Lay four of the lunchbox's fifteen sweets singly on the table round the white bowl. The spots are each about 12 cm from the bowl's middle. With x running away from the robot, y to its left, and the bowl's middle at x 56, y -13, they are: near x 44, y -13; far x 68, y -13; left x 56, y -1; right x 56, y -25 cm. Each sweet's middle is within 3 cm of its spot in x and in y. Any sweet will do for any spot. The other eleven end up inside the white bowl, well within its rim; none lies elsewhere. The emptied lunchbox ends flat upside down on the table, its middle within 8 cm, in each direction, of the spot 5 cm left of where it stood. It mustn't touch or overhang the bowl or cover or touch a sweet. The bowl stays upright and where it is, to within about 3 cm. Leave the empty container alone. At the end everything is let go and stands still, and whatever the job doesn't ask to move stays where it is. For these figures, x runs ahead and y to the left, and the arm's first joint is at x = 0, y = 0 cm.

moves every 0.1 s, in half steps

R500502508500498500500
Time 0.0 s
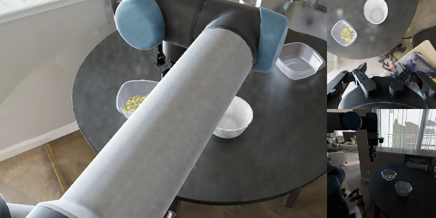C546 R508625382499600501568501426085

R502510530500492500500
R503522565500482500500
R501538606500470500500
R494562645500460500500
R483588682500450500500
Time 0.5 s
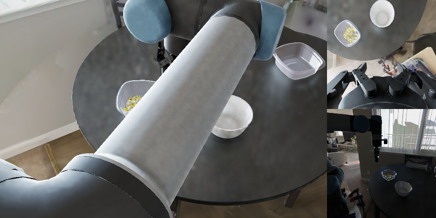C546 R508629393499600501575501434085

R463618709500442500500
R442648725499436498500
R447624676499448498500
R429644674499446498500
R412662667500446500500
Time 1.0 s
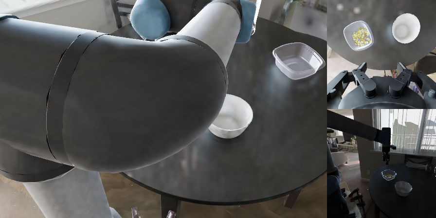C546 R501647422499600500591501458085

R392686664500444500500
R411652625500456500500
R402658612500456500500
R402652594498460499500
R409644579498464499500
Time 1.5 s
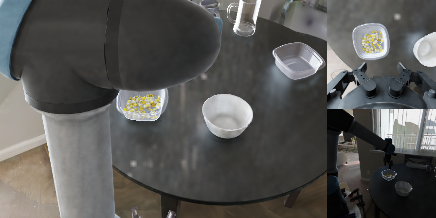C546 R488671442500600500598500481085

R424620560498470499500
R447584537500480500500
R468552520500488500500
R481528509500492500500
R491514504
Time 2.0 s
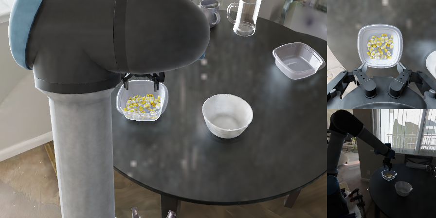C546 R480682449500600500600500491085

R494508500
R496506499
R496504499
hold
hold
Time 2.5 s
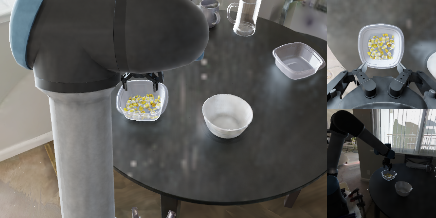C546 R479683449500600500600500492085

hold
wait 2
R506510502500500494460
R511520505499498489460
R514532508500496485460
R516536510500496485490
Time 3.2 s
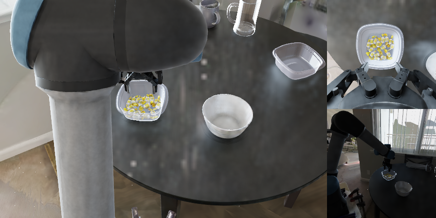C546 R480685449502600499600498493075

R516540510500496484460
R518542511500494484471
R518544511499494481484
R516542510498494483487
R516542510498494483493
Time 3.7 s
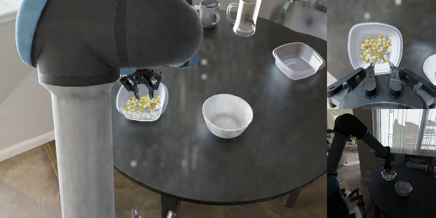C546 R483692450512599499599488496033

R516544509500494484500
R514544508500494484500
R515542506500494484500
R514544504501496488500
R514546504500498492500
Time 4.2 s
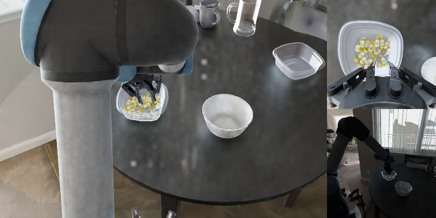C546 R485698452519598500598481499032

R512548501
R512548501
R511544499
R511540499
R511534497
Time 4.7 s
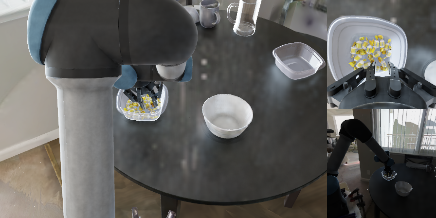C546 R486704452521598500598479499032

R511532497
R509528496
R509524496
R509520496
R509516496
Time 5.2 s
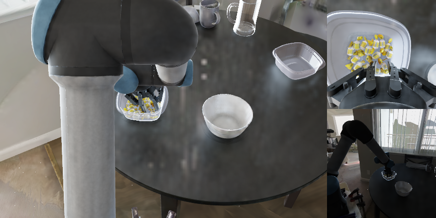C546 R486708452521598500598479499032

R507512498499500504500
R505510497500500508500
R505508497499500512500
R503508497498500514500
R503506497499500512500
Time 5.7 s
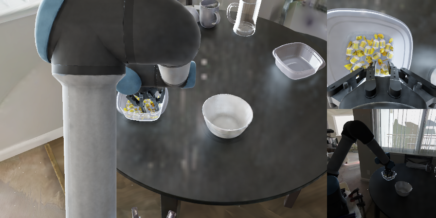C546 R487709452517599500599483500032

R503504497500500508500
R505502497501500504468
R505500497499502502468
R504498499499502502468
R504498499
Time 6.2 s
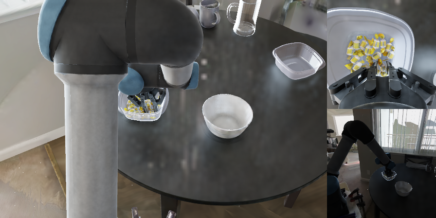C546 R487710452514599500599486500018

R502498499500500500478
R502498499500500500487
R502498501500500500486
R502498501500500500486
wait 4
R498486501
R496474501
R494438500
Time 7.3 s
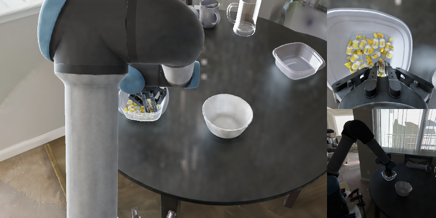C546 R487708452514599499599486499014

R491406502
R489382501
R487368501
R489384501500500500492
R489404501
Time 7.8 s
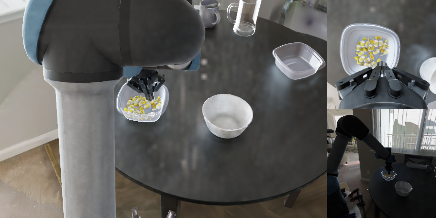C546 R486693452514599499599486499001

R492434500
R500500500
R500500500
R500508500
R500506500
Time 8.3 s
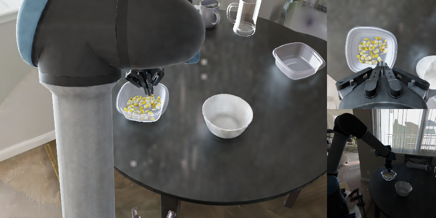C546 R486688452514599499599486499001

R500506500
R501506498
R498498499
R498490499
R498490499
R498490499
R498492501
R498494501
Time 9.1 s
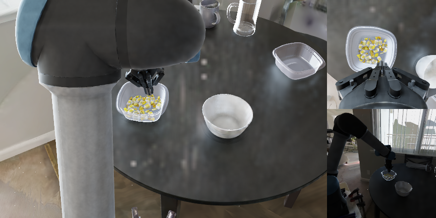C546 R486687452514599499599486499001

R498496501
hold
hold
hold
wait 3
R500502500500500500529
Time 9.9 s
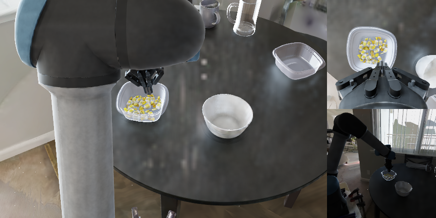C546 R486687452514599499599486499001

R500502500500500500529
R500502500500500500529
R500502500500500500529
R500502500500500500520
R500502500500500500506
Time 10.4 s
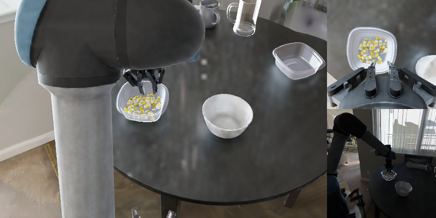C546 R486687452514599499599486499030

hold
hold
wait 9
R502504499498486506489
R502508499495472509489
R502508499495472511489
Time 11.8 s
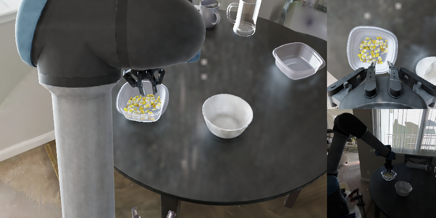C546 R486687452512599499599488504026

R504510499496466514490
R504510499496464514500
R506512500496466514500
R506510500496464514500
R506510502496466514500
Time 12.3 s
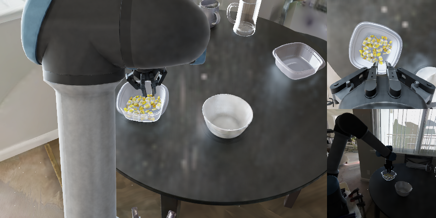C546 R486689451506600499597495522019

R506510502496468514500
R506510500497470512500
R506508500497472512500
R506508500497474510500
R504508499497476510500
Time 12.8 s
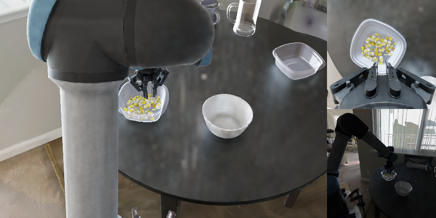C546 R486690451500600497593501537019

R504508501497476510500
R504506501497476510500
R506506502497476510500
R506504502497476510500
R506504502497476510500
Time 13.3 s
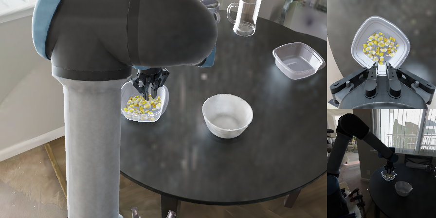C546 R486692451495600495587506549019

R506504502497476510500
R505504503498478508500
R505502503498484506500
R505500503499488504500
R505500503499494502500
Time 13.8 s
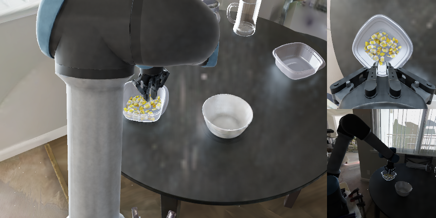C546 R486693451492599493582510557019

R505498503
R505498503
R505498503
R503498503
hold
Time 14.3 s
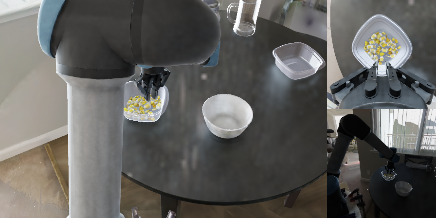C546 R487693451492599493581510558019

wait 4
R498512499
R497524497
R495534497
R493542496
R493548494
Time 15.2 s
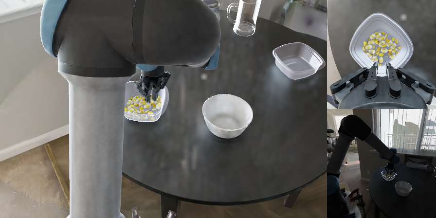C546 R487696451492599494581510557019

R491550494
R491550494
R491552494
R491550494
R491548494
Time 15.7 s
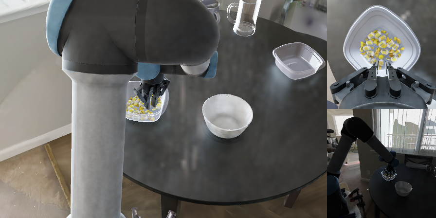C546 R487703451492599494581510557019

R493544494
R493540494
R493536494
R495528495
R497522495
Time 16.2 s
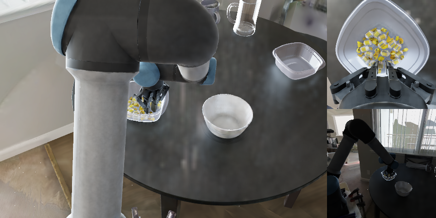C546 R486708450492599494581510557019

R497516495
R500512494
R499510496
R499510496
R499508496
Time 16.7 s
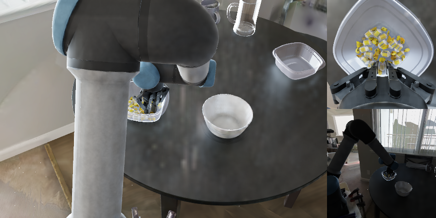C546 R486710450492599494581510557019

R499508496
R499506496500500500481
R499504496500500500481
R499504496500500500481
R499504496
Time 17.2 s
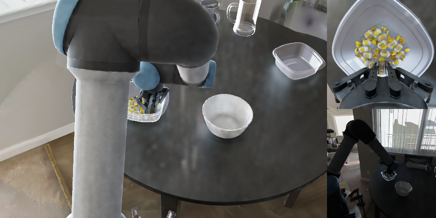C546 R486710450492599494581510557014

R499504496500500500487
R499504496500498500486
R499504496498498499486
R499504496
R499504496
R499504496
R499504496
R499490496
R501478498
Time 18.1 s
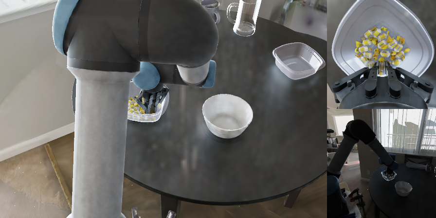C546 R486710450492599493581510558014

R502440499
R504406501
R503380503
R505366503
R505380503
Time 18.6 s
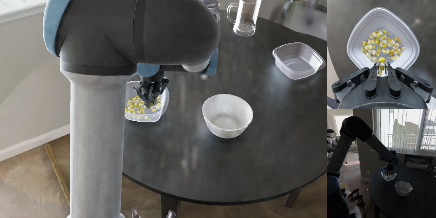C546 R486698450492599492581511558014

R505398503
R503428503
R503452503
R501472502
R501482502
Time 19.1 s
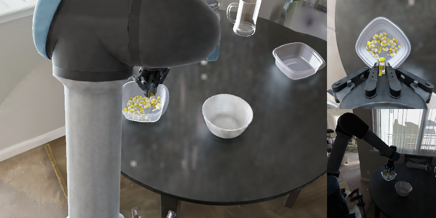C546 R487688450492599493581511558014

R502490501
R502496501
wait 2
R500504500
R500504500
R500504500
R499504498
R499504498
R499504498
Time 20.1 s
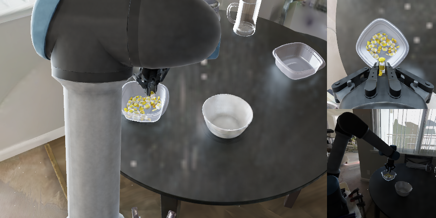C546 R487687451492599493581510558014

R499504498
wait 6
R535508518502504501490
R624528556505514497490
R746554595508524492490
R731548589508522492490
R687538568506518493490
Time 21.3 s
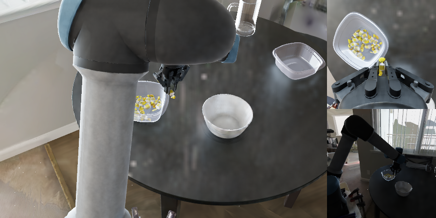C546 R507692459494600496585508552014

R745552565507522489490
R690540547505518491490
R753556545505522489490
R699542530505518491490
R689542521504516493490
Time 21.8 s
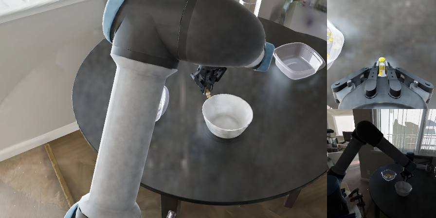C546 R538699466498600498590503543014

R633528513503510495490
R587516509503506497490
R552508506
R528502503
R515500504
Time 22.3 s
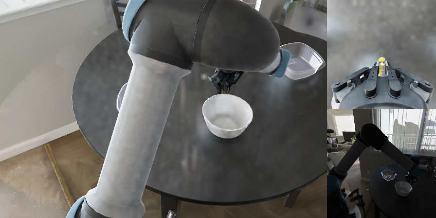C546 R551702467499600500592501540014

R510498503
R505498503
R503498503
hold
hold
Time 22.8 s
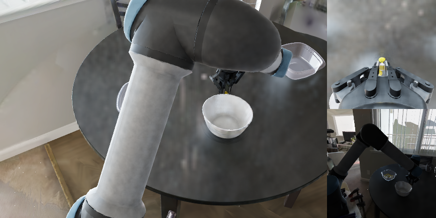C546 R552702467500600500592500540014

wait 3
R498512499
R498524499
R498536499
R499540498
R497540497
R497534497
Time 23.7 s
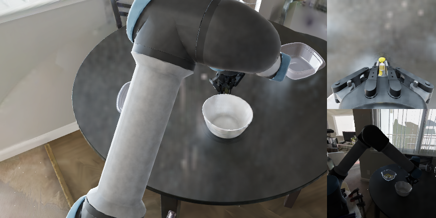C546 R552706467500600500592500540014

R497528497
R497520497
R497516497
R497510497498500499514
R497508497498500499511
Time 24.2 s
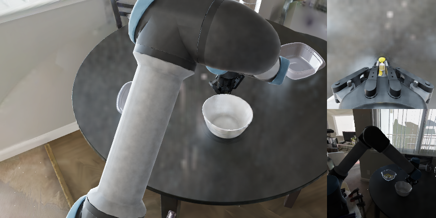C546 R552709467500600500592500540014

R497506497498500499511
R497504497500500500511
R496502499500500500510
hold
hold
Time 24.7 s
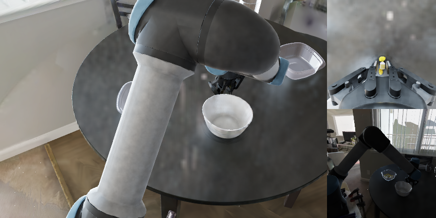C546 R552709467500600500592500540025

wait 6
R502486501
R502472501
R502450501
R502428501
R502412501
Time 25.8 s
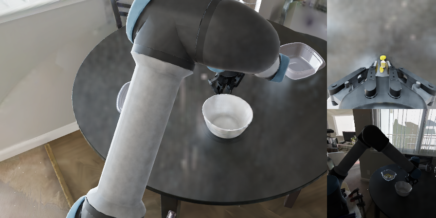C546 R551706467500600499592500540025

R503402503
R503420503
R503442503
R503462503
R503476503
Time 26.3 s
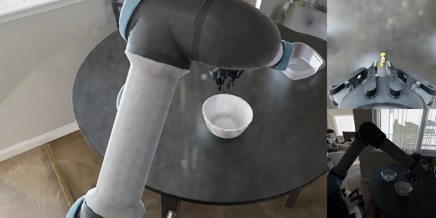C546 R551696467500600499592500540025

R503484503
R503488503
R503490503
R502494501
R502496501
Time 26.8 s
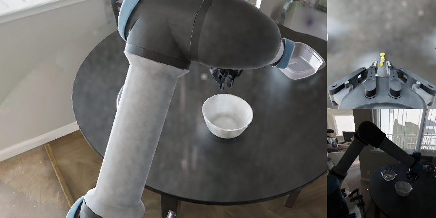C546 R552694467500600500592500540025

hold
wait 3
R482502499498494501500
R428500497492474506500
R354496490485446510500
R272490477477416517500
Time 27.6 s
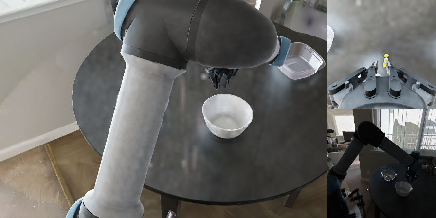C546 R545694467498600497587503549025

R299490477482426514500
R257486458476408519500
R236482436473398522500
R285486443478418519500
R275482428476412520500
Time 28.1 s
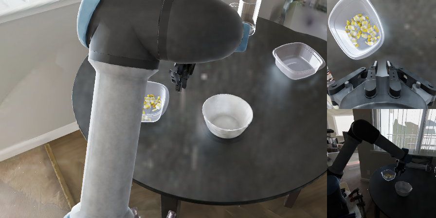C546 R510692461493598483555518581025

R295482423478418519500
R326484429481430518500
R376488444486450513500
R421494462490468508500
R457498476495484505500
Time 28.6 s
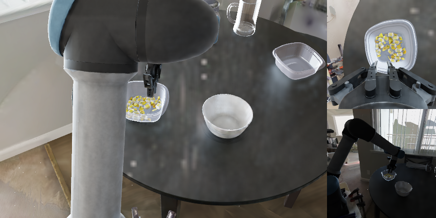C546 R487689453493596473526528592025

R477500486498492501500
R488500493
R491502494
R495502497
R497502497
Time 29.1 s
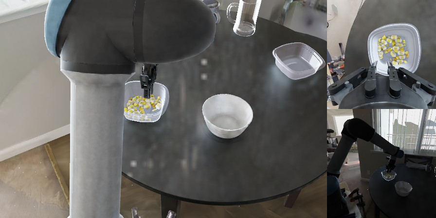C546 R485689451493596472523529593025

hold
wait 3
R501510498
R499522496
R496534491
R496536491
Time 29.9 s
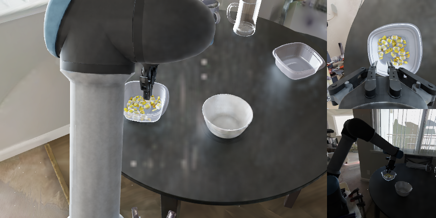C546 R485691451493596472523528593025

R495544488
R495546486
R493550486
R493548486
R493550486
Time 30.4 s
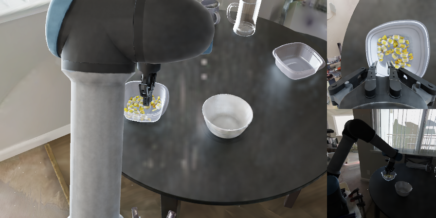C546 R484696449493596473523528593025

R494550484
R494552484
R496548484
R495544486
R497540489
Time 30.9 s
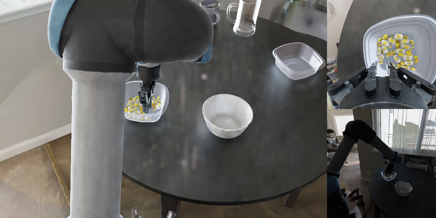C546 R484703447493596473523528593025

R497538489
R497536489
R496532491
R496530491
R496526491
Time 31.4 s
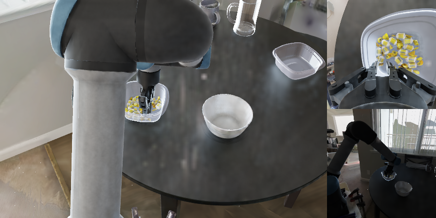C546 R483706446493596473523528593025

R498522493
R498518493502500499500
R497516495509500498500
R499514496515500498500
R499512498520500495500
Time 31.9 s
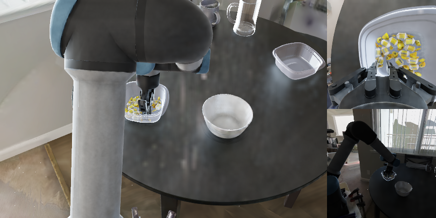C546 R483709445494597476523525594025

R499508498522500495500
R498506499522500494500
R498504499518500496500
R500502500511500497500
R500502500507500498475
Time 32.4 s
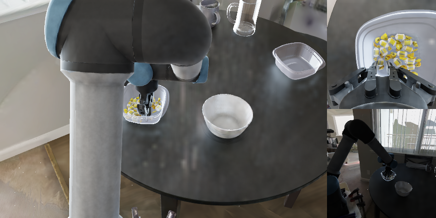C546 R483710445496599485524515596025

R500500500502500499475
R500500500502500501475
hold
R500500500500500500484
R500500500500500500485
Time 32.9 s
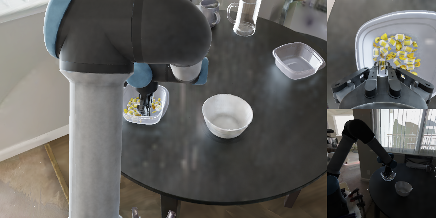C546 R483710445497599487524514596015

R500500500500500500485
R500500500500500500485
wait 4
R501488502
R501474504
R501438504
R502404507
R502382509
R504368509
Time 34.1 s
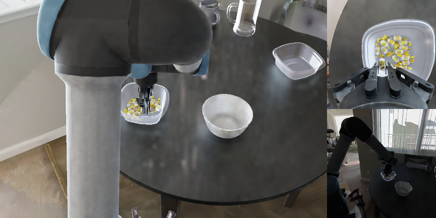C546 R483700446497599486524514596015

R502384509
R502402507
R502432507
R503458505
R503476505
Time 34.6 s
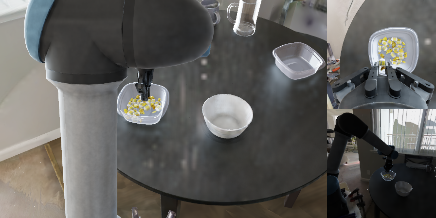C546 R483687447497599486524514596015

R501488502
R501492502
R501496502
R501496502
hold
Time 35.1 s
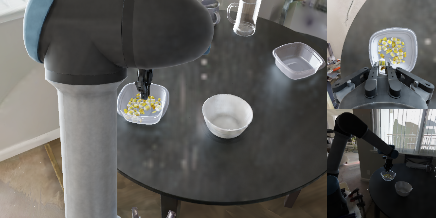C546 R483686447497599487524514596015

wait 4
R522502504
R582500511504500501490
R669500518508500502490
R767498515512500501490
R738498510510500501490
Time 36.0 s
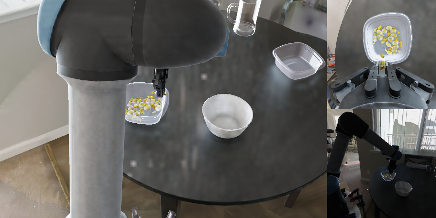C546 R500685449496599489524511596015

R799498491513500499490
R727498486509500498490
R782498459511500497490
R715498462509500498490
R763496436509500496490
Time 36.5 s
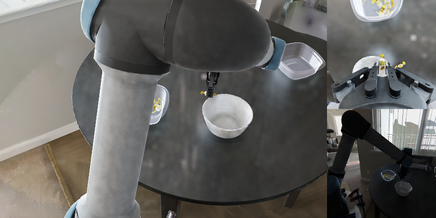C546 R539685447497600495524506597015

R701498444507500498490
R732498421507500496490
R727498409508500494490
R699498414506500493490
R644500433505500495490
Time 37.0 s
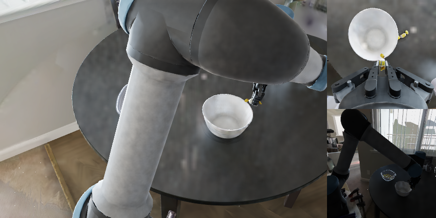C546 R573684436499600499524501597015

R589500455
R547502473
R520502487
R508502494
R501502496
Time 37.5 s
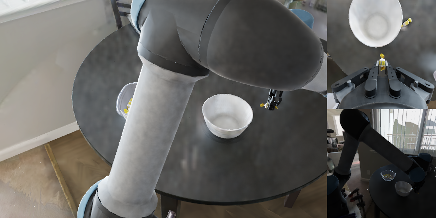C546 R581684432500600500524500597015

hold
hold
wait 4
R499512502
R499524502
R499536502
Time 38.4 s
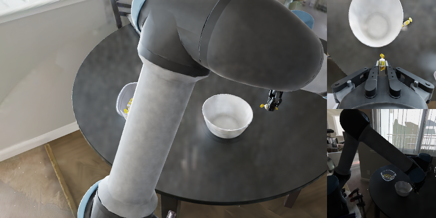C546 R581685432500600501524499597015

R498542499
R498548499
R498552499
R498554499
R498552499
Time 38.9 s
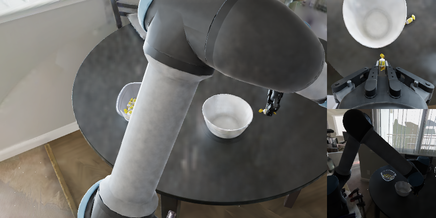C546 R581691432501600501524499597015

R498552499
R498554499
R498554499
R498552499
R498554499
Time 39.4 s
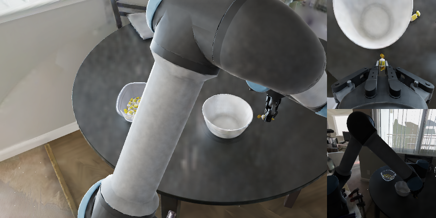C546 R581697432501600501524499597015

R498554499
R496556499
R496552499
R496548499
R496544499
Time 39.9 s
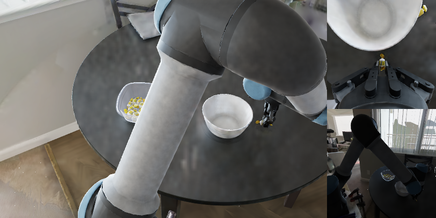C546 R581704432501600501524499597015

R498538499
R498534499
R498526499
R496520499
R496516499498500501514
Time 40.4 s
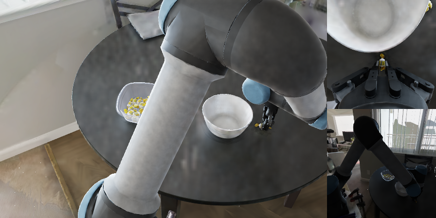C546 R581708432501600501524499597015

R496512499498500501508
R496510499498500501508
R498508499498500501508
R498508499498500499507
R500504500
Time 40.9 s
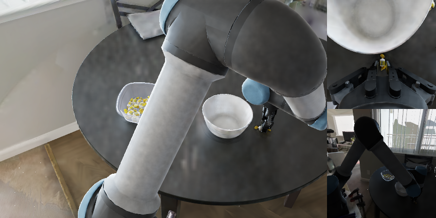C546 R581709432500600500524500597023

hold
hold
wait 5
R500486500
R500474500
R500442500
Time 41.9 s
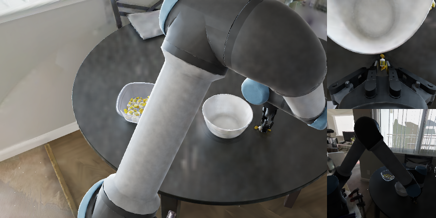C546 R581708432500600500524500597023

R500412500
R500388500
R500374500
R500366500
R500362500
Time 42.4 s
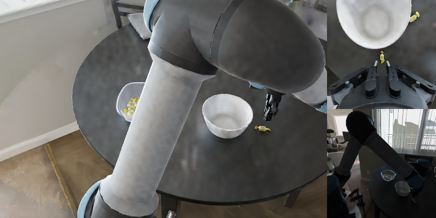C546 R581693432500600500524500597023

R500394500
R499426498
R499456498
R499476498
R500486500
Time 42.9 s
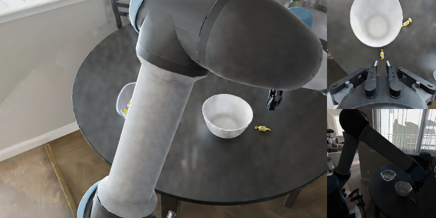C546 R581683432500600500524500597023

R500490500
R500494500
hold
hold
hold
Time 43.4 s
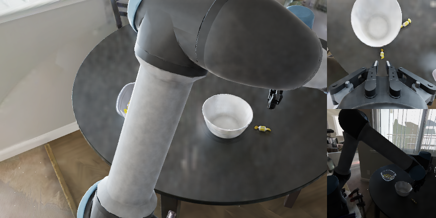C546 R581681432500600500524500597023

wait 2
R478504511499500502500
R421512539496500507500
R335522576491500512500
R236534606481500516500
R263532590482500512500
R194538590476500512500
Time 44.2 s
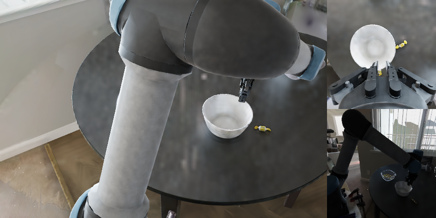C546 R557684443495600495524506597023

R267530560481500509500
R205536552475500508500
R272530532480500505500
R215534519474500503500
R283526508479498501500
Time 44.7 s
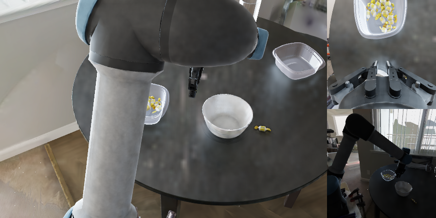C546 R518688450492598484524518596023

R247528493475498500500
R247528480476498498500
R300524480480498497500
R336520477484500498500
R395516482488500497500
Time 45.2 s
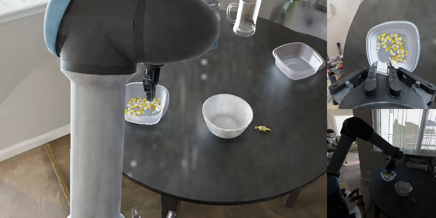C546 R486690449493596474523527593023

R437512487492500498500
R465510491
R483508493
R491508495
R497508497
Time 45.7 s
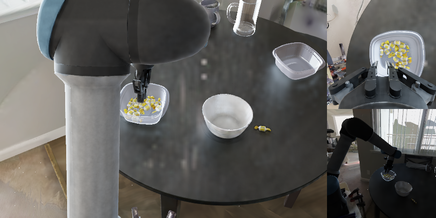C546 R480691448493596472523529593023

R499508498
R500506500
hold
hold
hold
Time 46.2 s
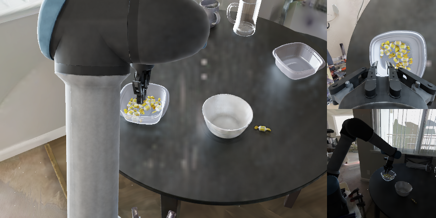C546 R479692448493595471523530593023

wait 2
R499510496
R500520494
R499532489
R497540487
R498546485
R496548484
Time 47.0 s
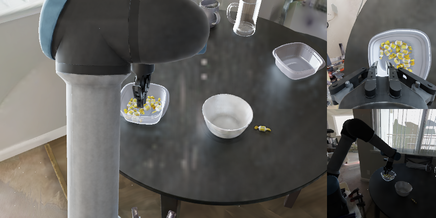C546 R479696447493596471523529593023

R496548484
R496550482
R496550482
R496546484
R496542484
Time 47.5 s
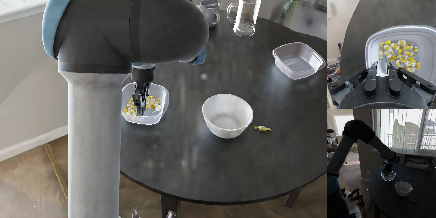C546 R479703445493596471523529593023

R495538486
R495534486
R492528492
R488522493
R485516496
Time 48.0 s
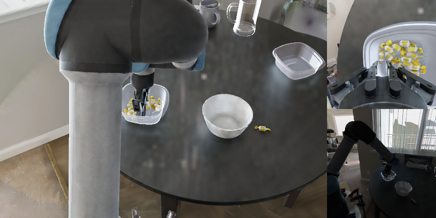C546 R478707443493596471523529593023

R482512497
R484510498
R488508497
R492508498506500500500
R494506498513500499500
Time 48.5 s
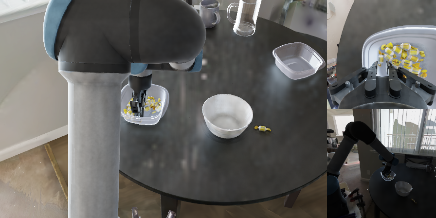C546 R477709443494596472523529593023

R497506497518500496500
R496504499522500495500
R499502498524500494500
R499502498524500494500
R499500498519500497500
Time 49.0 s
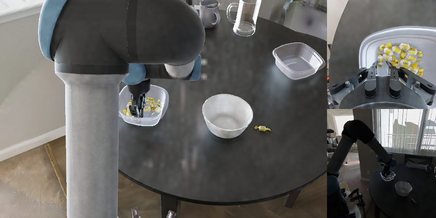C546 R476710443496598482524519595023

R499498498513500497500
R499498498507500498477
R499496498504500499477
R499496498502500501477
R499496498
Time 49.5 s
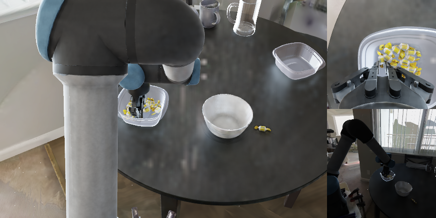C546 R476710443497599486524514596016

R499498498500500500485
R499494498500500500485
R499494498500500500485
R499494498
R499494498
R499494498
R499494498
R500484500
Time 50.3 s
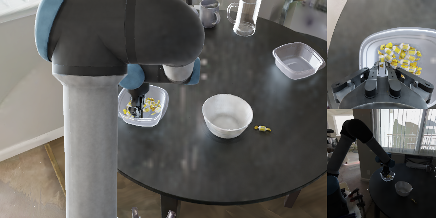C546 R476709443497599486524514596014

R499472502
R501438504
R502406507
R502384509
R503370511
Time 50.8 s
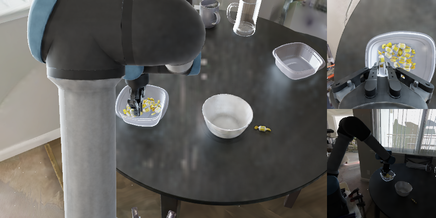C546 R476699443497599486524515596014

R501384511
R502404509
R502434507
R503460505
R503478505
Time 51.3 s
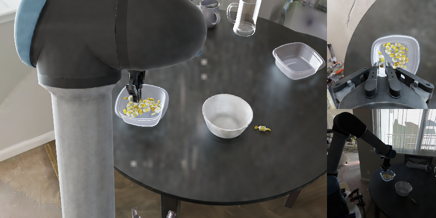C546 R476686444497599486524515596014

R503488505
R501496504
R501500504
hold
R502504501
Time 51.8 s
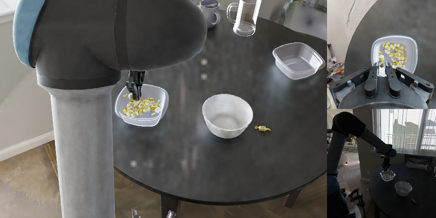C546 R477685445497599486524514596014

R502504501
R502506501
R501506498
R501506498
R501504498
R499504498
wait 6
R527504501502500501490
R593518500508500500490
R678536494517500498490
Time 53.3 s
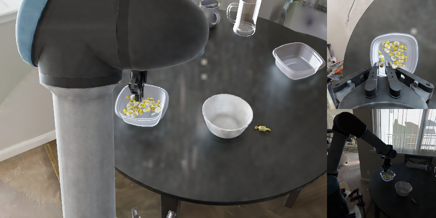C546 R480687444497599487524513596014

R750548478524500496490
R717538477522500495490
R723536462520500493490
R682526462516500494490
R631516469512500495490
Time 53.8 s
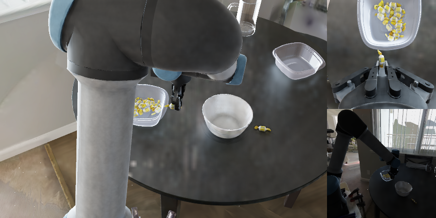C546 R512694441499600497524504597014

R584508479509500496490
R546500490505500497490
R524496496
R513494499
R508494502
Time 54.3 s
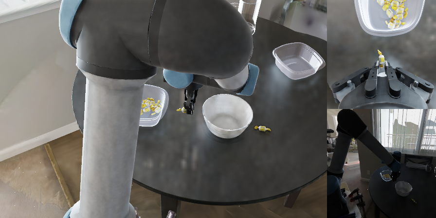C546 R520695438500600499524501597014

R506494502
R503494503
hold
hold
hold
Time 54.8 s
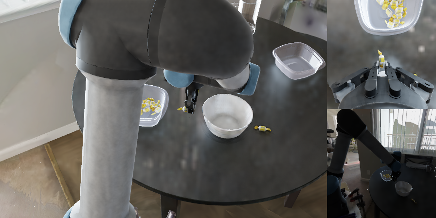C546 R520694439500600500524500597014

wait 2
R498514499
R498526499
R498538499
R498548499
R499552498
R497556497
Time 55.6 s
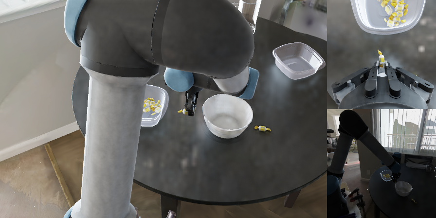C546 R521698439500600500524500597014

R497556495
R497558495
R497554495
R497550495
R497542495
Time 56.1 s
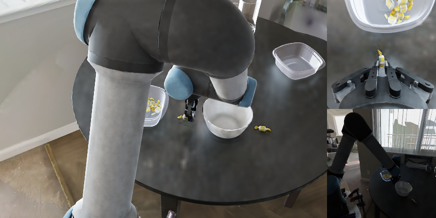C546 R521705439500600500524500597014

R497534495
R497526495
R497520495
R497516495500500500514
R497514495500500500508
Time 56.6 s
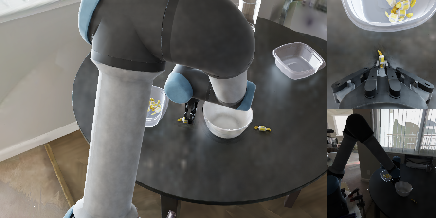C546 R521708439500600500524500597014

R497510495500500500508
R497506497500500500508
R499502498500500500506
hold
hold
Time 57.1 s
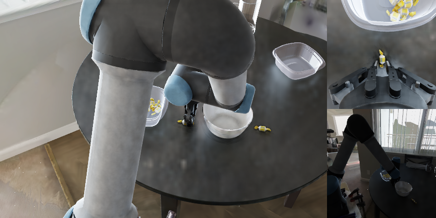C546 R520709438500600500524500597022

hold
hold
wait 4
R499484502
R499472502
R499444502
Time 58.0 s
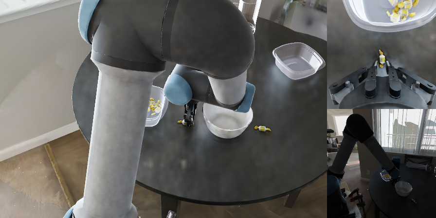C546 R520708438500600500524500597022

R501422502
R501402502
R501390502
R501412502
R501438502
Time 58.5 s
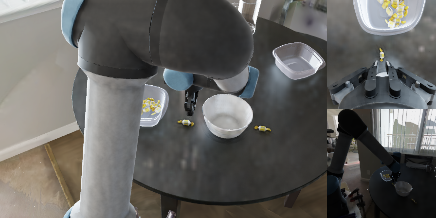C546 R520695438500600500524500597022

R501464502
R501482502
R500492500
hold
R500504500
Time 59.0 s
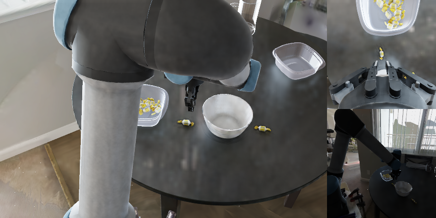C546 R520691439500600500524500597022

R500506500
R500508500
R500508500
R501508498
R499508498
R499506498
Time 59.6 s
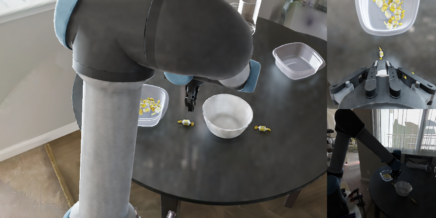C546 R520691439501600501524499597022

hold
hold
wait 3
R491498504499494502500
R468498512500476500500
R433498526500452500500
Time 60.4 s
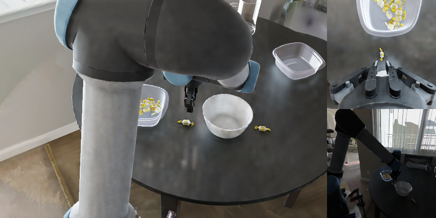C546 R519692439500600500521500598022

R395498538500426500500
R362498546500404500500
R338498548500390500500
R333498544500388500500
R343500537500396500500
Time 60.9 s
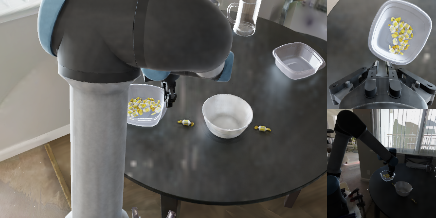C546 R502692444500600500480500598022

R375500527500418500500
R414498519500444500500
R449498511500466500500
R473498507500482500500
R488498505500492500500
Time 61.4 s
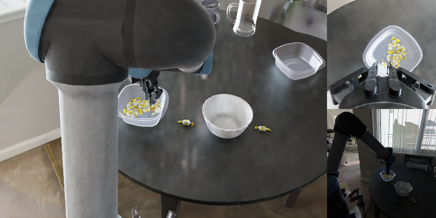C546 R486692447500600500448500585022

R495498505
R499498504
R499498504
hold
hold
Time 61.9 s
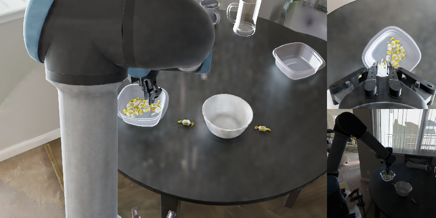C546 R486692448500600500446500584022

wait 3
R502512499500500500494
R502524499500500500494
R502534499500500500494
R501544498
R501548498
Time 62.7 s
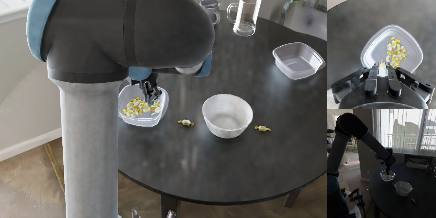C546 R486694448500600500446500584016

R501550498
R502550499
R501552498
R501552496
R501548496
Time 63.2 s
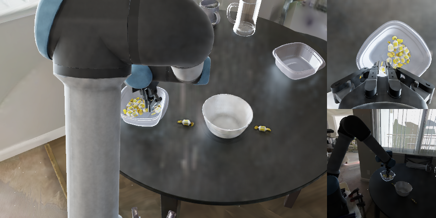C546 R486702448500600500446500584016

R501544496
R501538496
R501534498
R504528499
R508522502
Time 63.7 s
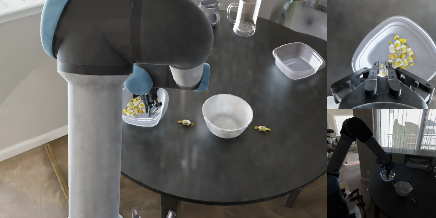C546 R486708448500600500446500584016

R512516503
R513512506
R511510505
R509510505
R508506502
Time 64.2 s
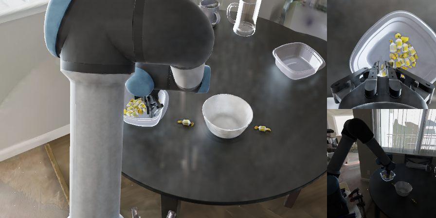C546 R487710448500600499446501584016

R506504502
R506502502502500501484
R506502502502500501484
R504502501502500501484
hold
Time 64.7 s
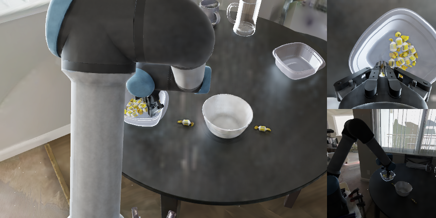C546 R487710449500600500446500584006

R502502499500500500493
hold
hold
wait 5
R499488498
R499474498
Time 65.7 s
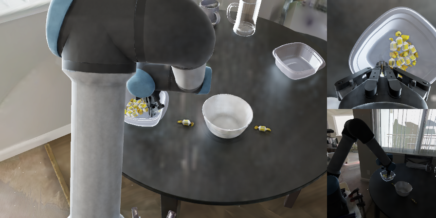C546 R488710449500600500446500584004

R499438498
R500402500
R499376502
R499362504
R498376506
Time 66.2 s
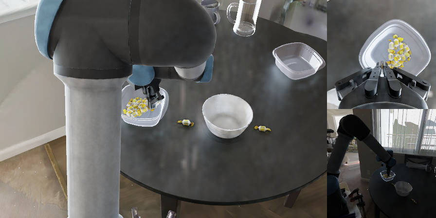C546 R487698448500600499446501584004

R500394506
R500424506
R500448506
R499468504
R499478504
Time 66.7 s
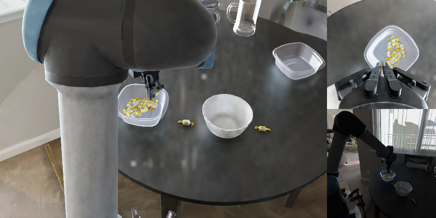C546 R488688448500600499446501584004

R499486504
R499492504
hold
hold
R498504499
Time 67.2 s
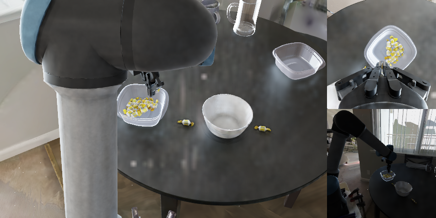C546 R488686449500600500446500584004

R498504499
R500504500
R500504500
R501504498
R501504498
R501504498
R501504498
R501504498
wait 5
R521498491
R578494463
R652490418
R723486363
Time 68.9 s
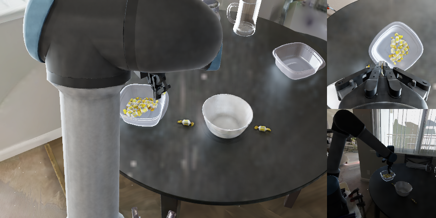C546 R492687446500600500446500584004

R692486377
R714488334
R654490371
R665494333
R656500310
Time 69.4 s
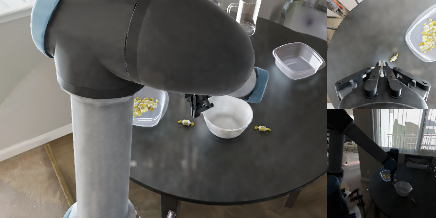C546 R525686422500600500446500584004

R645504299
R613506325
R574504377
R541502424
R520498462
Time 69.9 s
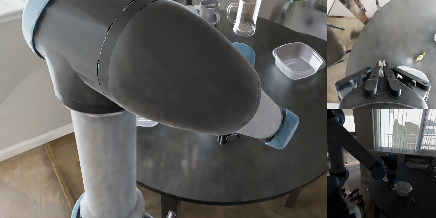C546 R540687400500600500446500584004

R511496482
R506496493
R503496497
R502496501
hold
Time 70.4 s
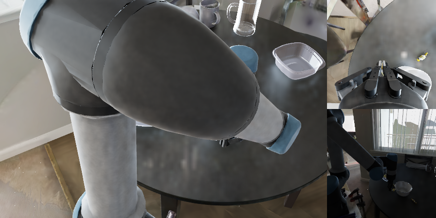C546 R541686398500600500446500584004

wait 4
R499512502
R499524502
R500536500
R498536499
R499542498
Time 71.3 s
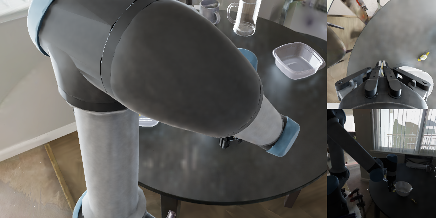C546 R542689398500600501446500584004

R497544497
R497548497
R497542497
R497544497
R497546497
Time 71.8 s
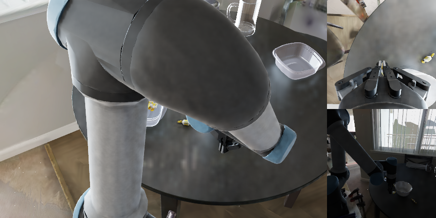C546 R542695398500600501446500584004

R497548497
R497542497
R497544497
R497546497
R497550497
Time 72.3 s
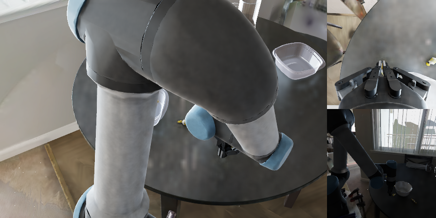C546 R542701398500600501446500584004

R497544497
R497540497
R497536497
R497532497
R497528497
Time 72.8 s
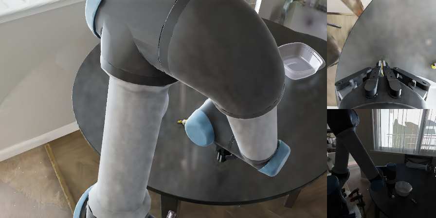C546 R542706398500600501446500584004

R497522497
R497516497
R497512497498500501528
R497508497498500501528
R497506497498500501528
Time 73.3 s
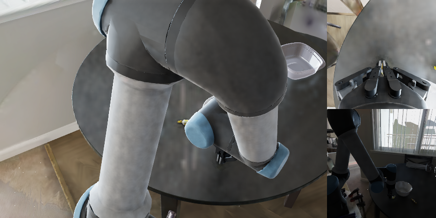C546 R542708398500600500446500584007

R497504497500500500528
R499502498500500500521
R498502499500500500506
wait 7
R502486501
R502472501
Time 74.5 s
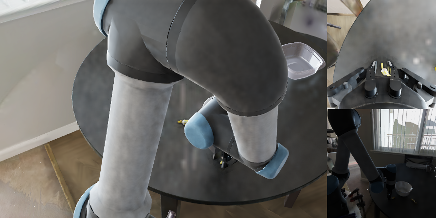C546 R541709398500600500446500584032

R502430501
R502390501
R502356501
R502334501
R502366501
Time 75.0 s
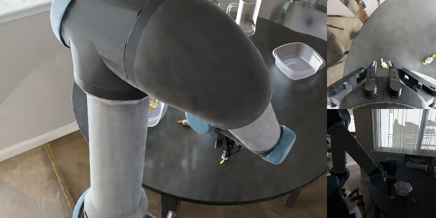C546 R541693398500600500446500584032

R502404501
R502444501
R502470501
R502486501
hold
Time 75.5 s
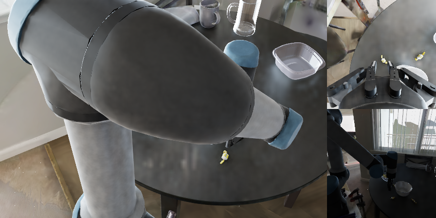C546 R541683398500600500446500584032

R502506501
R502510501
R502510501
R502510501
R500508500
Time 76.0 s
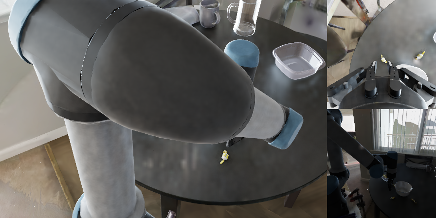C546 R541683398500600500446500584032

R499506498
R499504498
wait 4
R499498502
R499498504498494499500
R497498510496486499500
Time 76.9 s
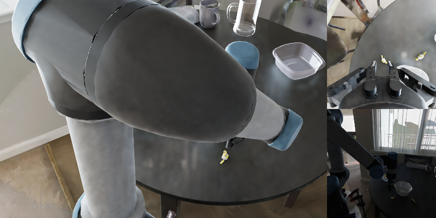C546 R541684398500600500446500584032

R495496517494476498500
R491498525492464498500
R489498534490454497500
R485498541488444499500
R481498549486434498500
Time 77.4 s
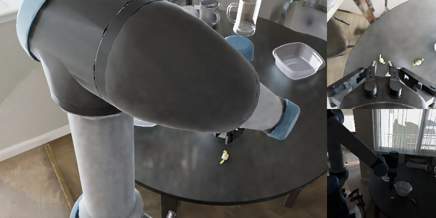C546 R540684401501600496433503575032

R477498556484424500500
R473498563482416499500
R467498570479408501500
R461498575477400500500
R454498581475394502500
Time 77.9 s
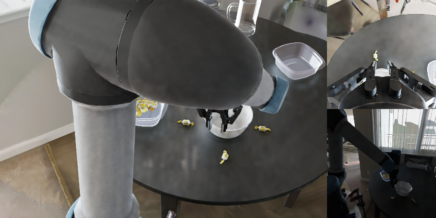C546 R536684410505599487407509535032

R446500585472388503500
R439500589470382504500
R430502591468378504500
R421502595465374505500
R415504595461372506500
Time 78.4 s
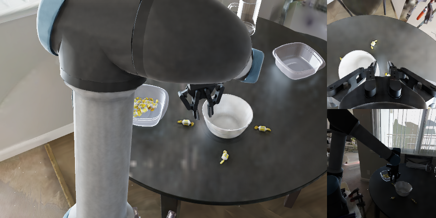C546 R527684423514596477404508474032

R406504597459370508500
R398506597457368507500
R388506594454368509500
R380508592452368508500
R373508588448368509500
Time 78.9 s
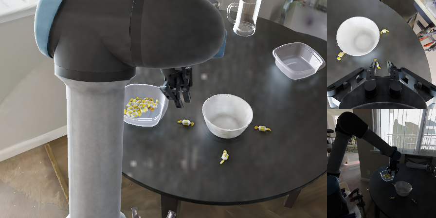C546 R512684437529591470442492419032

R368510583446370508500
R363510579444372508500
R358510574444376508500
R356512567443378505500
R354512560443384505500
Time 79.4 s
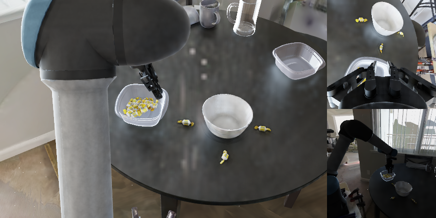C546 R492686448546584470504464407032

R353512554443388503500
R355514548444394502500
R359514541444400500500
R363514534447406498500
R368514529449412499500
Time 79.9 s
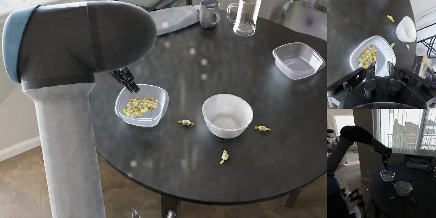C546 R471688455560576476549441436032

R376512523451420497500
R385512519455428496500
R395510513460436495500
R408510511466446497500
R422510506470454496500
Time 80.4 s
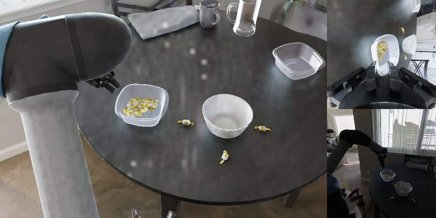C546 R455689458569570483565429472032

R437508504476464498500
R454506502484474498500
R468504502490484499500
R481504503494490498500
R489504501
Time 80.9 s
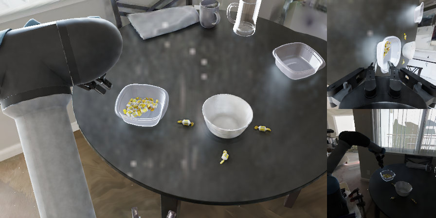C546 R449690458572568486567427486032

R491504502
R494502500
R496502501
hold
hold
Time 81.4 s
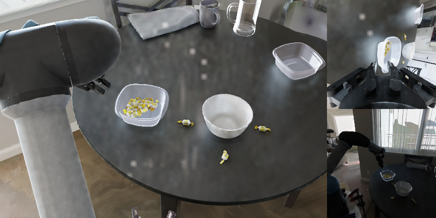C546 R448690458572568486567427488032

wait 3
R509508498500502500509
R518516496500502500509
R526524495500502500509
R524522496500500500509
R528526495
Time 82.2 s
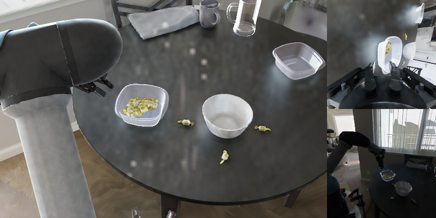C546 R450692458572568486567427488040

R533526494
R535528495
R530522496
R532520496
R533520494
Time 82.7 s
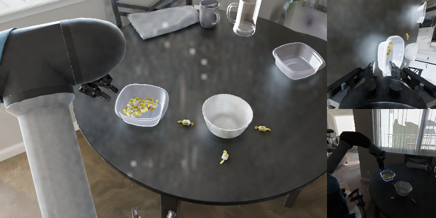C546 R454697457572568486567426488040

R535522495
R530518496
R528514497
R526512497
R521508497502502501494
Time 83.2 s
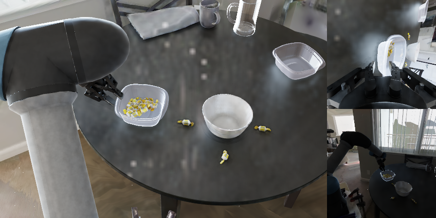C546 R458701456572568486567426488040

R519506499502502501494
R515502500502502501486
R510498501502500501486
R508496500502500501489
R506496500502500501492
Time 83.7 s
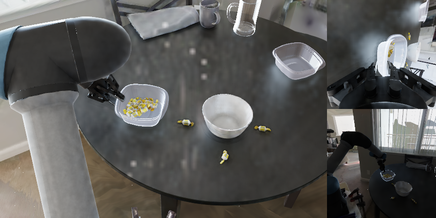C546 R460702456572568486567427488028

R504494501
R502494501
R502496501
hold
hold
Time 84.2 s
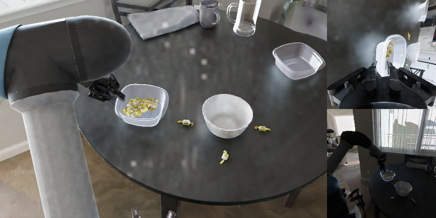C546 R460701456572568486567427487026

hold
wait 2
R498502499498500499474
R498502499498500499474
R498502499498500499474
hold
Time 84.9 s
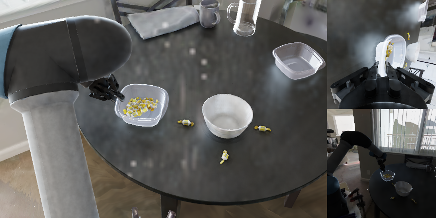C546 R460701456572568486567427487015

R498504499500500500483
R498504499500500500486
R498504499500500500486
R498504499500500500486
R498504499
R501504498
R501504498
R501504498
R499494498
R499486498
R499462498
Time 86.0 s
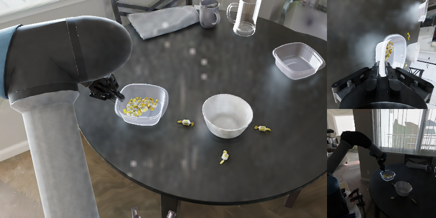C546 R460700456572568486567427487014

R499440498
R498414499
R498394501
R498380501
R498372501
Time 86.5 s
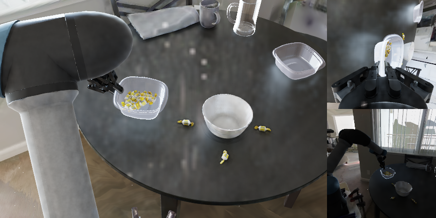C546 R460689456572568485566426488013

R498386501
R498400501
R498428501
R498452499
R498470499
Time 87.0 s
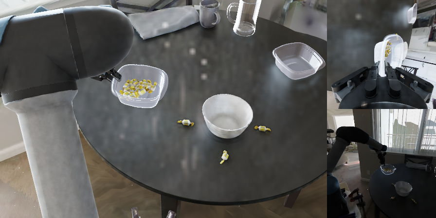C546 R460677456572568485566426488013

R498480499
R498486501
R498488501
R498490501
R499492502
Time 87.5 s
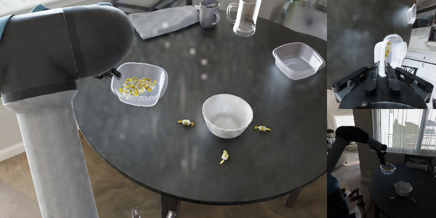C546 R460675456572568486567427488013

R500496500
hold
hold
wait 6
R502502499502502501490
R506500500504506501490
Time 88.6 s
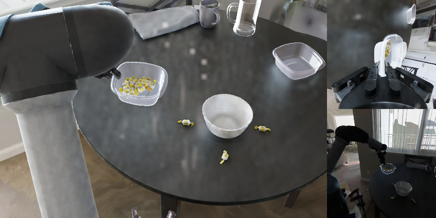C546 R460675456572568486567427487013

R509498498508510502490
R515496498512516503490
R520492495516522502490
R524490494520526503490
R529488493524532502490
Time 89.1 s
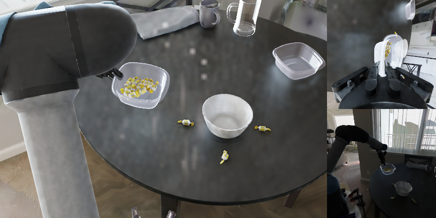C546 R462675455570570484566429477013

R531488492528536503490
R536486491530540504490
R540484490534546505490
R542484489536550503490
R545482487538554504490
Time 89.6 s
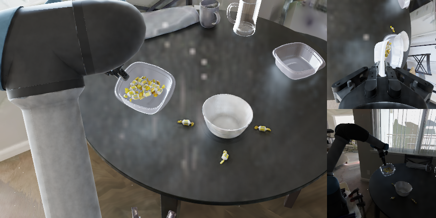C546 R467673454565574481560435453013

R547482486540558505490
R548482484543564503490
R550480482545568504490
R552480483547572504490
R553480481547576502490
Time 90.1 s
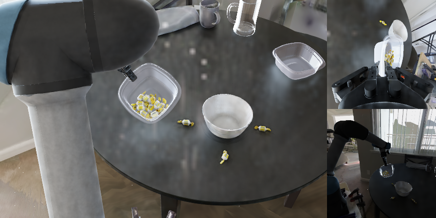C546 R474671451557579478540450423013

R553480479549580503490
R554478477549584503490
R556478478549586503490
R556478476549590503490
R554478475547594502490
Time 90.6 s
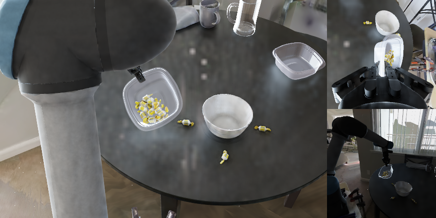C546 R482669448546586477502473404013

R555476473547596502490
R553476473547600502490
R553476473545602502490
R553476473545606502490
R551476472543608501490
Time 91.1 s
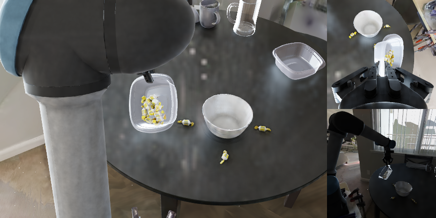C546 R489666443533592478453495412013

R551474470543610503490
R549474470541610503490
R548474469540612505490
R545474471538612504490
R545474471536614505490
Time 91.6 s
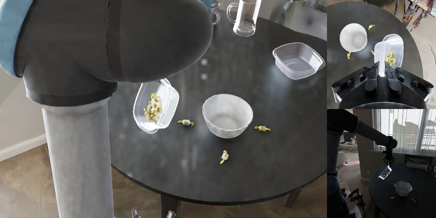C546 R496662439520597483413509452013

R543474470533616507490
R543474470531616508490
R541474472531616508490
R539474471528616510490
R536474472528614512490
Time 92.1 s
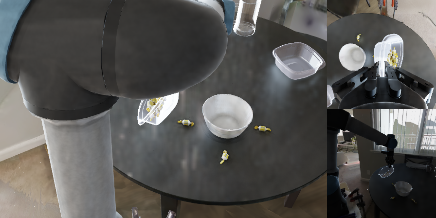C546 R502659434508599491401509512013

R534474472526614513490
R534474472523612514490
R532474473523612516490
R532474473520610518490
R530474475520608520490
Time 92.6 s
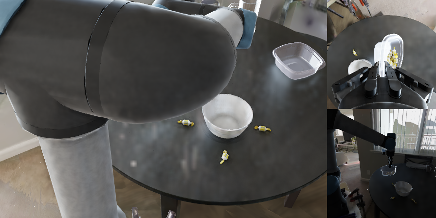C546 R507655430498600502424497565013

R528474474518606519490
R527476476515602521490
R525476476515600523490
R523476477515598523490
R522476479512594524490
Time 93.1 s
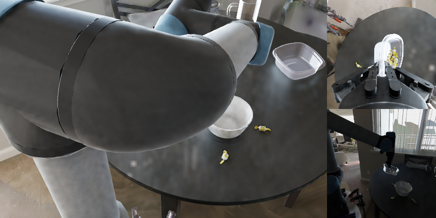C546 R511652426491599513469485594013

R520478478512592524490
R520478480512588526490
R520478480510584525490
R517480482510580525490
R517480482510576525490
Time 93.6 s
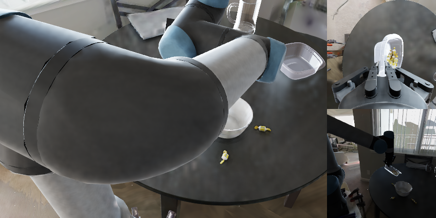C546 R513649423486596524515478596013

R515482483508572525490
R515482483508568525490
R512482485508564525490
R512484487506560524490
R511484489506554522490
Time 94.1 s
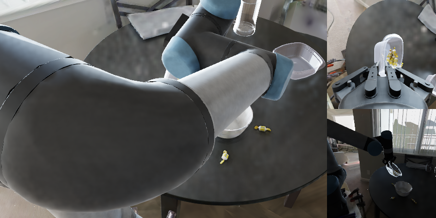C546 R515646421484593533550479584013

R509486488505550520490
R509488490505544520490
R509488490506540518490
R508490492504536516490
R506490493505530514490
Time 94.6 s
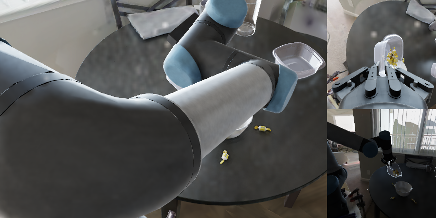C546 R516645419483591539569483570013

R505492495503524511490
R505494495502520509490
R505496497500514506490
R504496499501510504490
R502498499
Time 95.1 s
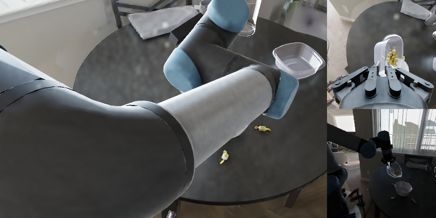C546 R516644419483590541576486563013

hold
hold
hold
hold
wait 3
R511502497501494502490
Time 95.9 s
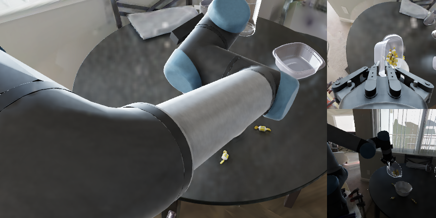C546 R517644418483589542577486562013

R521506491502490507490
R530508487504486509490
R537512485503482511490
R530510487503486511490
R532510488503484511490
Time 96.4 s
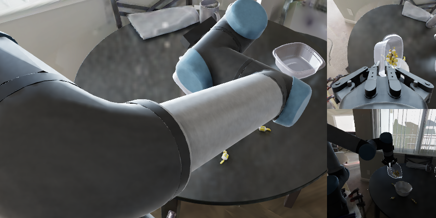C546 R521645417476588542573488567013

R535510486503484511490
R537512485503482513490
R541512486503482513490
R534510488503486511490
R534512488503486511490
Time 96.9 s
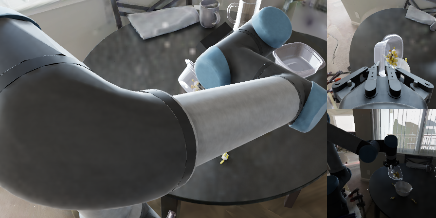C546 R526647415468585541568491573013

R534514488503484511490
R538516489505482514490
R540516488505482514490
R534512490503484511490
R533514494500488515490
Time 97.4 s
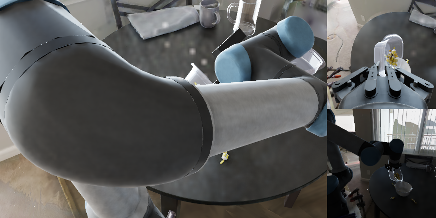C546 R531649413459582539562494578013

R533518499498492516490
R536520503495494519490
R538524506493494519490
R537526508492496523490
R536530512490496522490
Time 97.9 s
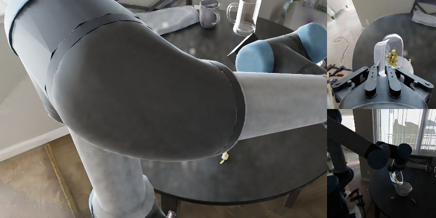C546 R536652413450579536560501580013

R534532513489498524490
R533532515488498524490
R535528518486500527490
R537522518484500529490
R538518520483500533490
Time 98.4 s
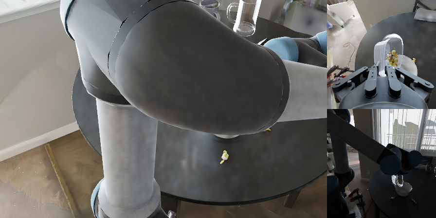C546 R541656415441575531559513580013

R531512516487500526490
R531512516487500526490
R533512517487500526490
R534514519484500529490
R531512516487500526490
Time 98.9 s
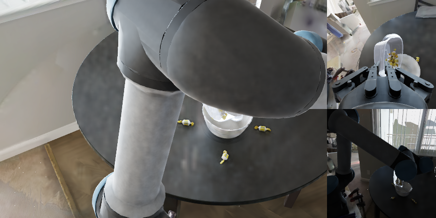C546 R546658418430567525556528578013

R531516516485500525490
R533518517487500526490
R534520519485498527490
R531520516487498526490
R532520519486498527490
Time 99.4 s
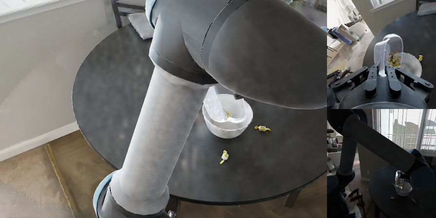C546 R551661420422559521551541576013

R534520519486500527490
R536520520484500529490
R533516517487500526490
R534514519485500527490
R536510520484500529490
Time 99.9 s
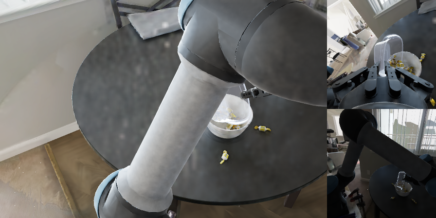C546 R556663423414549517544553572013

R538508520484500531490
R531506516487500526490
R533506517487500526490
R532508519486500527490
R536510520484500529490
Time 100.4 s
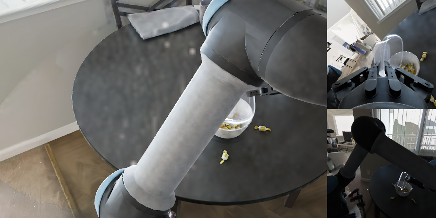C546 R561664425408538514536564568013

R529508516488500524490
R520506511491500518490
R509490506495500511490
R501474504497500505490
R480446505
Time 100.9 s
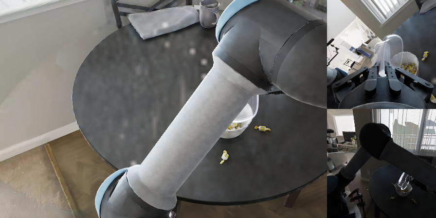C546 R563663427405530512531570565013

R461424506
R442404507
R430394508
R442416507
R457440505
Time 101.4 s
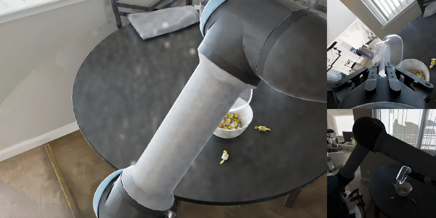C546 R556651428405530512531570564013

R472464503
R483480502
R489490501
R494494500
hold
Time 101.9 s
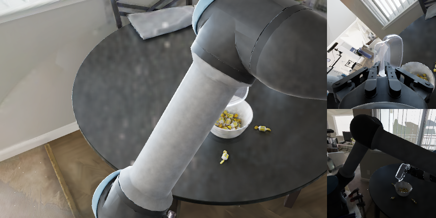C546 R554647428405530512531570564013

hold
hold
R502504501
R502504501
R502504501
R502504501
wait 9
R491504512495498503490
R460516547485490510490
R412538599466480518490
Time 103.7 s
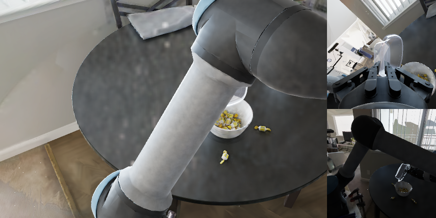C546 R552648430405529510529572563013

R347568648445470527490
R360560630451474522490
R303586650436466524490
R343568609452474516490
R286592621438466516490
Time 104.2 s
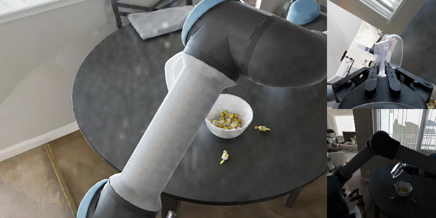C546 R530658450402517489511589544013

R329572589451474512490
R275596591439466511490
R323574565453474506490
R285592561445468504490
R277596546444468502490
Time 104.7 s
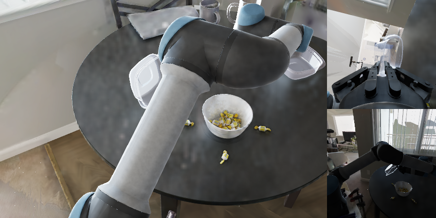C546 R501671463405507471501598519013

R299586533450470501490
R350564520463478500490
R404540510475486500490
R447522505487492501490
R472510503494496500490
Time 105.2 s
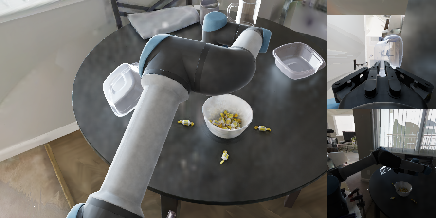C546 R480680466408500460500600501013

R487504503
R491502502
R496500501
hold
hold
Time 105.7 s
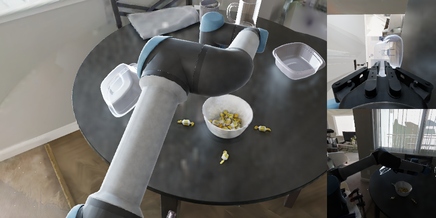C546 R479681466409500459500600500013

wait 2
R502512499
R502524499
R502528499
R502532499
R502534499
R502530499
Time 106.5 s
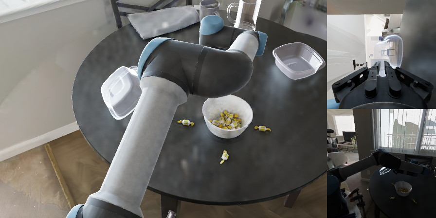C546 R479684466409500459500600500013

R502526501
R508514502501502498514
R514502504501502496514
R515500506502502492529
R517500507505500491529
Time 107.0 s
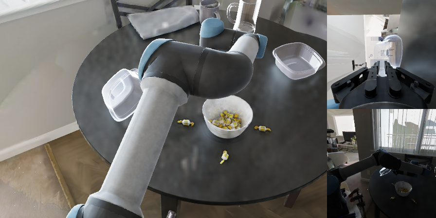C546 R479686466408501460501600500021

R515502506506500487540
R512504503509500484531
R506506500509500482537
R502508499510500480531
R499512498512500476534
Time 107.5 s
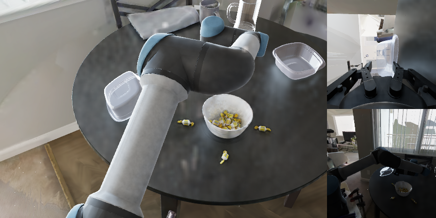C546 R480688467409509460509600503062

R493516496513500474528
R495520497513500474518
R495522497512500476512
R499522498510500480505
R501518498509500484500
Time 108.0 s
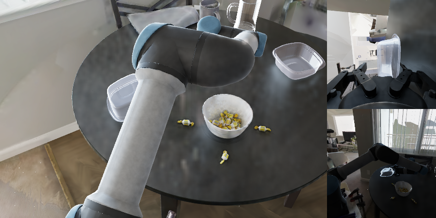C546 R480692466411522461521597508085

R500518500508500486500
R500516500508500486500
R500514500507500488500
R500514500506500487500
R500512500505498489500
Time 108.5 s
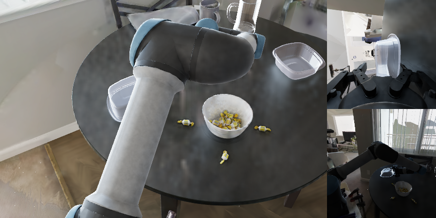C546 R480696466412530462527596511085

R500510500505498489500
R500506500505498491500
R500506500505500491500
R500504500504500493500
R500504500504500493500
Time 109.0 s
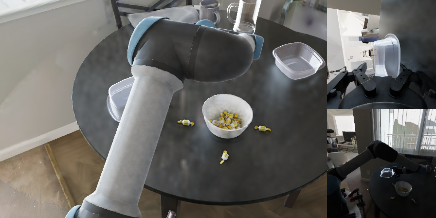C546 R479698466414534462532594513085

R500504500504500493500
R500502500504500493500
R500502500504500493500
R501502498504498493500
R501502498504498493500
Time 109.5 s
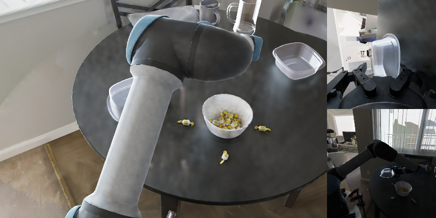C546 R479699466415537463535593514085

R500502500503498495500
R500502500503500495500
R500502500503500495500
R500502500503500495500
R500502500504500493500
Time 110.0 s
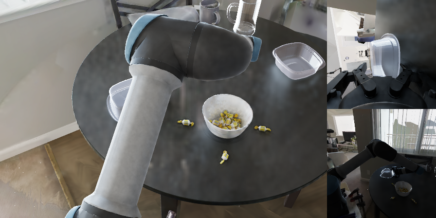C546 R479700466416540463537592515085

R500500500503500495500
hold
R500496500
R500494500
R502494501
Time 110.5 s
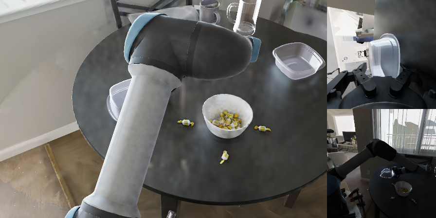C546 R479701466417542464538591516085

R502494501
R502494501
hold
hold
hold
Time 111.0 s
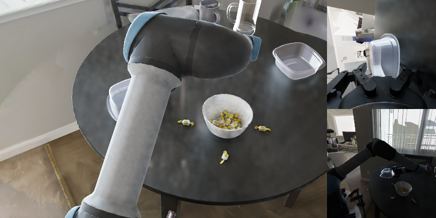C546 R479700466417542464539591517085

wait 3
R508504502504500493500
R513506506506500485500
R522508510510500478500
R527508514511500474500
R533504515514500471500
R537502516515500467500
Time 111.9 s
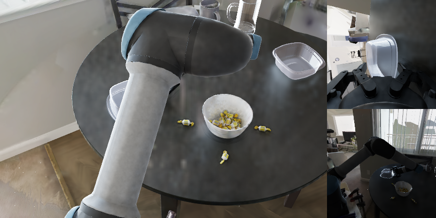C546 R483701467422552466548585521085

R540486519519500461500
R544470520520500456500
R546440521521500452500
R548412523522500448500
R546390521522500448500
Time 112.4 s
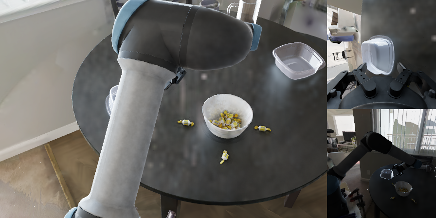C546 R489695470436572472566570529085

R542376520522500450500
R535384518520500458500
R527394514516500463500
R518426509511500476500
R511452505509500484500
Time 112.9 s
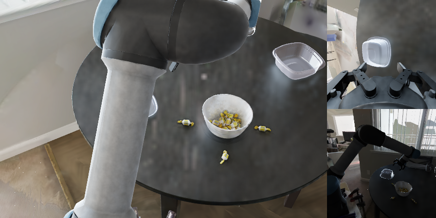C546 R495679473453586479579551534085

R505474503505500491500
R501488502
R499494502
hold
hold
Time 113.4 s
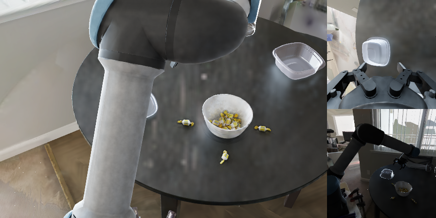C546 R495677473456588480580548535085

hold
hold
hold
hold
hold
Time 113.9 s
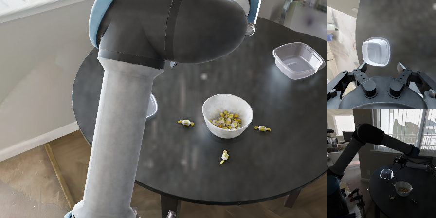C546 R495677473456588480580548535085

hold
hold
hold
hold
hold
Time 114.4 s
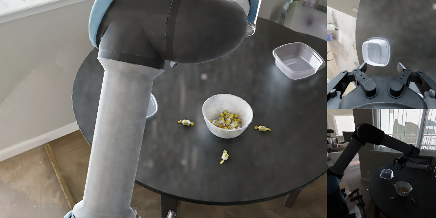C546 R495677473456588480580548535085

done
